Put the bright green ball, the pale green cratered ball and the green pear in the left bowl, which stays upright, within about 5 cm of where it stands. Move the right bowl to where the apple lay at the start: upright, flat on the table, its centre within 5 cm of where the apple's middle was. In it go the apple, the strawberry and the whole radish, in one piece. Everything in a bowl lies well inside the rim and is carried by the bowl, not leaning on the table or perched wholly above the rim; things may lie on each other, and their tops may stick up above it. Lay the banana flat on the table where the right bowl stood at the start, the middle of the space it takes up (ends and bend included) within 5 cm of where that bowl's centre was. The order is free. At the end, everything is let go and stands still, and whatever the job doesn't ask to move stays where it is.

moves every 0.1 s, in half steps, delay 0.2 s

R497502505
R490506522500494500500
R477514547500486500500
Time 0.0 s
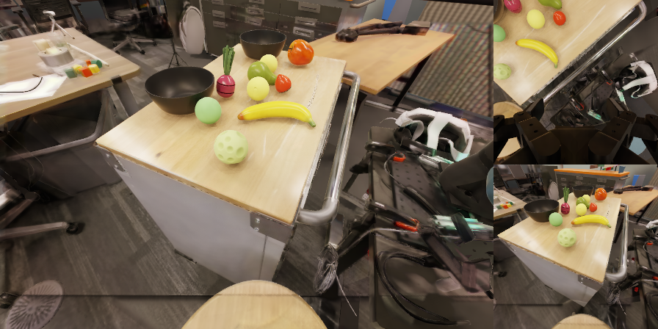C548 R560492345500600500591500541085

R466524575500478500500
R459536598500472500500
R457546617500466500500
R456558632498462499500
R459568644498460499500
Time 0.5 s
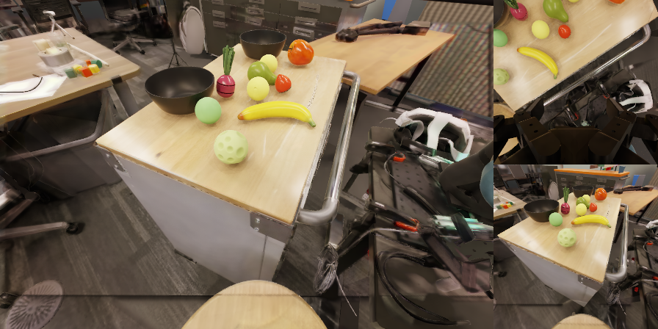C548 R554496359499600501584500554085

R465578654499458497500
R472586658500456500500
R481596658500454500500
R491602656500456500500
R500604647499458497500
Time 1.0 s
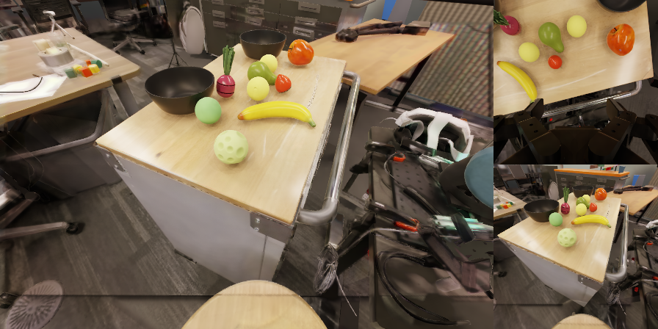C548 R545513393500600500562500579085

R508602635498460499500
R513598620498464499500
R517590602500468500500
R518576582500474500500
R517560562500480500500
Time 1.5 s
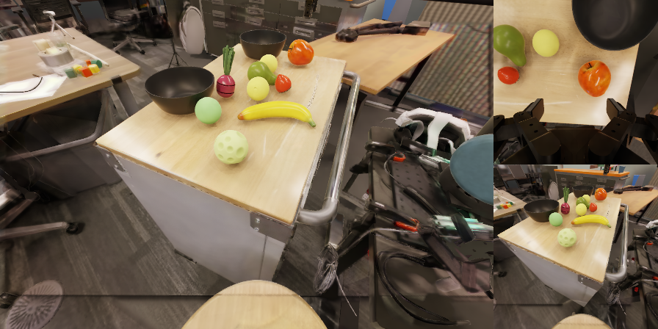C548 R546535424500600500534500594085

R511538537498488499500
R506520516
R503508504
R502504501
R503504499
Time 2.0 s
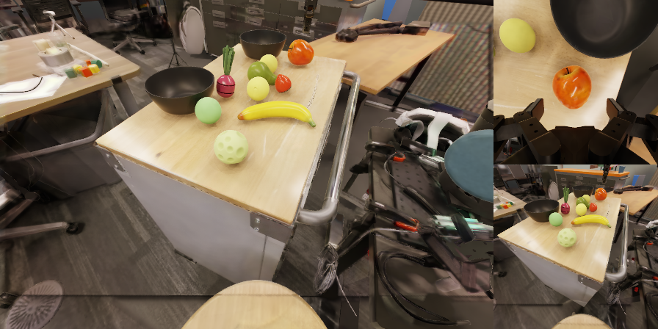C548 R548545434500600500522500598085

R503504499
hold
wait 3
R493510497500494500500
R487518494500486500500
R484526492500484500500
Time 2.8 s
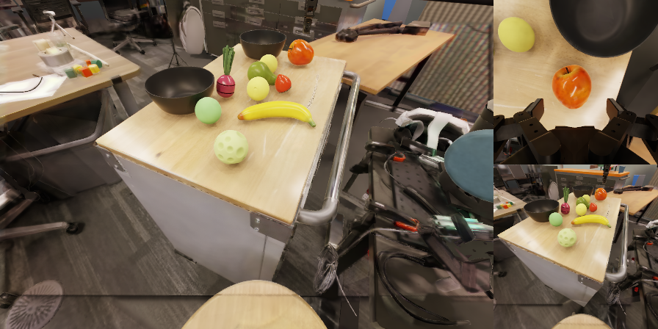C548 R548545435500600500522500598085

R486528493500486500500
R489532495500492500500
R493532497
R496534498
R497532496
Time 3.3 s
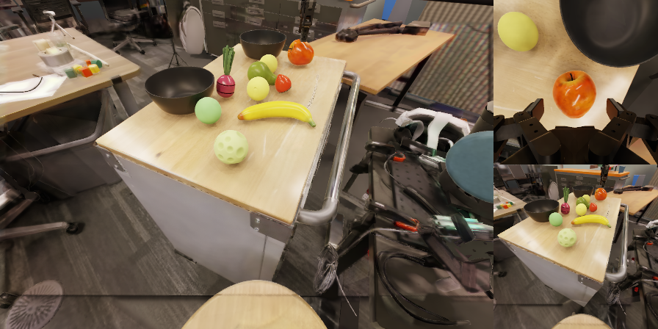C548 R546551434500600500513500599085

R497534496
R497532496
R496534498
R496532498
R497530496
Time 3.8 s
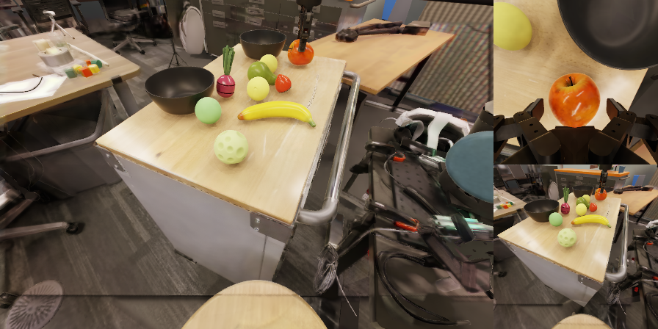C548 R546558434500600500513500599085

R497526496
R497520496
R496514498
R496508498
R497504496
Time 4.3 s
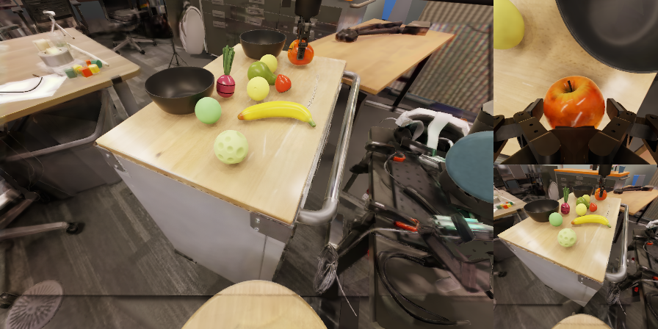C548 R546564434500600500513500599085

R497500496
R497500496
R496498498
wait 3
R500496500500500500460
R500496500500500500460
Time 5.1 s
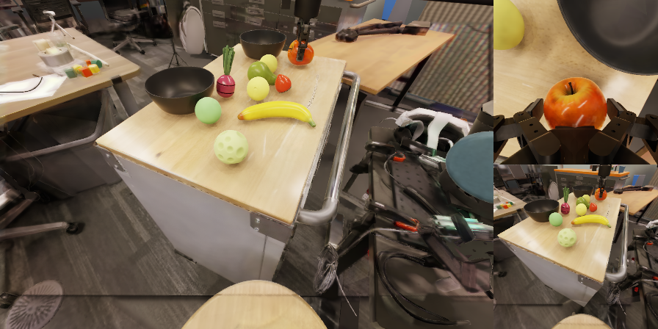C548 R546564433500600500513500599085

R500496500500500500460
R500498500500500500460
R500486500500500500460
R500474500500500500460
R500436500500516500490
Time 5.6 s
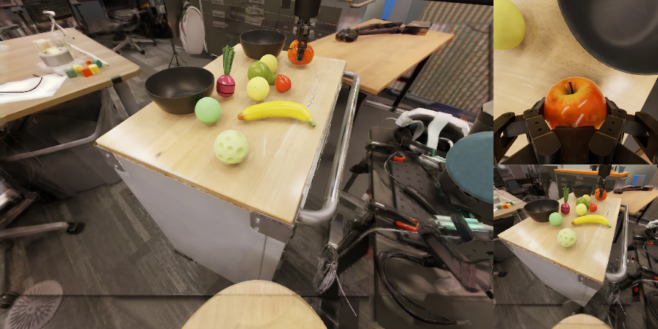C548 R546564433500600500512500599069

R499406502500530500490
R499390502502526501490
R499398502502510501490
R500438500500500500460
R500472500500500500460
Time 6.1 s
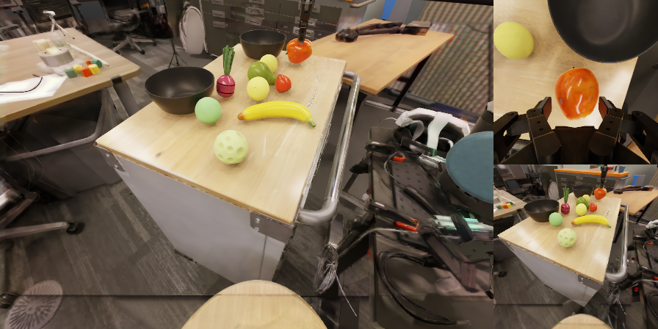C548 R546548433500600500525500597059

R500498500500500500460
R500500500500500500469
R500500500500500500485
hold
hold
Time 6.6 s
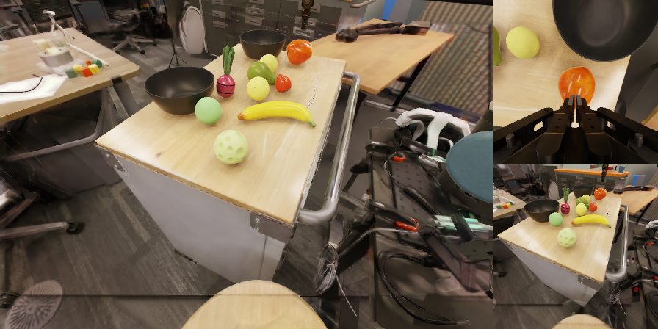C548 R546542433500600500525500597002

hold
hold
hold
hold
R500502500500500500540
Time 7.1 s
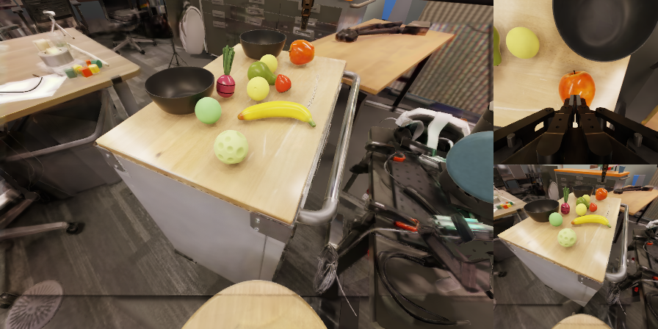C548 R546542433500600500525500597001

R500502500500500500540
R500504500500500500540
R502504501500500500540
R502504501500500500540
R502504501500500500540
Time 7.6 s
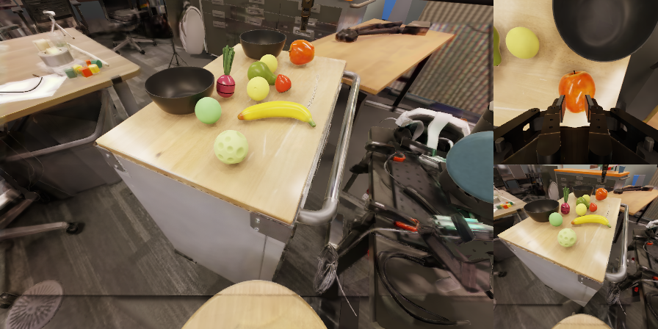C548 R546542433500600500525500597034

R502506501500500500532
R502506501500500500520
R504510502500498500507
R505516503500496500500
R507526503500494500500
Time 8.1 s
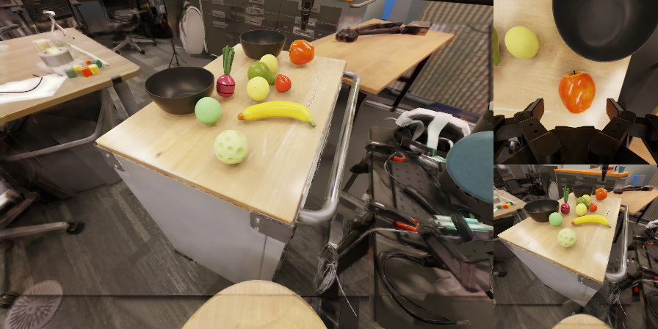C548 R546543433500600500525500597084

R506530505
R505534504
R503534504
R504534502
R504534502
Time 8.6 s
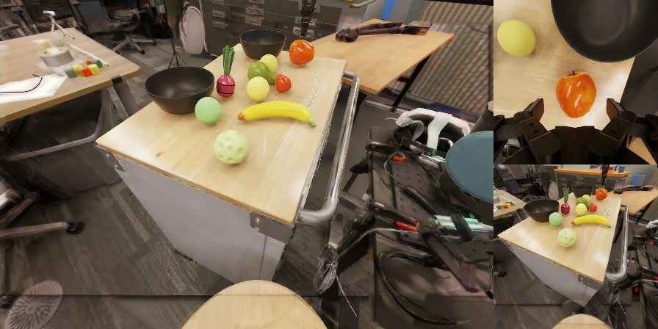C548 R546548434500600500522500598084

R502534501
R502534501
R502534501
R502534501
R502534501
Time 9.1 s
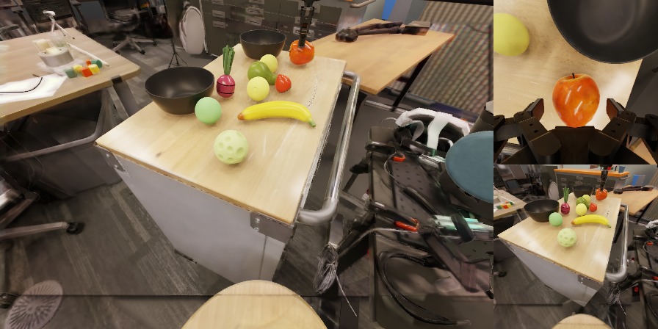C548 R546555434500600500522500598084

R502534501
R502532501
R502528501
R502522501
R502516501
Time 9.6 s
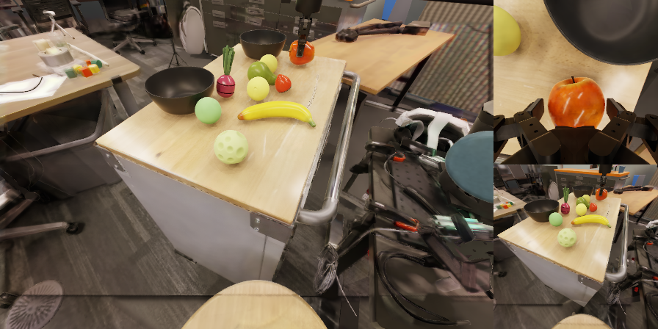C548 R546562434500600500522500598084

R502510501
R502506501
R502504501
R502502501
hold
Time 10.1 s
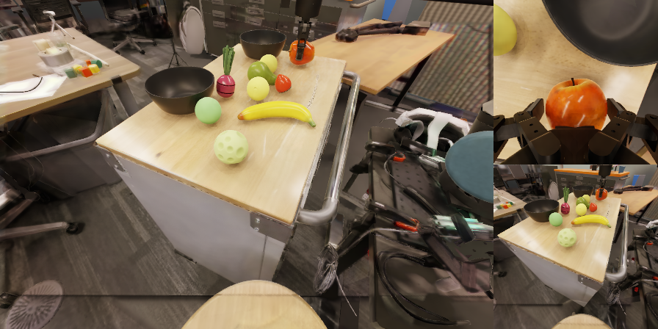C548 R546564434500600500522500598084

hold
R502500501500500500460
R502500501500500500460
R502500501500500500460
R500498500498500499460
R500498500498500499460
R500498500500500500460
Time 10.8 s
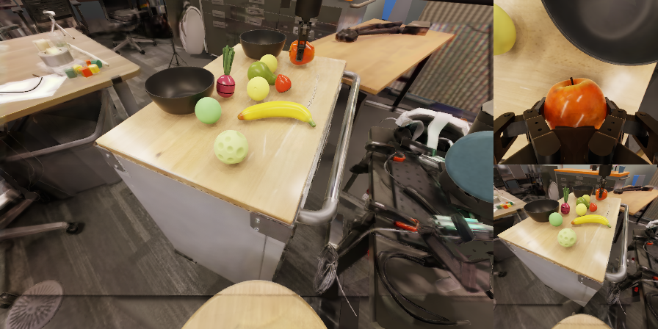C548 R547564434500600500522500598070

hold
hold
hold
hold
R500486500
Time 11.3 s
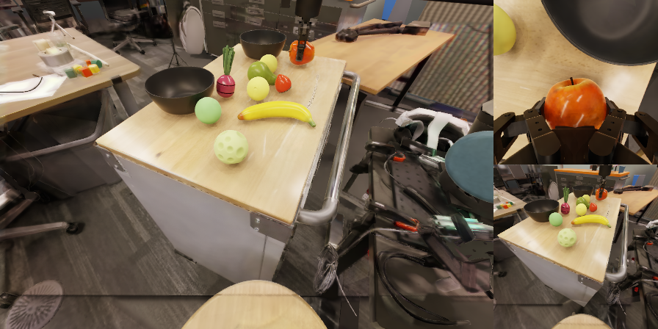C548 R547564434500600500522500598069

R500474500
R500434500500504500490
R499402502500508500490
R499386502500506500490
R499394502
R499434502
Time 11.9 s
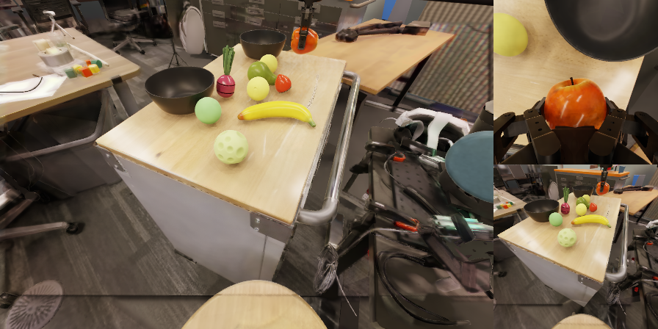C548 R547553434500600499525501597069

R499466502
R499494502
R499494502
R499494502
R499494502
R500496500
hold
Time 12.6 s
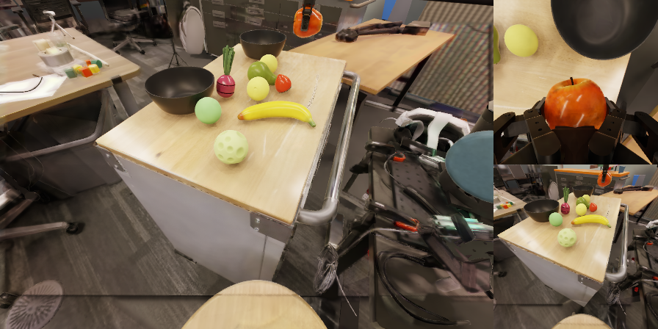C548 R547542434500600499525501597069

hold
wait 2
R487498514
R449498546
R402504579
R370516595
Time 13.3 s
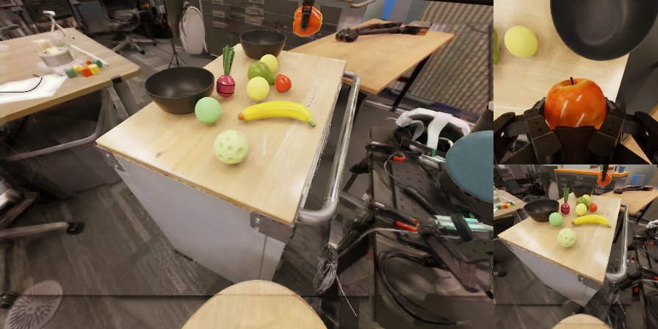C548 R545541436500600500525500597069

R370526584
R404524556
R452518521
R486510502
R497508496
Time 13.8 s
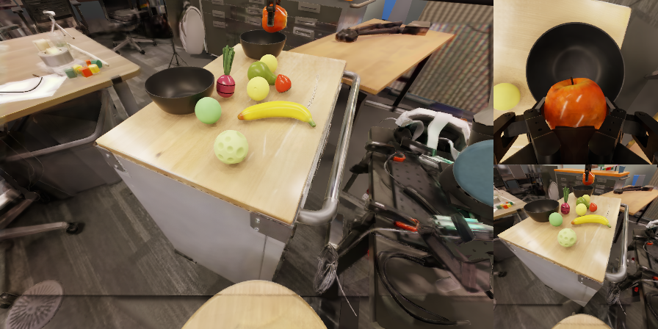C548 R522544453500600500525500597069

R497506496
R497506496
R497506496
R498504499
hold
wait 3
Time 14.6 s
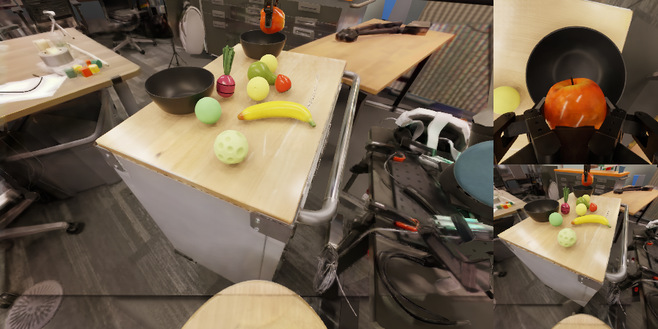C548 R521545453500600500525500597069

R498512499
R498524499
R499532502
R499532502
R499534502
R500534500
R500534500
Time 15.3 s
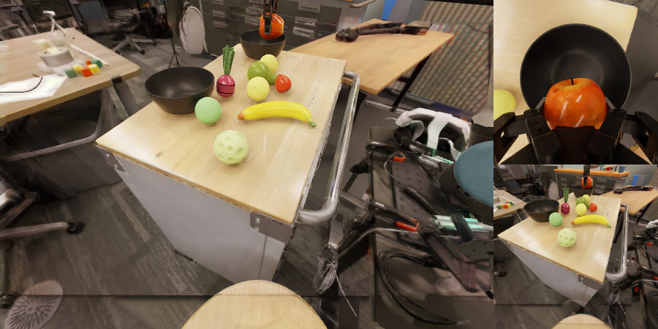C548 R521550453500600500525500597069

R500532500
R500534500
R500534500
R501530498
R500526500
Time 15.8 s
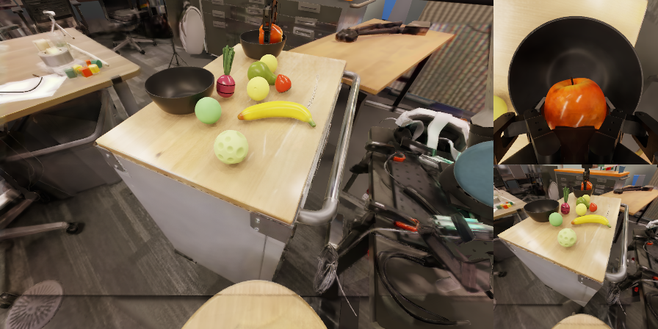C548 R521557453500600500525500597069

R500520500
R500516500
R501508498500500500515
R501506498500500500515
R500504500500500500515
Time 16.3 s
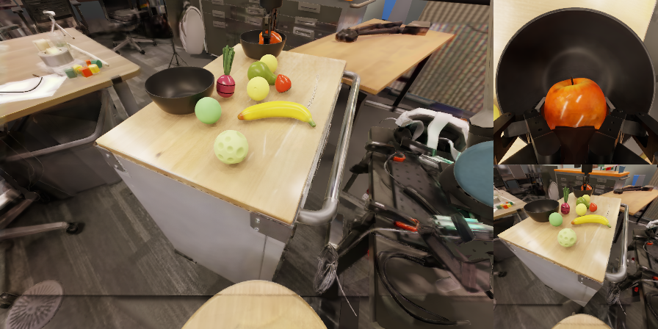C548 R521562453500600500525500597069

R500502500502500501510
R500488500
R500472500
R500434500
R499408497
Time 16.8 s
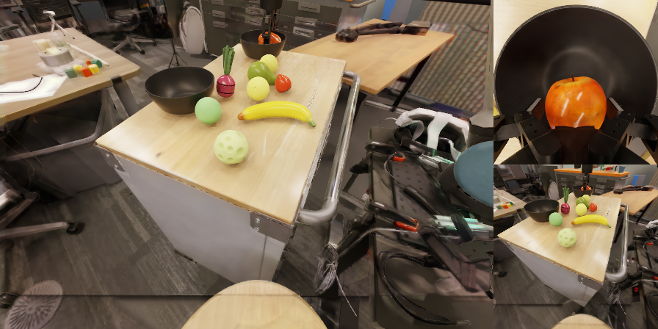C548 R521562453500600500525500597084

R491402482517496497460
R484416468532490493460
R486448473527492495460
R494472490512496499467
R499492502502500501482
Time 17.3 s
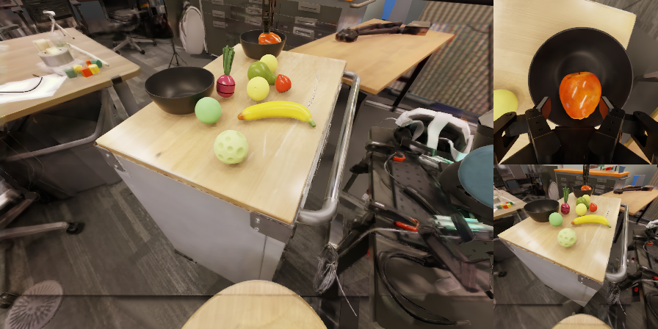C548 R519546449503599511522489597059

R502494501502500501492
R502494501
R502492501
R502494501
R502496501
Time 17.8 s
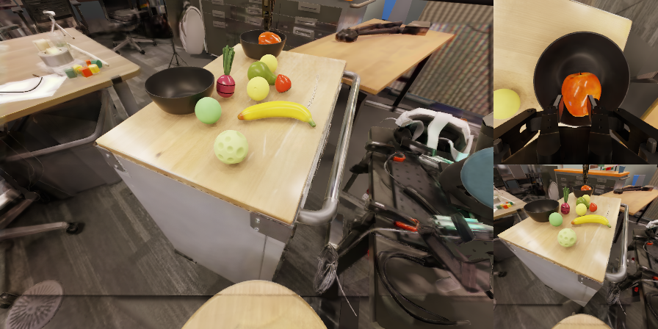C548 R519544448502599513521487597034

hold
hold
hold
R491504482505498498500
R469514436516494494500
R453522391525492494500
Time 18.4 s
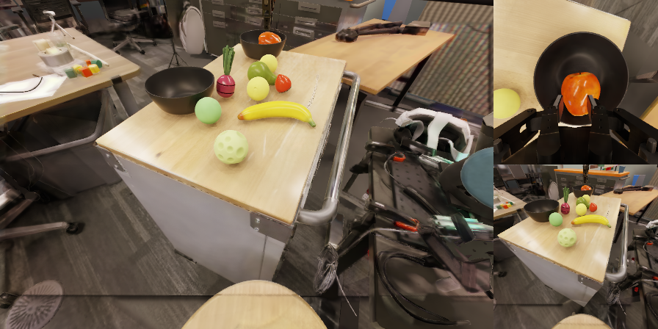C548 R519544448502599514521486597034

R457518392522492495500
R478508440512496499500
R491502482
hold
R497502496
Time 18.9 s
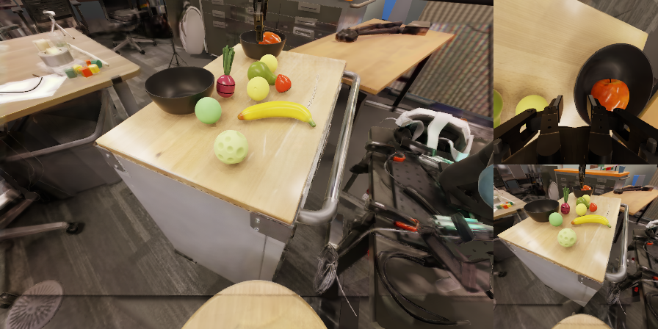C548 R512547432504596527516473595034

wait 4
R499512502
R497522505
R498530508
R500530509
R503532508
R504534511
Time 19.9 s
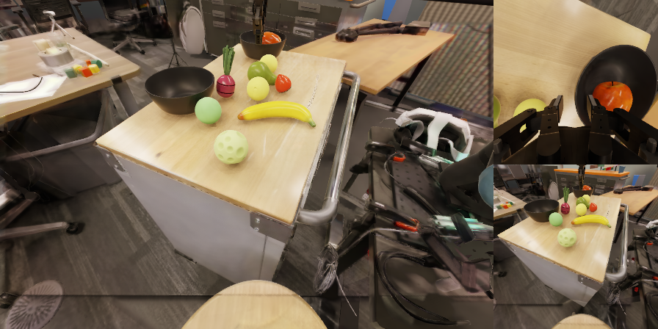C548 R511550432504596527516473595034

R504534511
R504534511
R505532509
R505530509
R505524507
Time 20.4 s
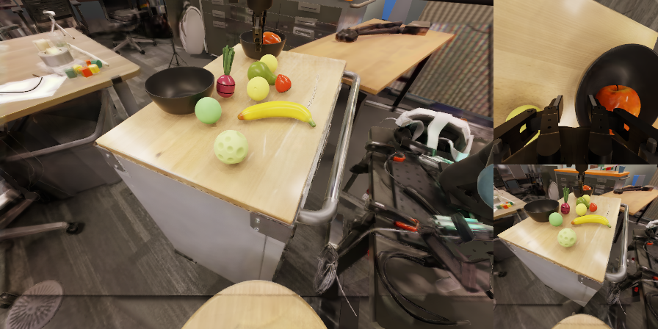C548 R511556434504596527516473595034

R504520506
R505514504499500497494
R505510504499500497494
R505506504500500500488
R503504504500500500493
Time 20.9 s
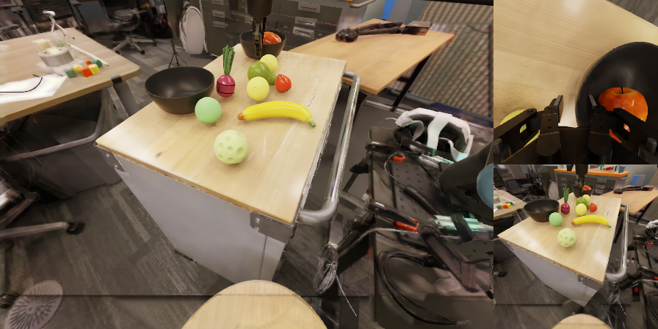C548 R511559435504596527516473595030

R501502503500500500487
R501500503498500499493
R499500502500500500479
R500500500500500500485
R500500500500500500487
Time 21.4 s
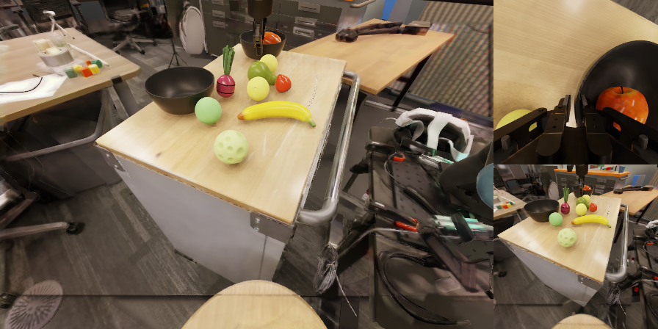C548 R512560435505596527516473595014

hold
hold
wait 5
R503488499
R503474499
R510466494500518500496
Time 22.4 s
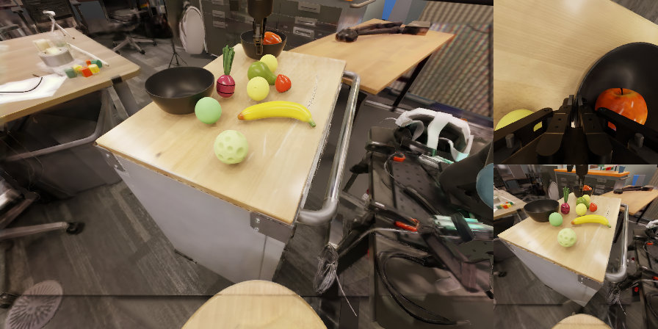C548 R512560435505596527516473595004

R516466490502534501496
R522470486502532501496
R520470487502518501496
R512478493502506501496
R505486498
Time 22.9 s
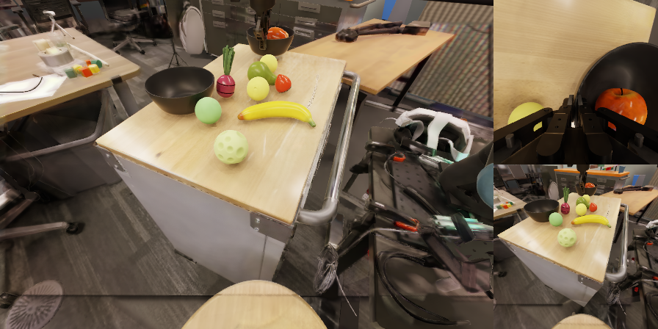C548 R515555433509596525530473592004

R502494501
R502494501
R502494501
R501494503
hold
hold
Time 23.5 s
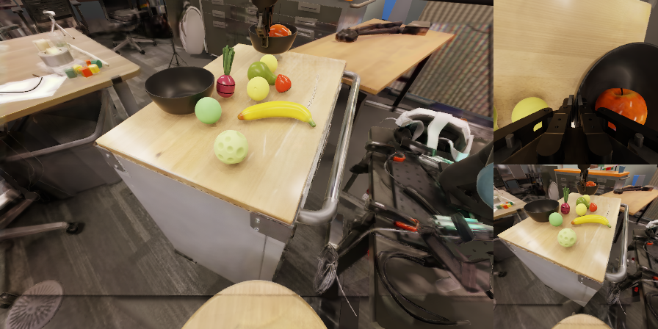C548 R516553432509596525532473591004

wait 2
R515496492
R553492468
R599488437
R629492414
R622498413
R588502434
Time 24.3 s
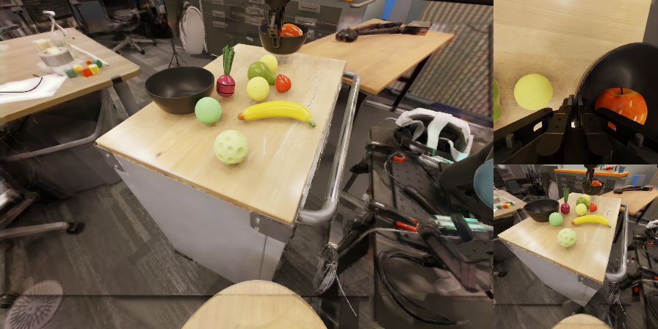C548 R528551425509596526532473591004

R540502468
R509502491
hold
hold
hold
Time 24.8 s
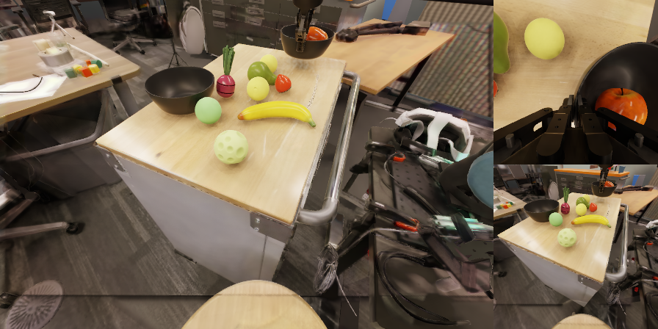C548 R542551415509596526532473591004

R500512500
R500520500
R500528500
R500528500
R500528500
R500526500
R500524500
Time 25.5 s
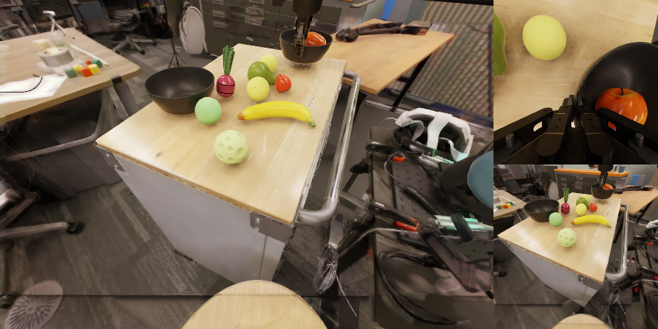C548 R542555415509596526532472591004

R501520498
R501516498
R501514498
R500512500498500499526
R501508498498500499526
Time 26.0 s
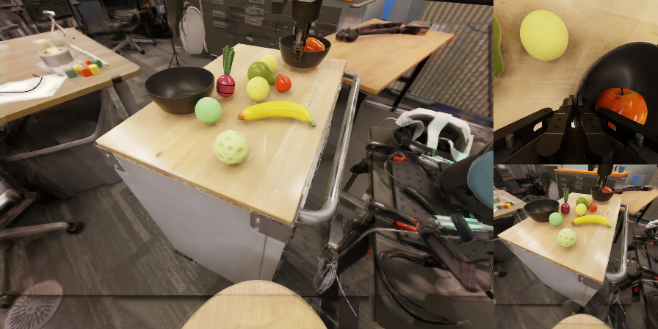C548 R542559415509596526532472591004

R501506498498500499526
R500504500500500500513
R500492496
R497478492
R494460481
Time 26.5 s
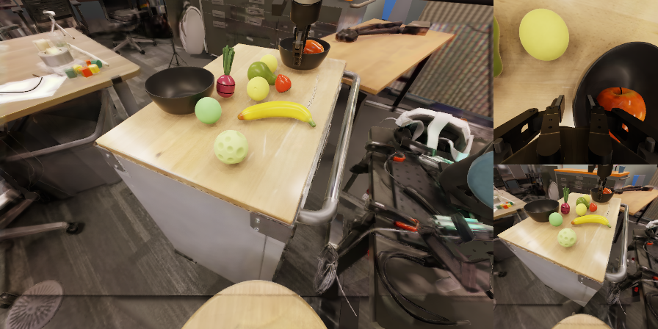C548 R542559415509596526532473591030

R489448477
R484450468484500506537
R482458464470500512537
R485476475473500509536
R494488490489500504523
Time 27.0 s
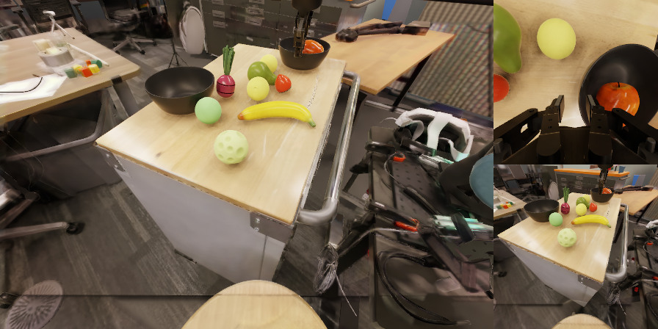C548 R540551410507598520533479592038

R499496502500500500510
hold
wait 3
R470506452494500504500
R421518360480500508500
R408522320473500509500
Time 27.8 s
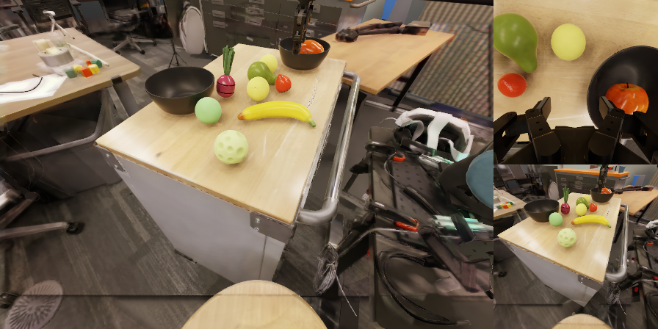C548 R538549407504599512534488593066

R441514378482500505500
R483504461
R500502496
R500502496
hold
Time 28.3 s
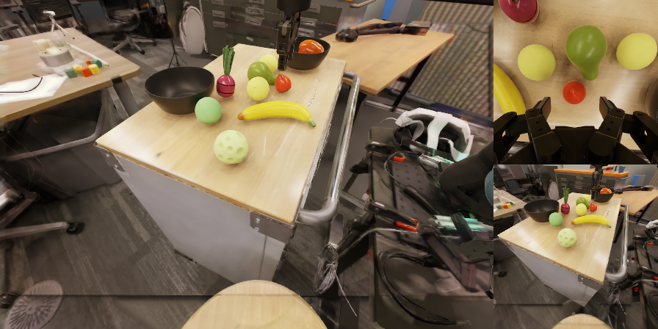C548 R526552385500600500534500594066

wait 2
R500510500
R500520500
R500528500
R501530498
R501532498
R500532500
R500532500
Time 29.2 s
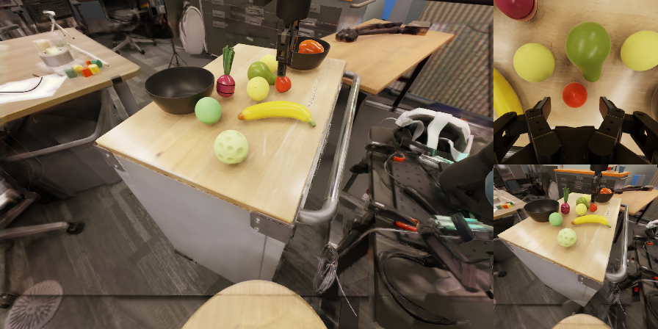C548 R526556384500600500534500594066

R500532500
R501532498
R500532500
R501530498
R500528500
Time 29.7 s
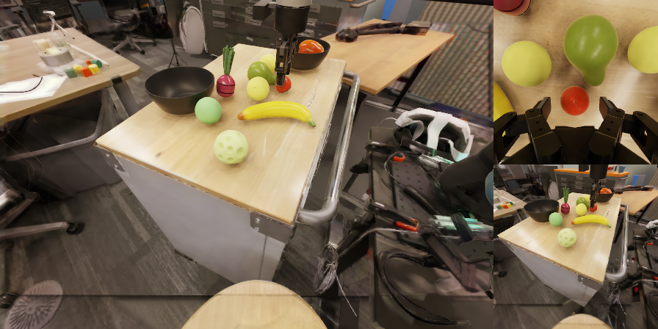C548 R526562384500600500534500594066

R503522499
R502518501
R503512499500500500495
R500508500500500500495
R502504501498500499490
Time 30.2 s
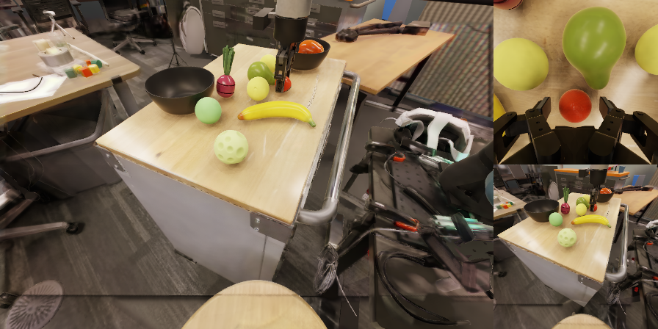C548 R526566384500600500534500594066

R502502501498500499495
R500502500500500500490
R499502502500500500494
R499502502500500500460
R502500501498500499460
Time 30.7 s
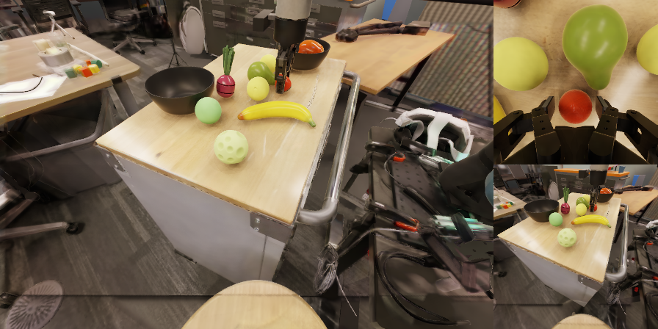C548 R526567384500600500534500594054

R502500501500500500460
R502500501500500500460
R500500500500500500461
R500500500500500500461
R500502500500500500461
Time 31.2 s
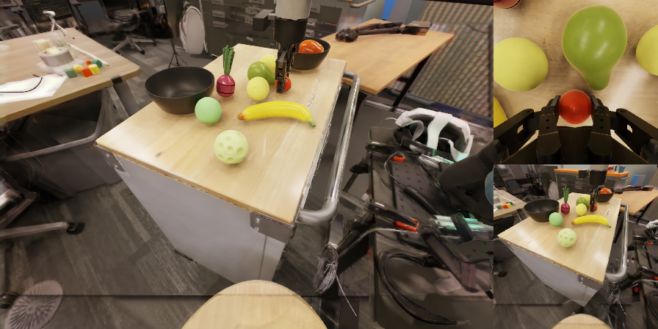C548 R526567384500600500534500594038

R500500500
hold
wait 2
R500488500
R500476500
R508444533500482500490
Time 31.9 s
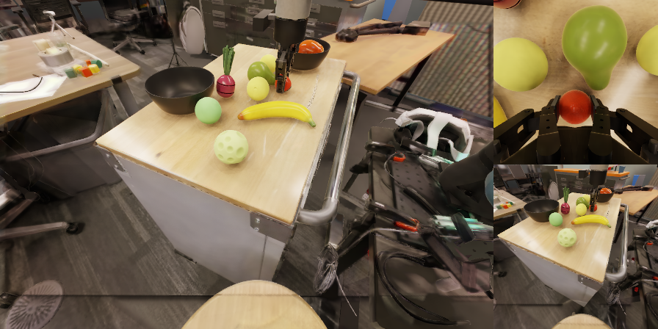C548 R526567384500600500534500594038

R515420565500466500490
R522406593502454501490
R521408595502456501490
R523418591502454501490
R519424585500454500490
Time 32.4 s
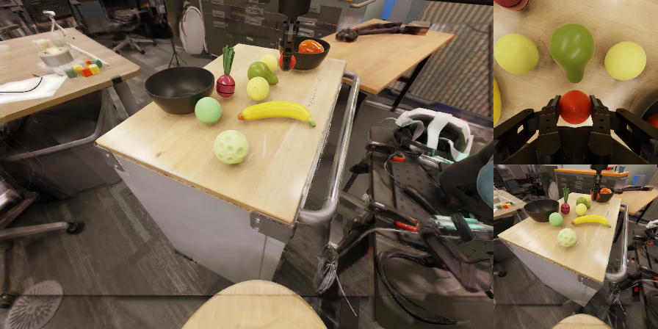C548 R529553395500600500514500599038

R513456551500470500490
R505480522500488500490
hold
R499496502
hold
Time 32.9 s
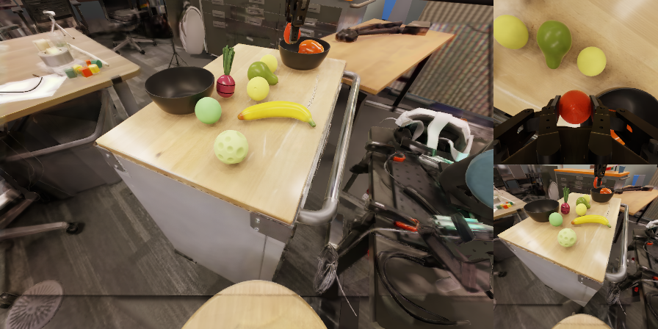C548 R532542408500600500490500600038

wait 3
R509510551
R531530642
R545542677
R534530617
R512512535
hold
hold
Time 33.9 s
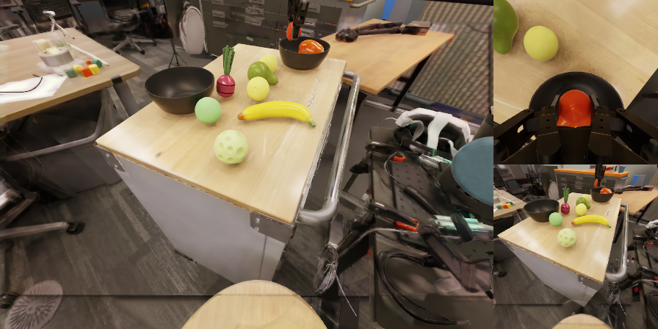C548 R538547431500600500490500600038

hold
R500512500
R499522502
R500530500
R500532500
R501532498
R500534500
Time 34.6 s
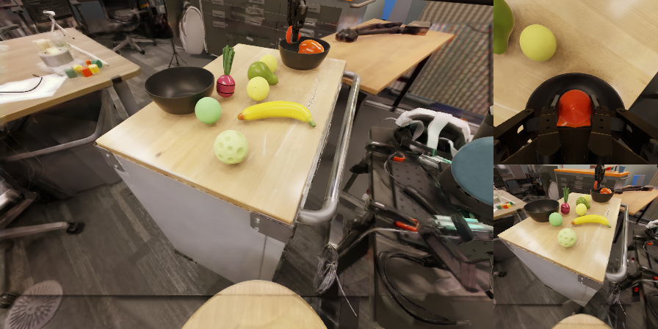C548 R538550432500600500490500600038

R501534498
R501534498
R501534498
R501534498
R501532498
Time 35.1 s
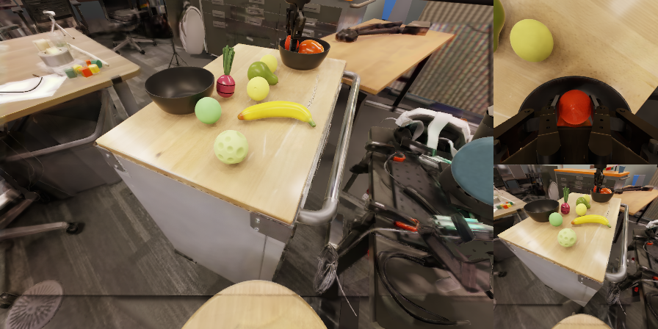C548 R538556432500600500490500600038

R501528498
R501524498
R501520498
R501514498500500500515
R501510498500500500515
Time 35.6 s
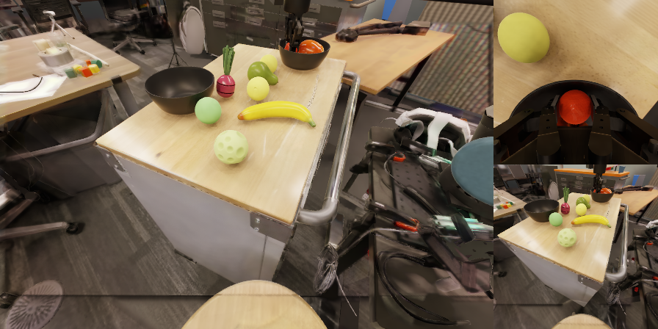C548 R538562432500600500490500600038

R502508496498500499515
R502506496498500499510
R501490498
R500474500
R500442500
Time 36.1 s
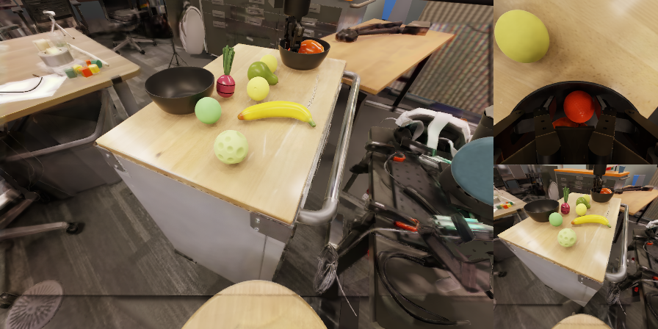C548 R538563432500600500490500600053

R500418500500496500500
R500408500
R500414500
R500446500
R499472502
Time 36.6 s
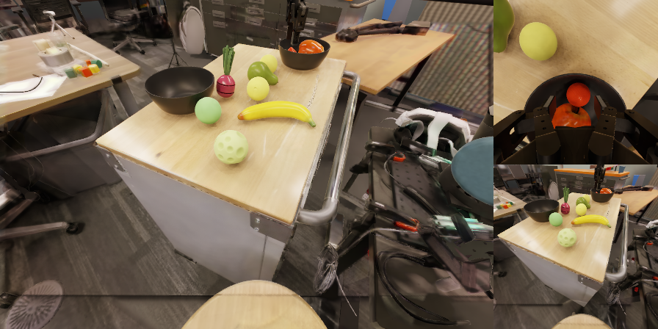C548 R538549432500600499489501599053

R500494500
R500494500
R500496500
R500494500
R500496500
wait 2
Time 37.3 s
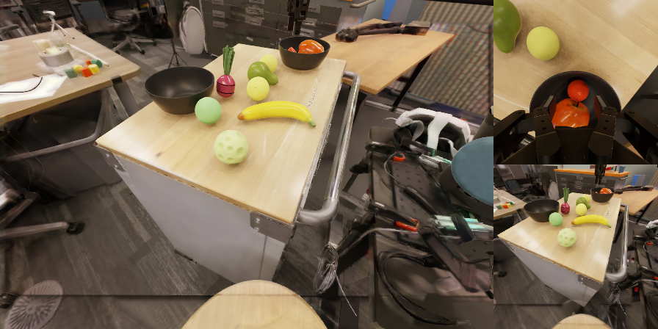C548 R538545432500600500489500599053

hold
R473494482
R407480435
R329462366
R281450300
R351468354
R366468341
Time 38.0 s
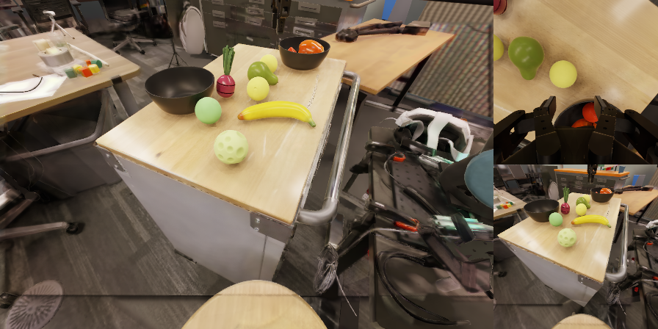C548 R518539417500600500489500599053

R383472339
R384470331
R448492415
R487504476
R497508496
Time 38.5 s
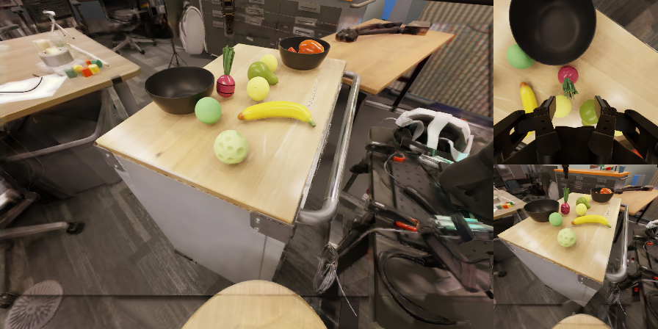C548 R489531381500600500489500599053

R499508497
R499508497
R499508497
R498506499
hold
hold
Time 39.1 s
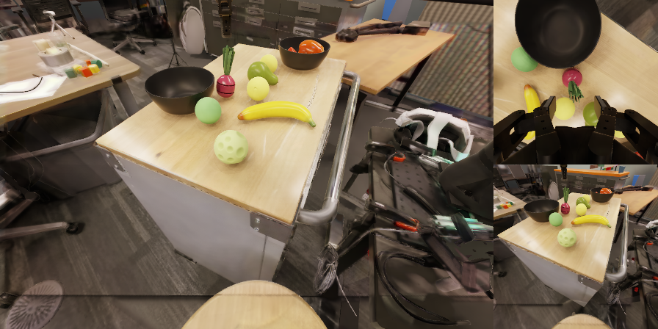C548 R489531380500600500489500599053

hold
hold
R501510498
R502520496
R502528496
R501528498500498500500
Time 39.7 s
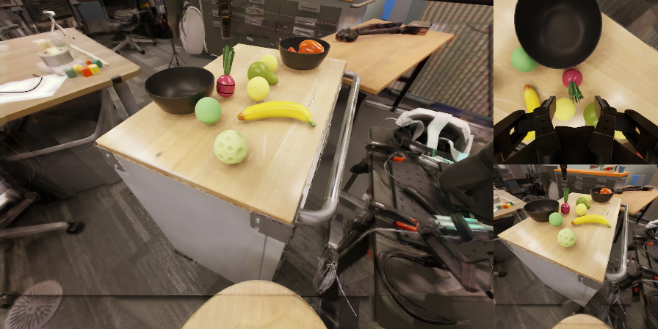C548 R489533380500600500489500599053

R501528498
R501528498
R501530498
R500530500
R500530500
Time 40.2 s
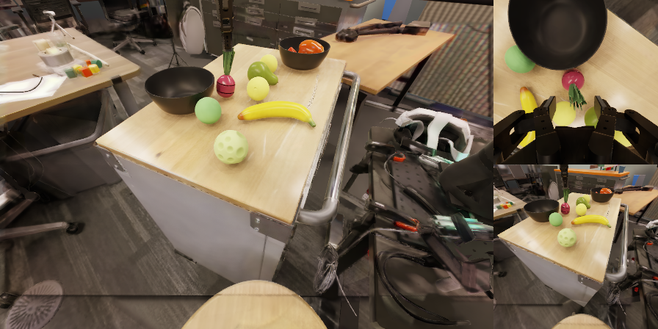C548 R489539379500600500488500599053

R500530500
R501530498
R501530498
R500528500
R500526500
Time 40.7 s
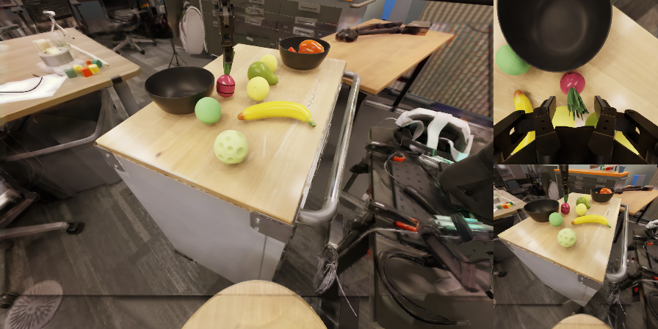C548 R489545379500600500488500599053

R500520500
R503516499
R502508501
hold
R500500500500500500488
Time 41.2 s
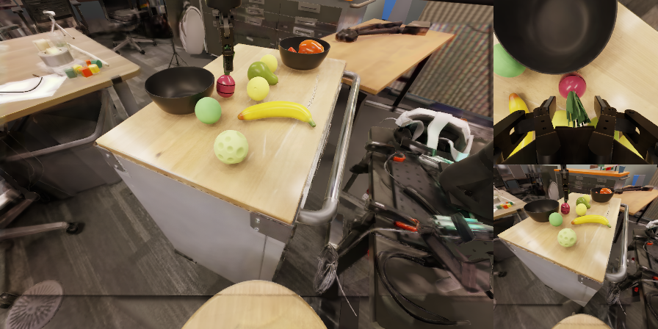C548 R489550379500600500488500599053

R500500500500500500488
R502500501500500500482
R502498501500500500492
R502498501500500500460
R500498500500500500466
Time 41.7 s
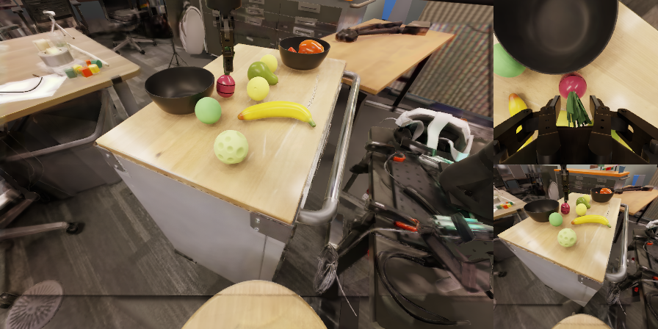C548 R489550379500600500488500599037

R499498502500500500466
R499498502500500500478
R499498502500500500481
R500500500500500500481
R500500500500500500481
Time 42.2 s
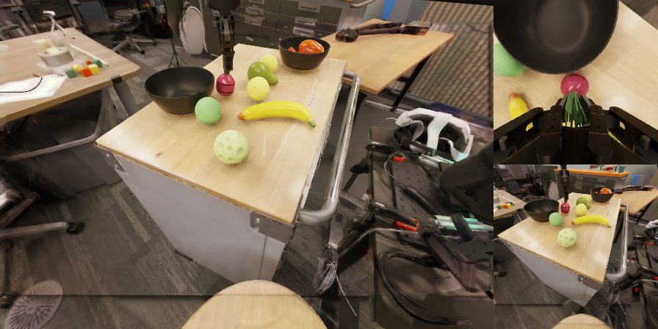C548 R489550379500600500488500599019

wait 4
R500486500
R500474500
R503436504
R505408504
R520394523502504501490
R533404538502506501490
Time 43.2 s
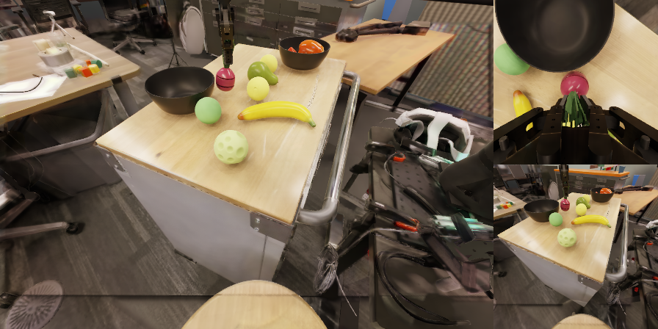C548 R489543379501600499488501599019

R545422553
R545434553
R531462533
R514480513
R502494501
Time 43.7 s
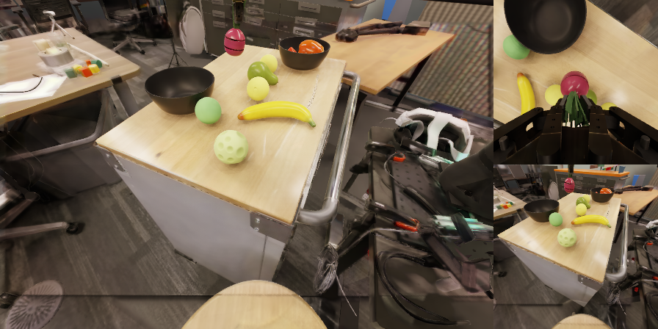C548 R496525388501600500490500600019

R502496501
R502496501
R502496501
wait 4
R516502528
R559510598
R624520685
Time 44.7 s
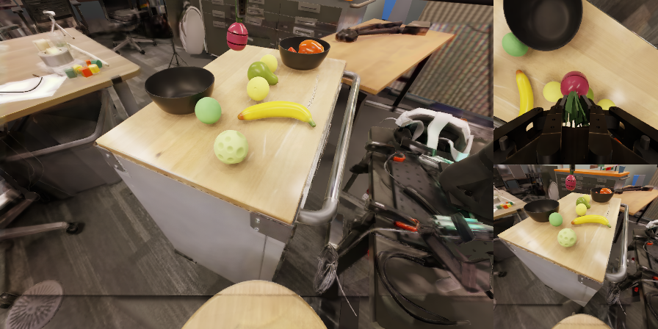C548 R498524389500600500490500600019

R684528740
R634522663
R647524647
R649524628
R655524629
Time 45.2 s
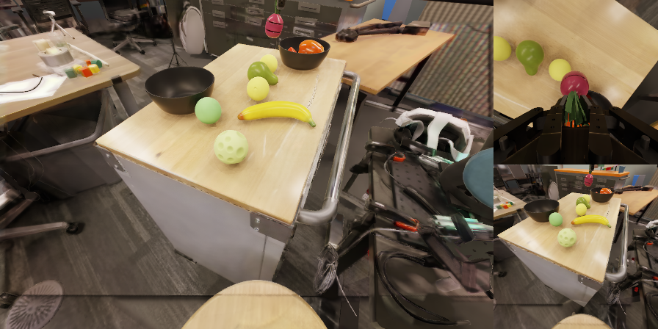C548 R525527426500600501490499600019

R575516556
R518512513
R498510499
R498508499
R498508499
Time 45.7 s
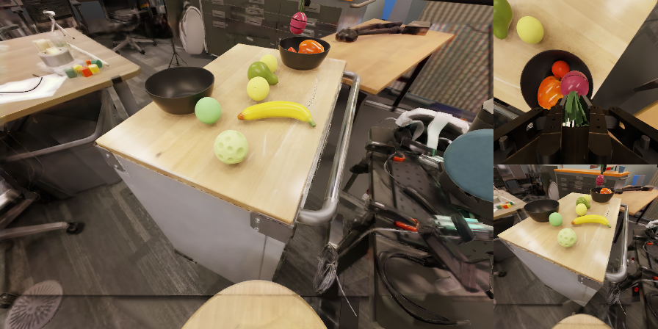C548 R546529443500600501490499600019

R498506499
R498504499
hold
hold
hold
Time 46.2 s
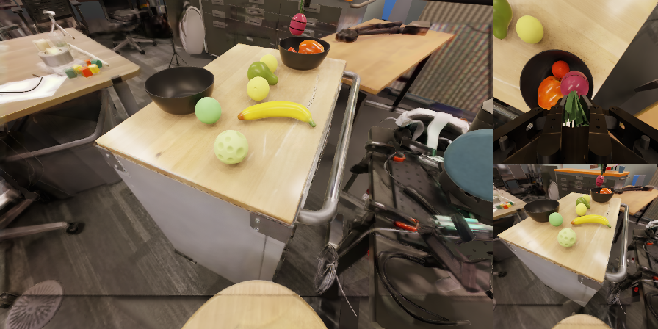C548 R546530443500600500490500600019

hold
R502510501
R504522502
R505530503
R507530503
R507530503
R506530505
R505530504
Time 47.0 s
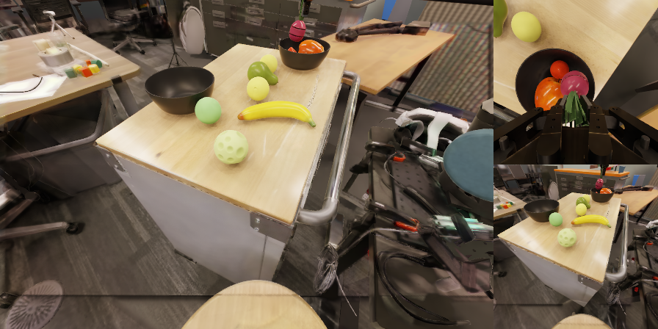C548 R546535443500600500490500600019

R505530503
R504530502
R504530502
R503526504
R504524502
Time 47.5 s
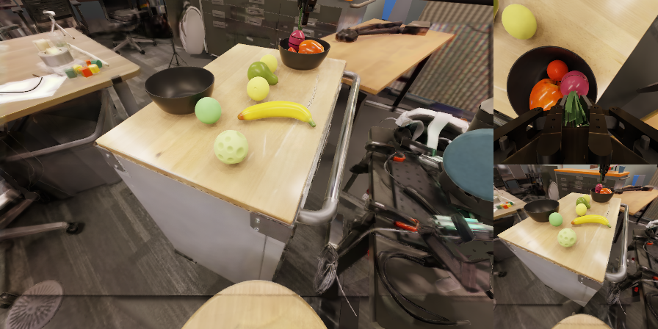C548 R547542444500600500490500600019

R504518502
R504514502
R504508502500500500527
R504504502500500500527
R504502502500500500527
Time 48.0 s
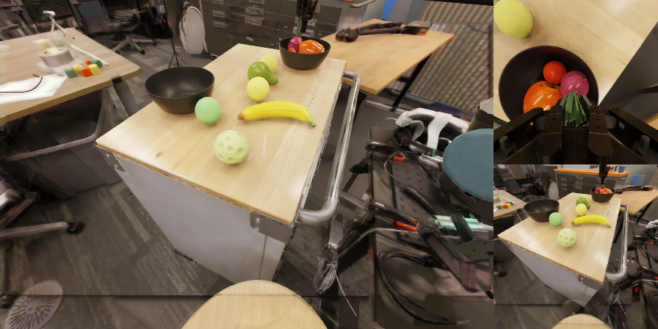C548 R547546444500600500490500600019

R504500502500500500518
R504486502500500500506
R504472502
R500442500
R496422498
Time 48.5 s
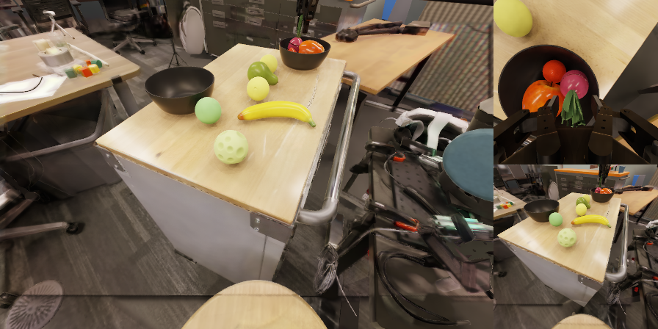C548 R547546444500600500490500600046

R486418484502484501539
R476430471502468501539
R481458475502472501538
R489476490500488500525
R497490501500500500513
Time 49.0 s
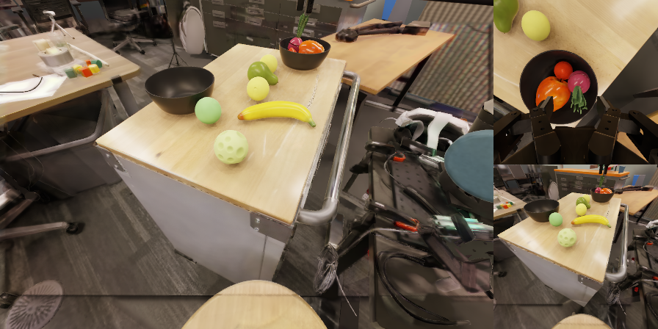C548 R545533441500600500479500598066

R498490499
R498494499
R498494499
R498496499
hold
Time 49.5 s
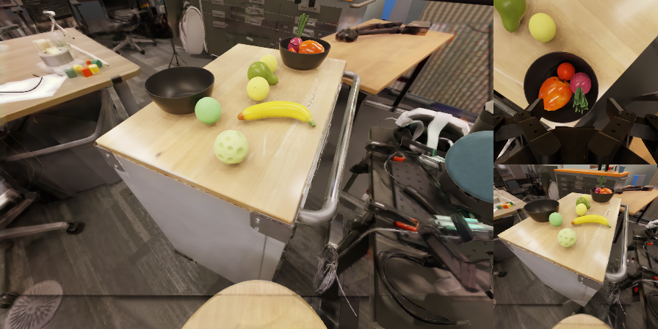C548 R544531440500600499477501597085

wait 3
R473510478502494501500
R412538420502480501500
R346572341500462500500
R319592283498452499500
R385564348500468500500
R412554360500472500500
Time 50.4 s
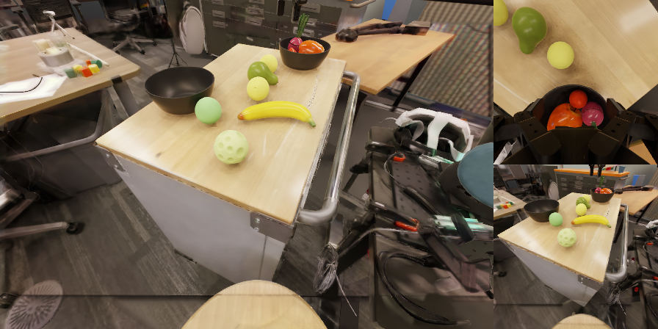C548 R526539422500600500462500593085

R445538398500480500500
R455534414500484500500
R491510478
hold
hold
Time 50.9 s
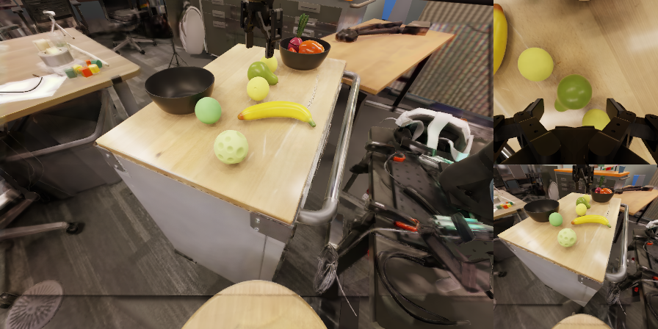C548 R509549396500600500446500584085

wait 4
R502510501
R502522501
R502530501
R502532501
R502532501
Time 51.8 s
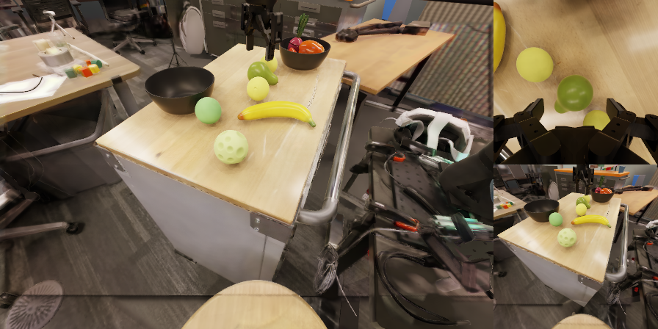C548 R509551395500600501446499584085

R499534502
R499534502
R501534503
R502534501
R502536501
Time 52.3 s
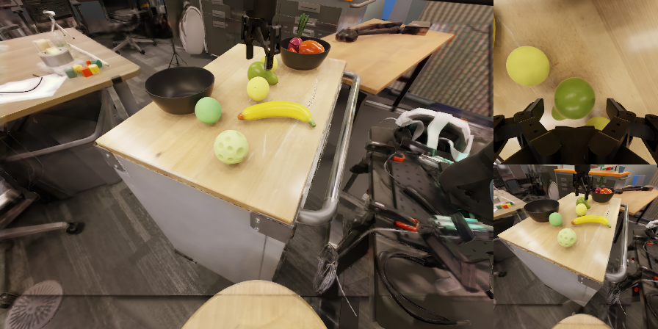C548 R509557395499600501446499584085

R502534501
R502530501
R500524500
R500520500
R502514501498498499496
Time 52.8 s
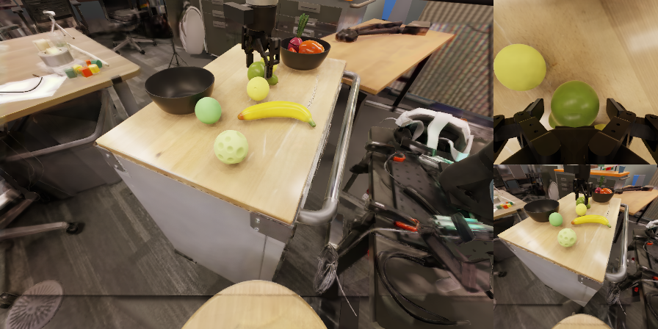C548 R509563395499600501446499584085

R502510501
R502506501498500499491
R500506500498500499495
R500504500498500499490
R499502502500500500495
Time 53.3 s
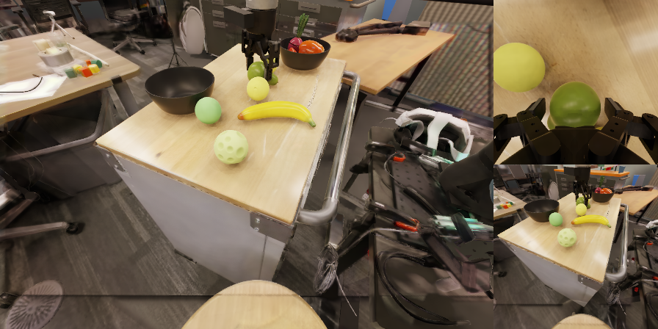C548 R509564395500600500445500584078

R501500503500500500460
R499500502500500500460
R500500500500500500460
R500500500501500498460
R500500500500500500460
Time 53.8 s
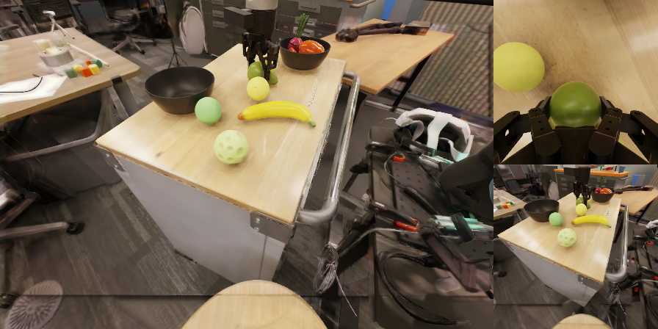C548 R509565395500600500445500584061

R501500498500500500460
hold
hold
hold
hold
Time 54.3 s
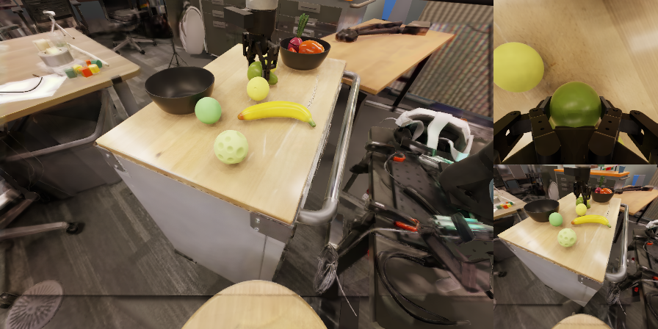C548 R509565396499600500445500584060

R501486498
R501474498
R485448490501496498490
R470430483500490500490
R456418476500492500490
R456418476
R457424475
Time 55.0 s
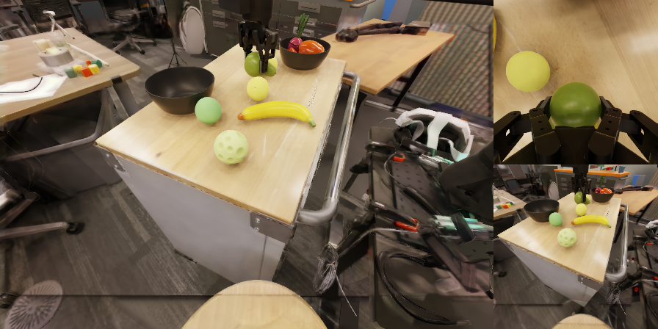C548 R506556394500600499443501582060

R460432476
R475458483
R487478494
R498494499
R498494499
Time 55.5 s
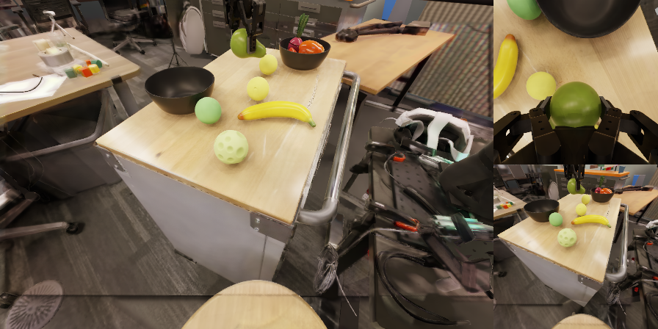C548 R498543389500600499442501582060

R499496497
R498496499
R498496499
R498496499
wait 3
R478498494
R422496473
R353498442
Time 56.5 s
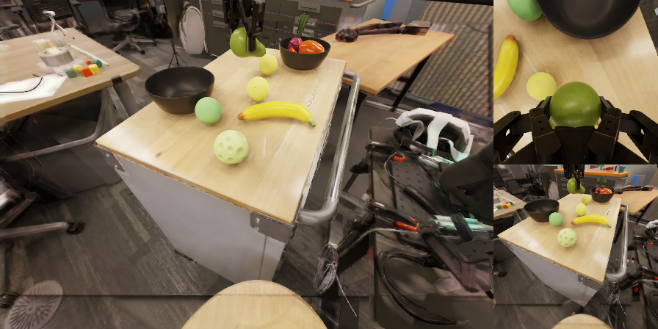C548 R498543389500600500442500582060

R301506406
R294516380
R322524376
R384522406
R445516453
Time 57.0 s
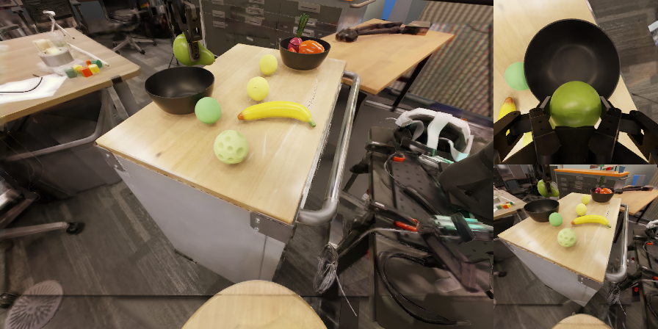C548 R462542372500600500442500582060

R486510487
R500508500
R500506500
R500506500
R500506500
R500504500
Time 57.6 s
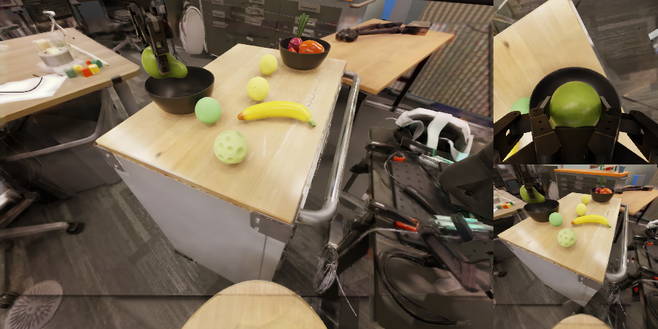C548 R452544363500600500442500582060

hold
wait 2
R500512500
R500524500
R500532500
R501532498
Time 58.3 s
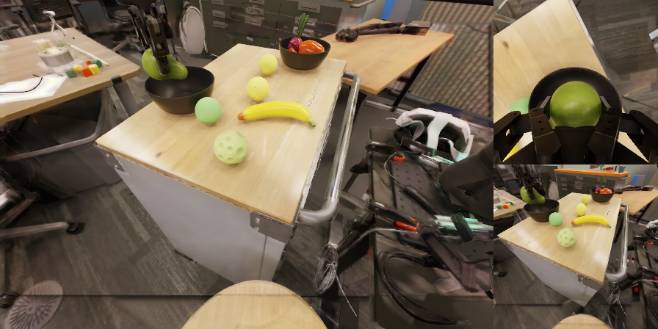C548 R452546363500600500442500582060

R501530498
R501532498
R500532500
R500532500
R500530500
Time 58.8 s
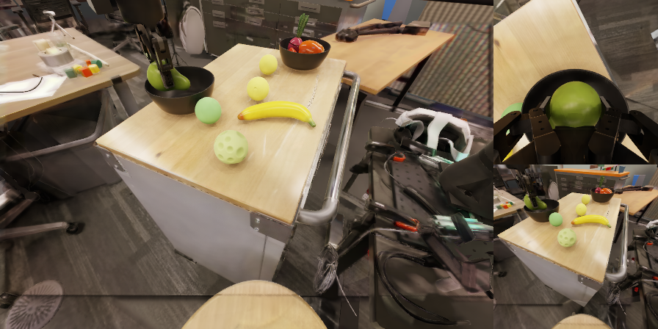C548 R452553363500600500442500582060

R500532500
R500530500
R500526500
R501520498
R501516498
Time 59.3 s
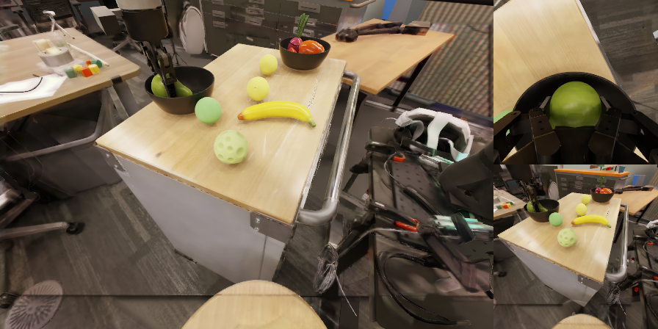C548 R452559363500600500442500582060

R501510498500500500514
R500504500500500500513
R500502500500500500513
R500502500500500500508
R500488500
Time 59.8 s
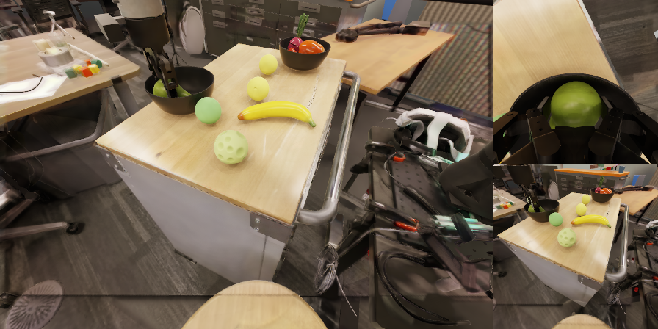C548 R452562363500600500442500582069

R500474500
R504450497
R505432494
R515430483502516501512
R522440473502532501512
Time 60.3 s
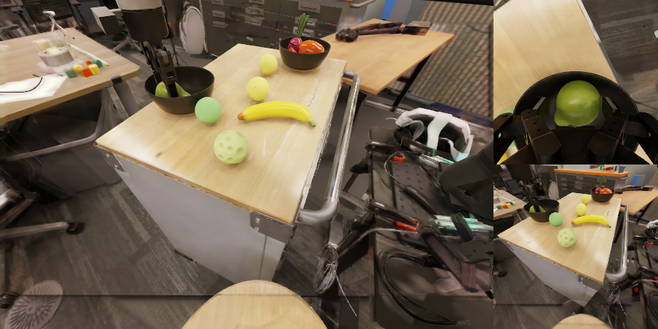C548 R452557362501600499442501582073

R517462479502528501511
R507478490501512503500
R500490500
R501492498
R500492500
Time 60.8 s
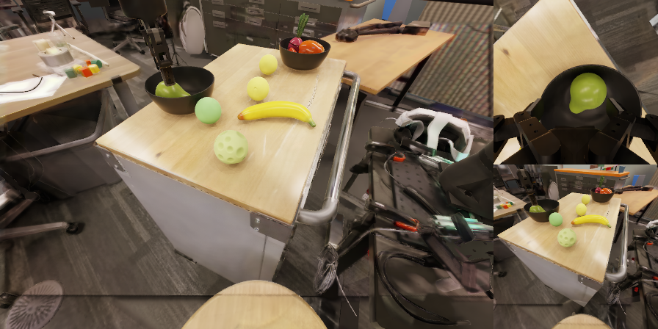C548 R455549359500600500454500589085

R500492500
R500494500
R500496500
hold
hold
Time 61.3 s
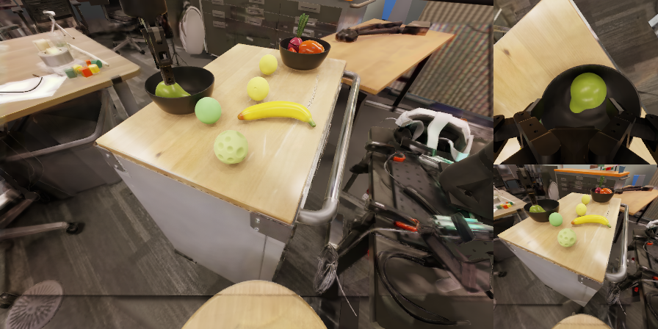C548 R455548359500600500454500589085

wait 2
R507498490
R525494461500502500500
R551492422500506500500
R577492388500510500500
R600494368500510500500
R618500362500510500500
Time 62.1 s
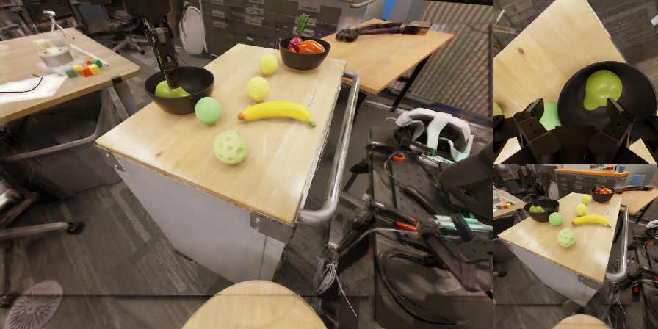C548 R461547350500600500456500590085

R625506367500510500500
R620512385500510500500
R599514410500508500500
R568512442
R531506473
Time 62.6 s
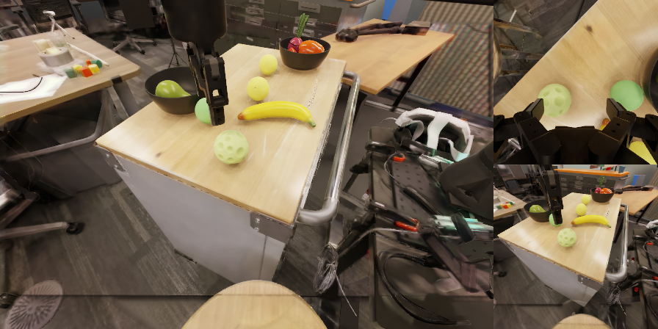C548 R487548322500600500463500593085

R508502493
hold
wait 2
R500506500500516500500
R500512500500530500500
R500516500500540500500
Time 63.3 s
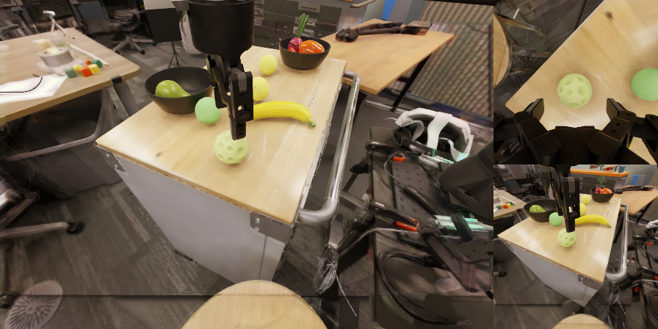C548 R493549316500600500465500594085

R500520500499538497500
R500524500499534497500
R500528500499532497500
R500530500500520500500
R500532500500510500500
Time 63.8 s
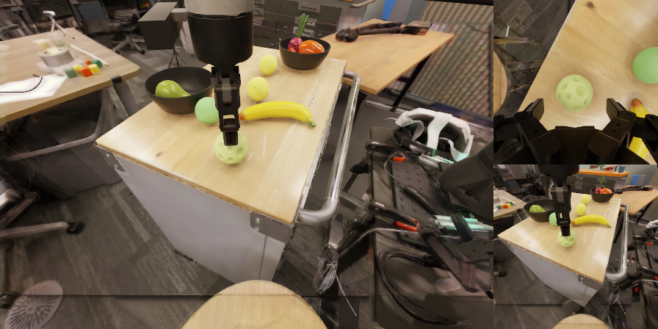C548 R493552316500600500492500600085

R500534500
R500532500
R500532500
R500532500
R500532500
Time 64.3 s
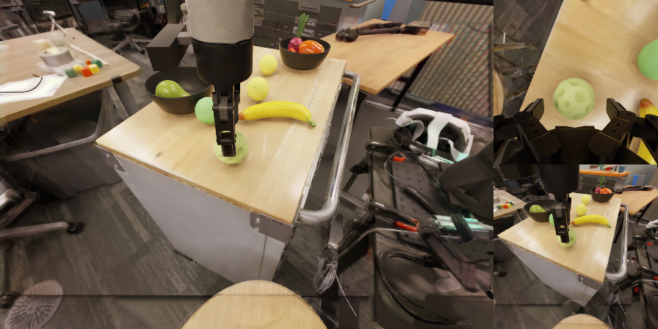C548 R493558316500600500499500600085

R503530499
R503524499
R501518498
R500510500500500500486
R500508500500500500486
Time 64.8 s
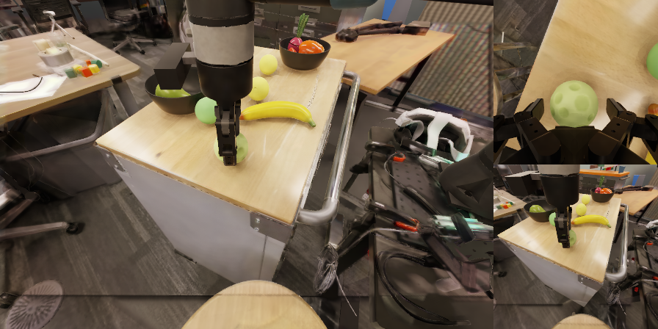C548 R493564316500600500499500600085

R502506501500500500460
R500504500499500497460
R500502500499500497460
R500502500501500498460
R502502501500500500460
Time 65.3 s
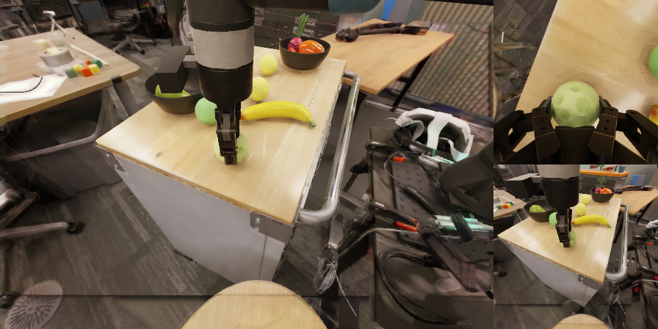C548 R493564316500600500499500600053

R502502501500500500460
R500502500500500500460
hold
hold
hold
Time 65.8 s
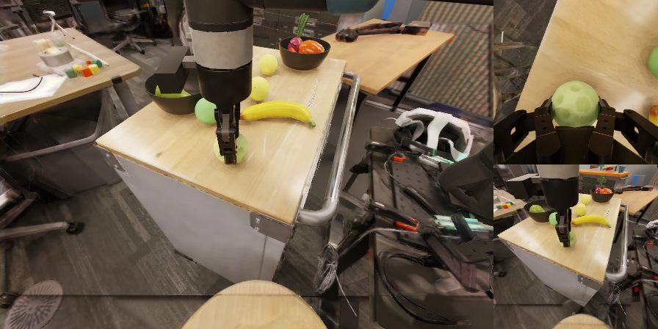C548 R493564316500600500499500600051

hold
R502488501
R502474501
R483446530498518499490
R464428560500534500490
R449418586499546502490
R450422589501546503490
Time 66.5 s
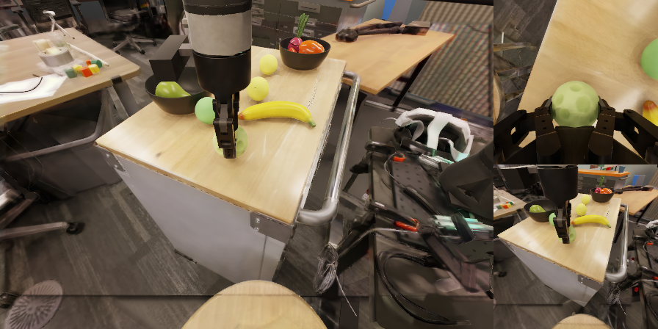C548 R492559319501600500505500600051

R452430586499546502490
R455436578500546500490
R472462549500530500490
R487482523500514500490
R498498504
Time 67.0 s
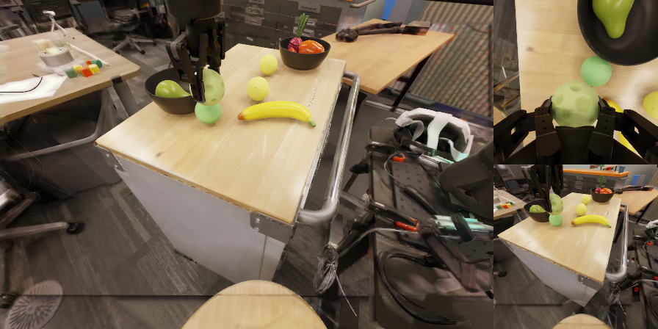C548 R481544337500600500539500592051

R498496504
R498498504
R498498504
R498498504
hold
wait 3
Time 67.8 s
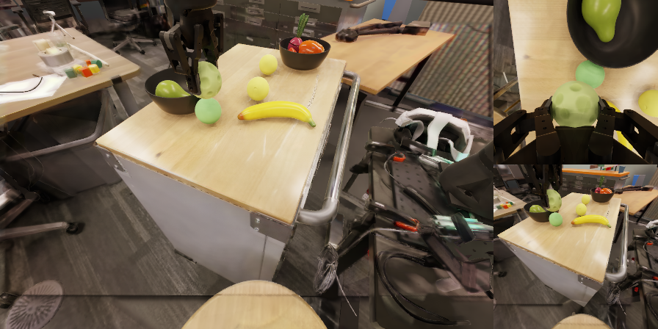C548 R481542338500600500542500591051

R496500503500502500490
R489498514500510500490
R477498529500524500490
R467498546500538500490
R459500558500548500490
R453500569500554500490
R450500576500560500490
R451502583500564500490
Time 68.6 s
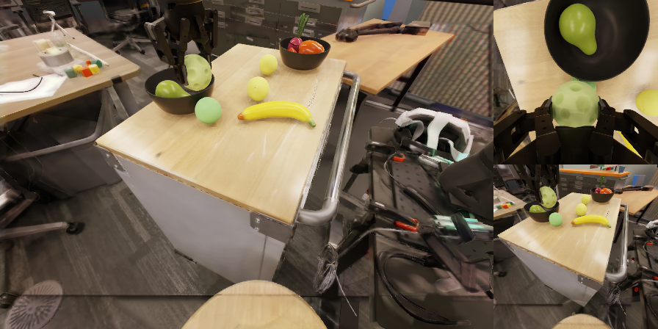C548 R474542347500600500563500578051

R454506585500566500490
R457508584500564500490
R462510577501560498490
R468510571501554498490
R476510559500546500490
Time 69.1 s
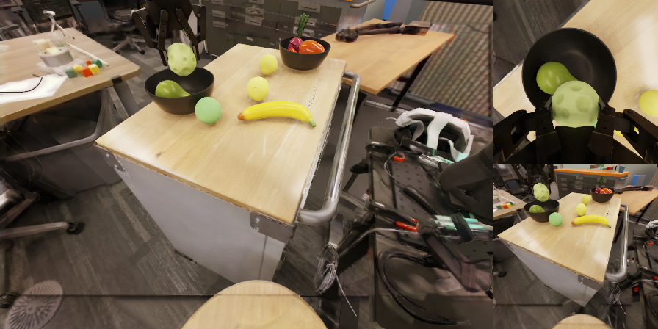C548 R463543366500600500592500538051

R484508548500536500490
R490506529498522499490
R496502513498510499490
hold
hold
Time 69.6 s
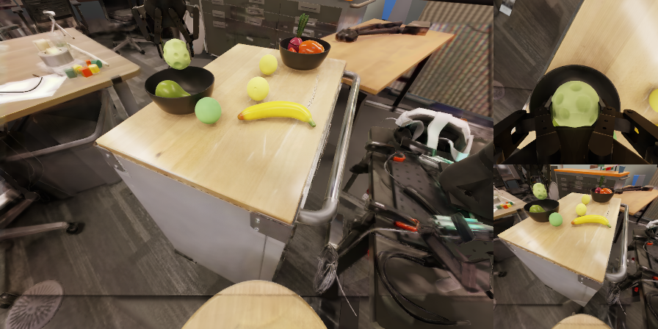C548 R458544377500600500600500510051

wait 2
R500512500
R500524500
R501532503
R502534501
R502534501
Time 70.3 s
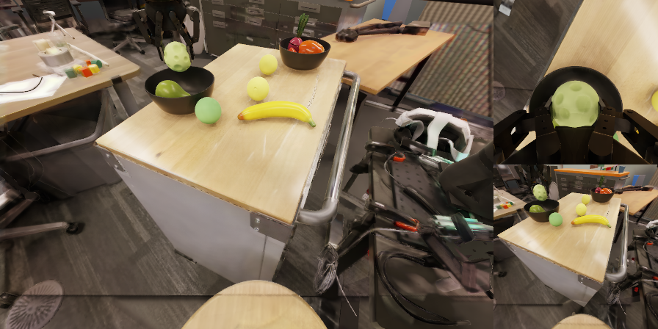C548 R458546377500600499600500509051

R500536500
R500536500
R500536500
R503536499
R501536498
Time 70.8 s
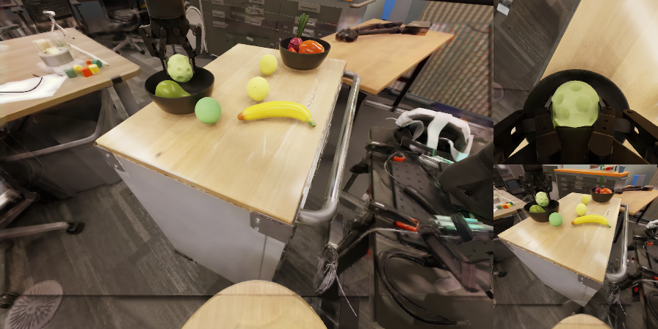C548 R458553378500600500600500509051

R501532498
R500528500
R503522499
R501518498
R501512498501500498522
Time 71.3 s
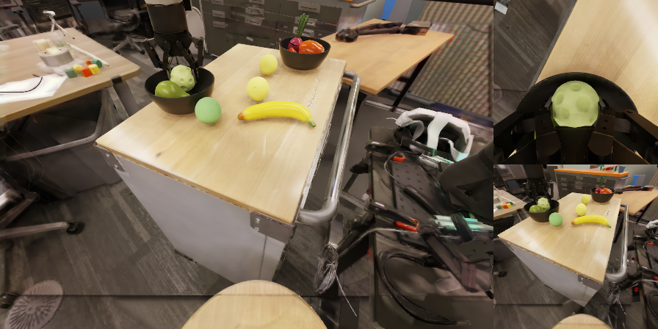C548 R458560378500600500600500509051

R501508498501500498522
R501506498500500500522
R499504497500498500516
R499488497
R501472498
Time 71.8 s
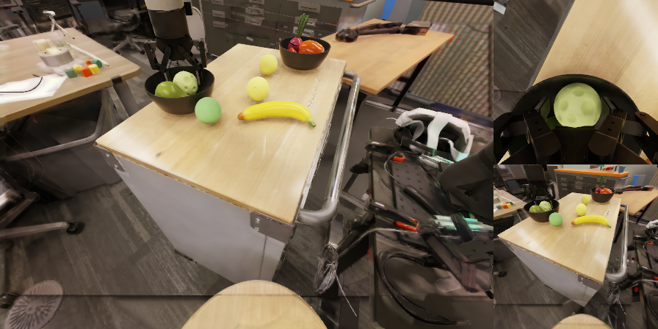C548 R458562378500600500600500509071

R503450493
R505434489
R511434477502484501510
R518444468502466501510
R513466473502470501509
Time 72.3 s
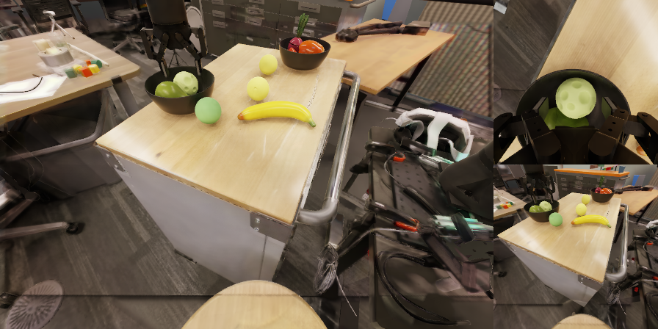C548 R459554377501600500599499510073

R506482487500486500500
R500494496
R500494496
R500496496
R499496497
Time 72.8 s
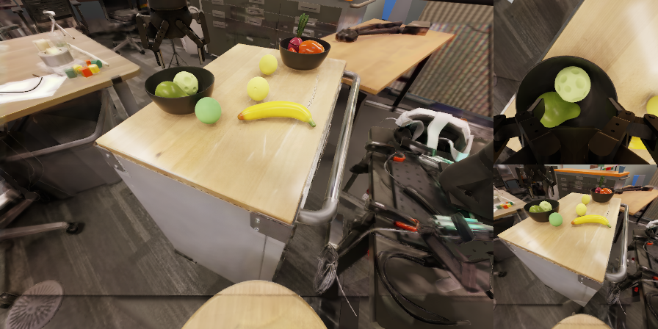C548 R461549374501600500597499523083

R499496497
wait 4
R506500487500494500500
R522502459500474500500
R545504422499452502500
R564506395499434502500
R577510388500430500500
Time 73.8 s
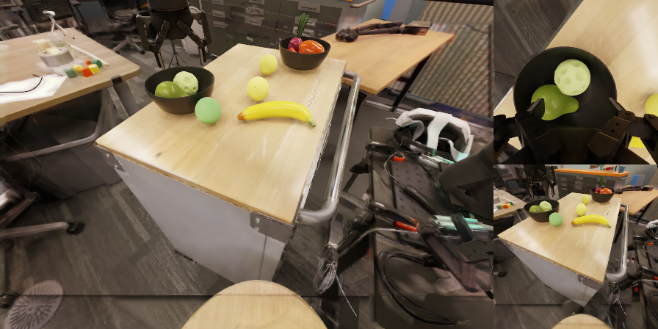C548 R464548369501600500594499533083

R572512402500438500500
R553510432500456500500
R524506469500480500500
R506502492
hold
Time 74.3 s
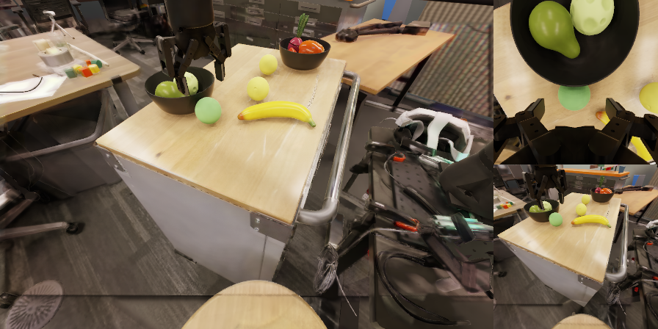C548 R478550349500600500571500570083

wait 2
R498512499
R498522499
R498530499
R501532498
R501532498
R501532498
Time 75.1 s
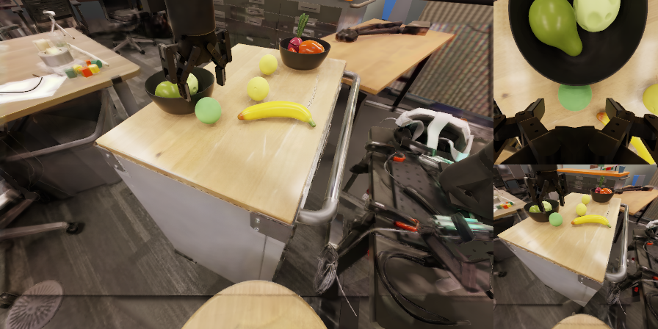C548 R478553348500600500570500571083

R500532500
R500534500
R500534500
R500534500
R500532500
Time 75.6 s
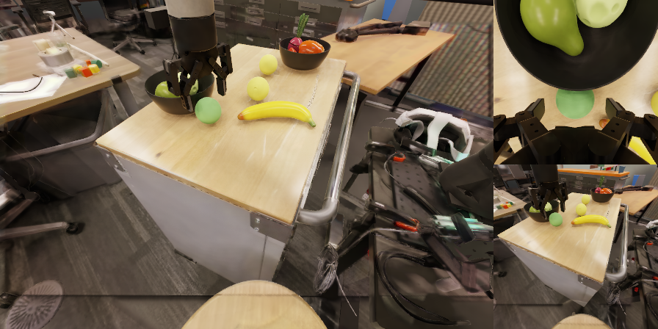C548 R478559348500600500570500571083

R500530500
R503524499
R503520499
R501514498500500500484
R500508500500500500484
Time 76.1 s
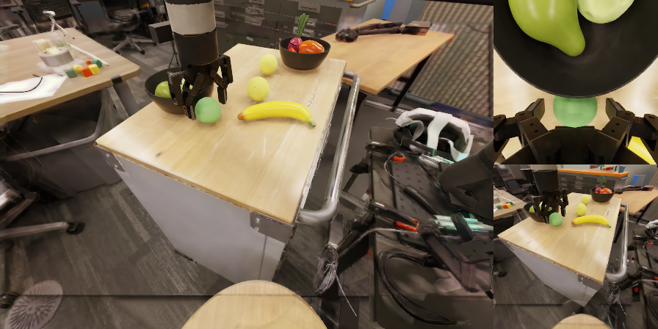C548 R478564348500600500570500571083

R500506500500500500460
R502504501498500499460
R502504501498500499460
R502504501498500499460
R499502502500500500460
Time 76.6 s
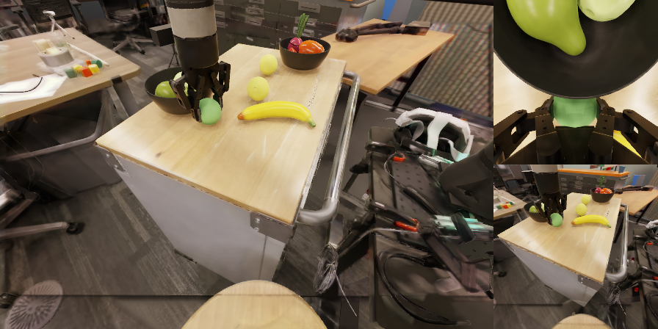C548 R478565348500600500570500571049

R499502502500500500460
R499500502500500500460
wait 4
R503488495
R505476489
R508436484500484500490
R508404479500468500490
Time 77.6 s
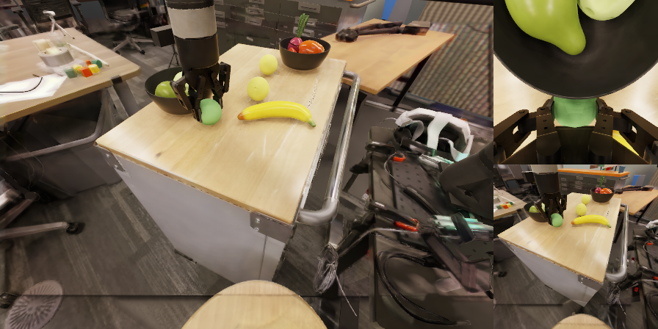C548 R478565348500600500570500571047

R498380495502454501490
R489380513501454503490
R482388529501464503490
R483396530499474502490
R489436519502488501490
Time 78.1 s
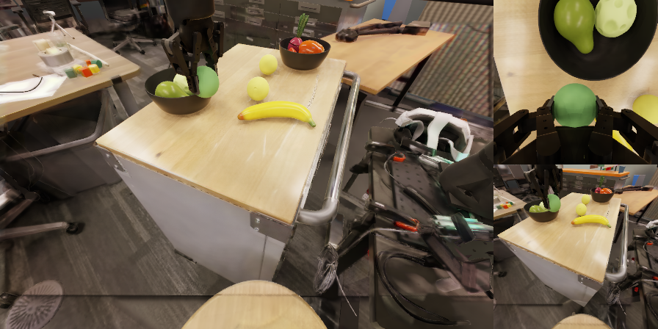C548 R478544348501600500549500587047

R495470506
hold
hold
hold
hold
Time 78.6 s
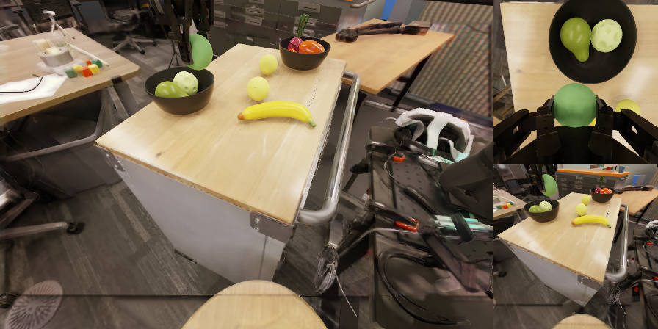C548 R476534351500600500542500591047

R486520524
R460562574
R452582594
R469556565
R491518522
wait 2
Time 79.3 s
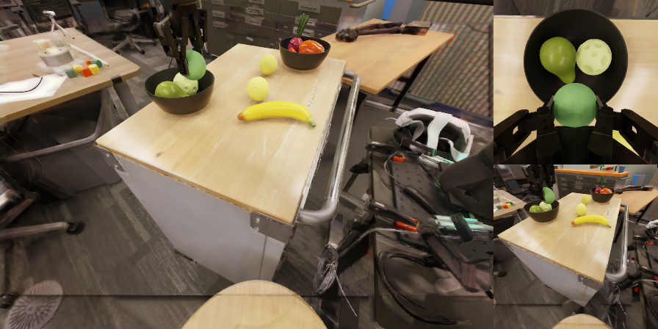C548 R470545363500600500541500591047

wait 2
R500510500
R500520500
R500528500
R501530498
R503530499
R503530499
R501530498
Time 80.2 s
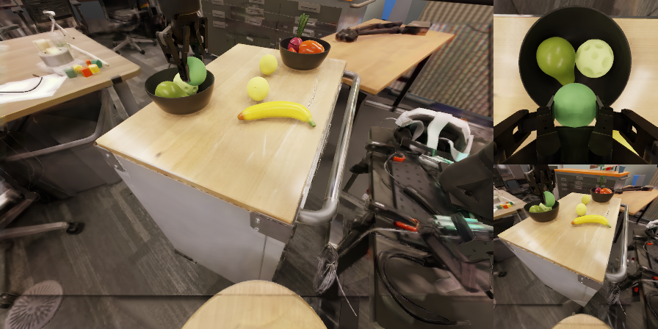C548 R470549363500600501542500591047

R501532498
R501530498
R504528497
R504522497
R504518497
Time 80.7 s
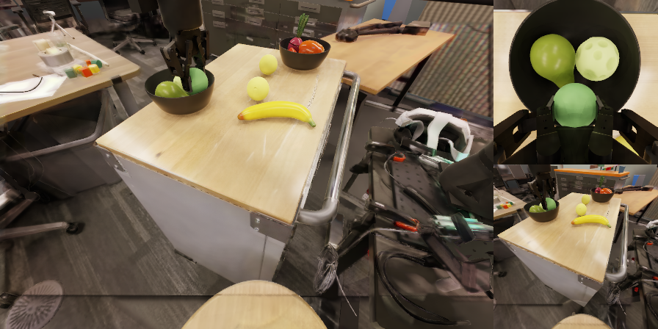C548 R469555363500600501542500591047

R501512498498500499521
R501510498498500499521
R501506498498500499521
R501504498500500500515
R501490498
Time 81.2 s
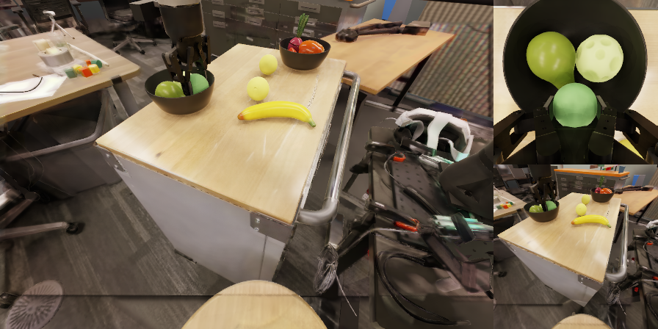C548 R470557363500600500542500591060

R501476498
R508456497
R515446496
R525448494500484500493
R530456492500466500493
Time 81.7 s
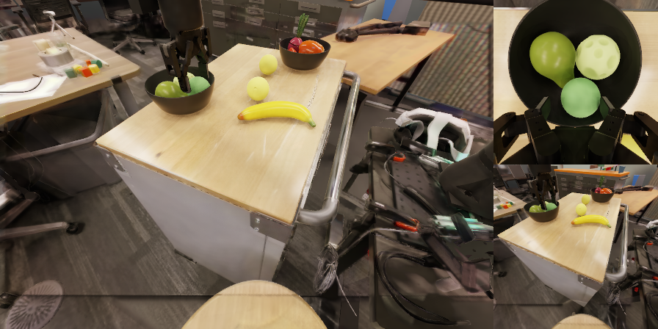C548 R470553363500600500542500591068

R522472495500470500493
R512486499502488501500
R502494501
R503496499
R501494498
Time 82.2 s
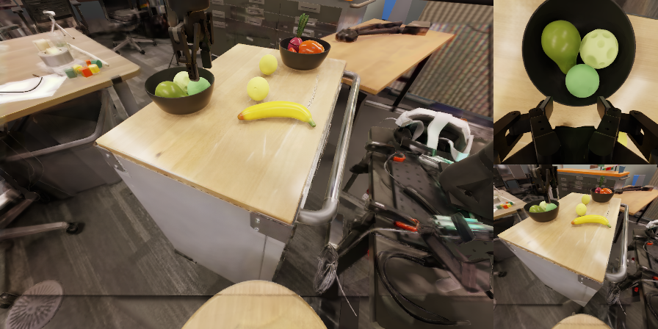C548 R475547362501600500528500596061

R501494498
R501496498
hold
hold
hold
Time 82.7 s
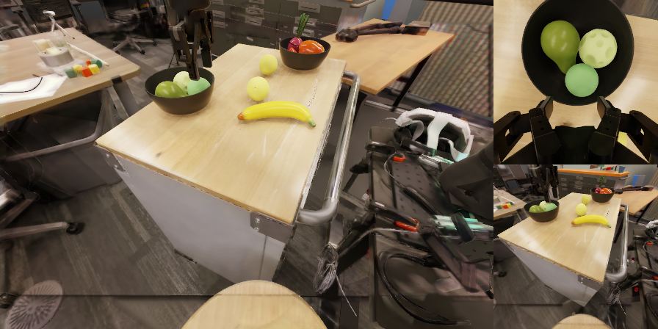C548 R475547362500600500528500596061

hold
R512500499500496500500
R542502496500490500500
R584506492500480500500
R622512486500472500500
R647520480500468500500
R654528472500466500500
R646532469500468500500
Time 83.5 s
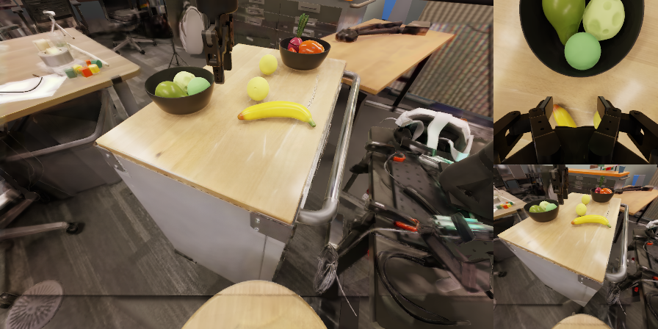C548 R491548360500600500515500599061

R619532469500474500500
R578522480500484500500
R535512492500492500500
R509504500
hold
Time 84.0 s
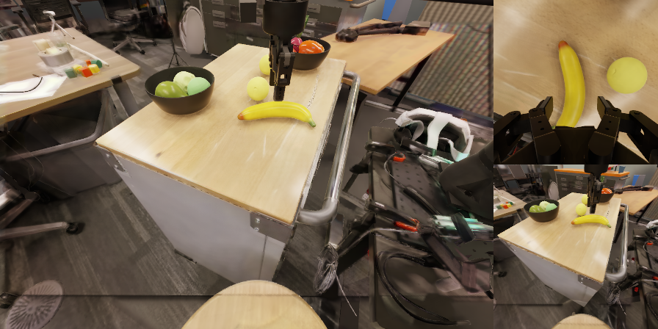C548 R517554353500600500495500600061

hold
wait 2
R502510501
R502520501
R502528501
R502530501
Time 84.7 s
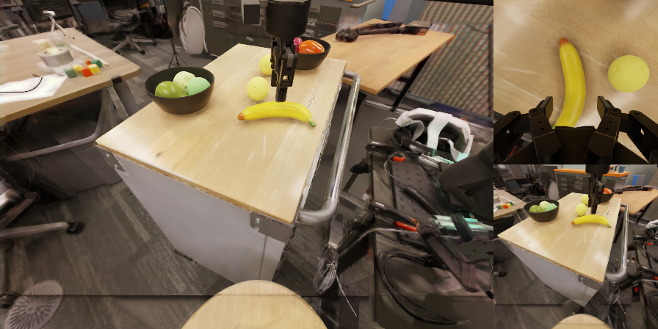C548 R518555353500600501494499600061

R502530501
R502530501
R502532501
R502532501
R502530501
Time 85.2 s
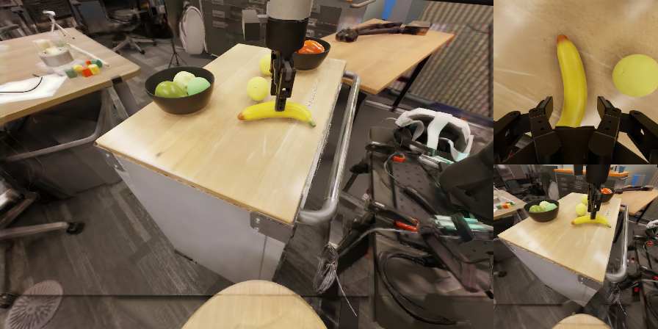C548 R518561353500600501494499600061

R502526501
R502522501
R500518500
R500512500498500499494
R500506500498500499494
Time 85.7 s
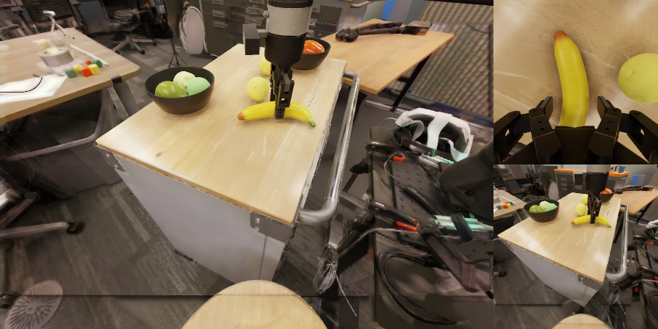C548 R518566353500600501494499600061

R502504501498500499488
R500502500500500500494
R500502500500500500488
R500500500500500500494
R500500500498500499460
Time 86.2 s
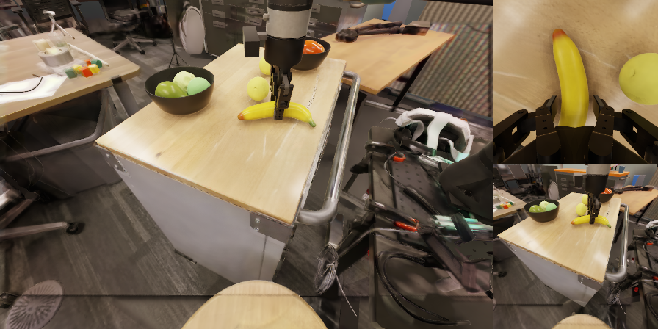C548 R519567354500600500494500600049

R500500500500500500460
R500500500500500500460
R500500500500500500467
R500500500500500500467
R500500500500500500468
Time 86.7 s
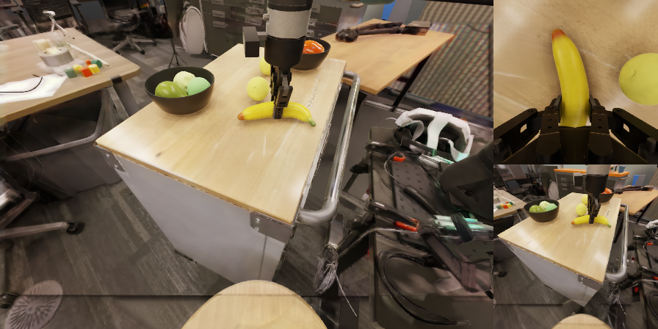C548 R518567354500600500494500600032

hold
hold
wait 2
R500488500
R500474500
R499442520500484500490
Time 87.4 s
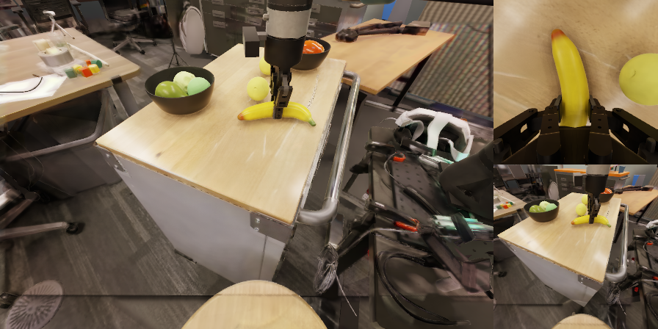C548 R518567354500600500494500600032

R499418539500468500490
R497404556500456500490
R495406560502454501490
R496406563501454503490
R497406565501454503490
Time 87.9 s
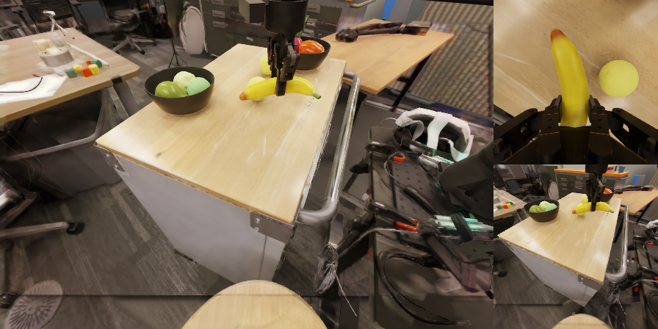C548 R518553360501600499475501597032

R497412561499458502490
R497420556502458501490
R497452534502474501490
R499478515502488501490
hold
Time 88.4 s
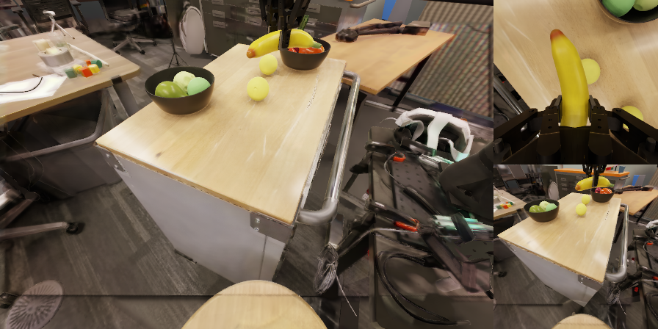C548 R518534373500600500444500583031

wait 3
R493498519
R478500567
R463506636
R459518700
R466536744
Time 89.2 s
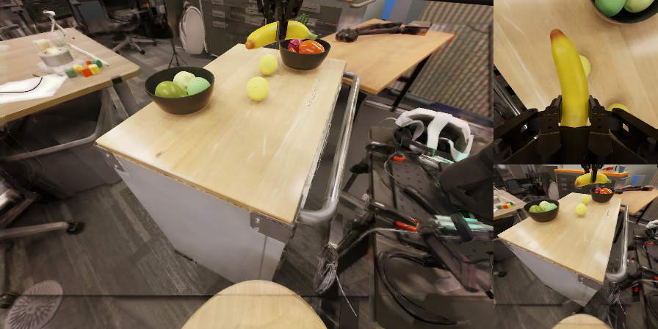C548 R515533382500600500442500581031

R482554767
R503570764
R520574739
R530568690
R524550620
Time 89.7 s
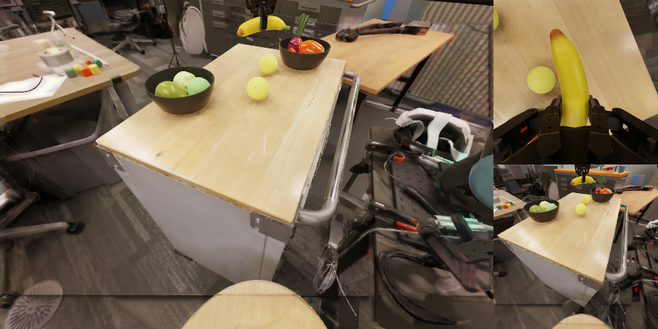C548 R511543437500600501442499581031

R514526554
R503510512
hold
hold
hold
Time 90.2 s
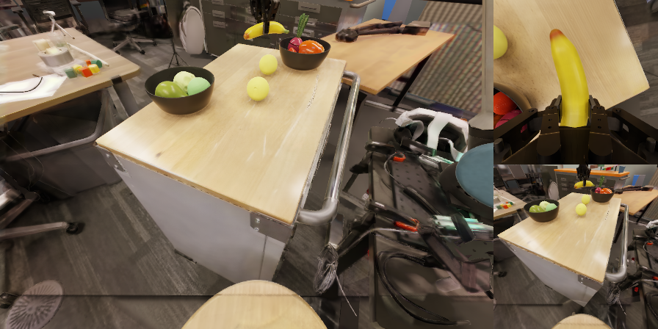C548 R515551457500600500442500581031

hold
R500510500
R501520498
R501528498
R501528498
R500528500
R500528500
R500530500
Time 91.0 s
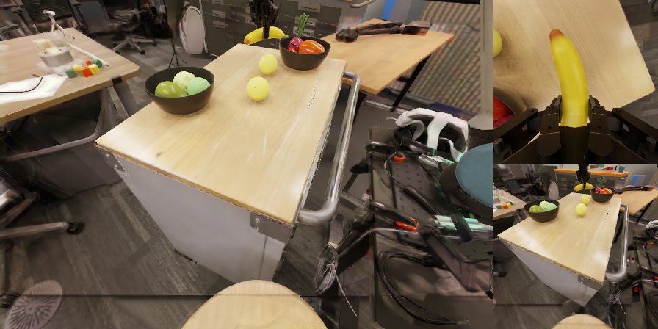C548 R515555457500600500442500581031

R501530498
R501530498
R501528498
R500526500
R501526498
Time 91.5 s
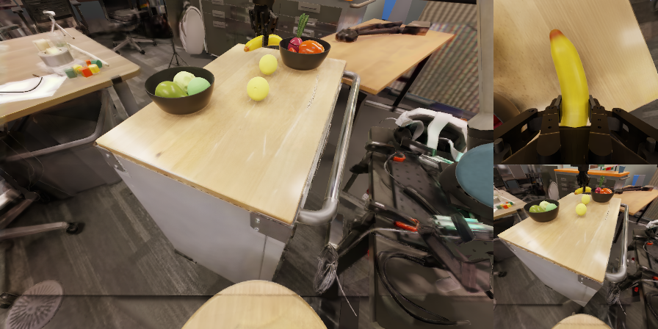C548 R515561457500600500442500581031

R500522500
R501520498
R500514500
R501512498
R500508500500500500523
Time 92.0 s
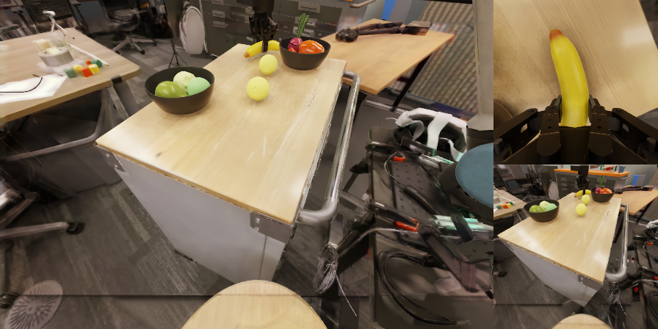C548 R515566457500600500442500581031

R500506500500500500523
R500504500500500500523
R500502500500500500515
R500488500
R500474500
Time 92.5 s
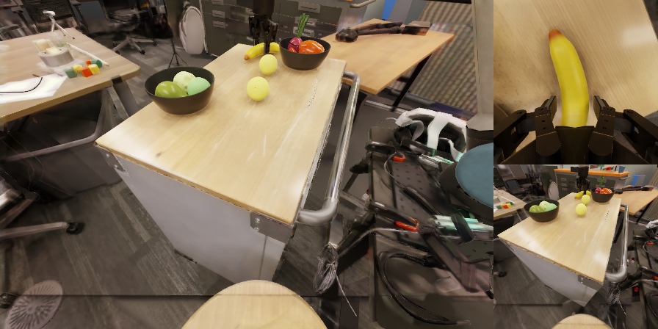C548 R515567457500600500442500581053

R500440500500500500531
R500412500500500500531
R509386491500500500530
R517378479502500501518
R526378468502500501505
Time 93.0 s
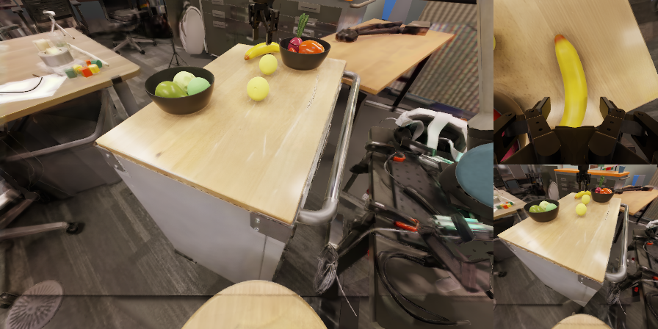C548 R515557457500600499442501581074

R528382465
R526398468
R524410474
R513446486
R506470496
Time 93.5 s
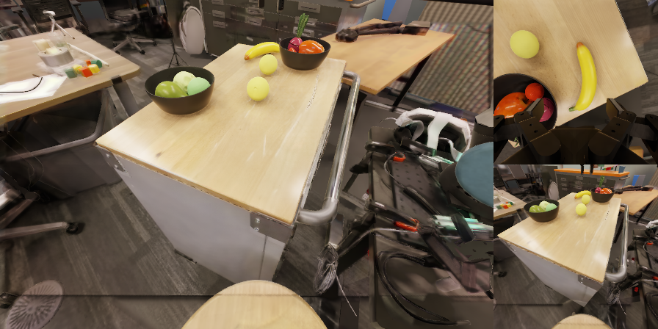C548 R520534450500600499442501581085

R500490500
R500490500
R500494500
R500492500
R500494500
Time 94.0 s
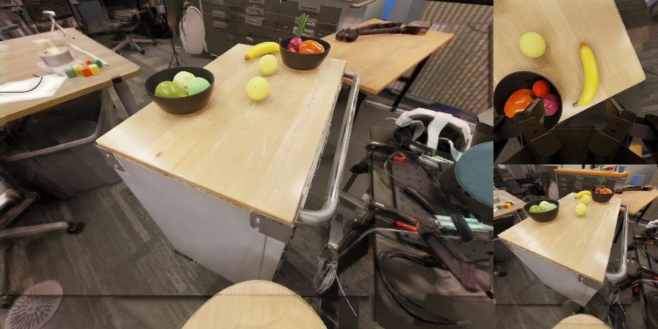C548 R521529449500600500442500581085

R500496500
hold
hold
hold
hold
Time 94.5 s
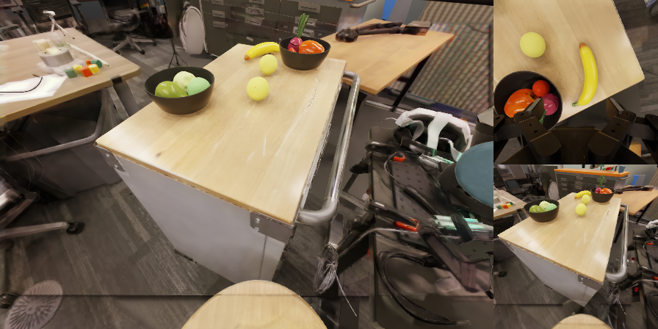C548 R521528449500600500442500581085

hold
hold
hold
hold
hold
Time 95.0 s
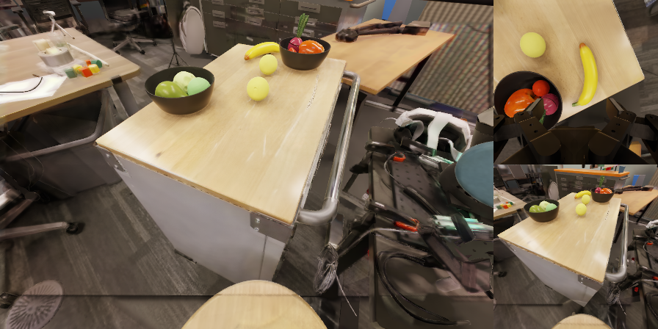C548 R521528449500600500442500581085

hold
hold
hold
hold
hold
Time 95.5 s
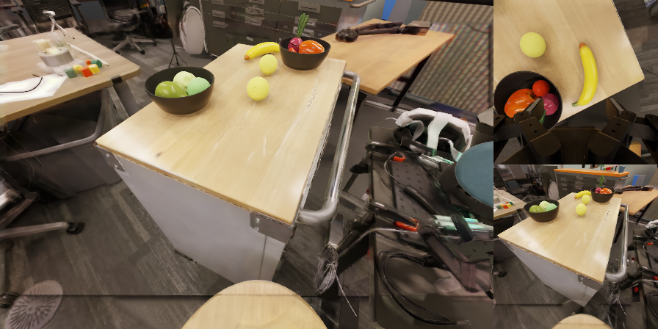C548 R521528449500600500442500581085

done
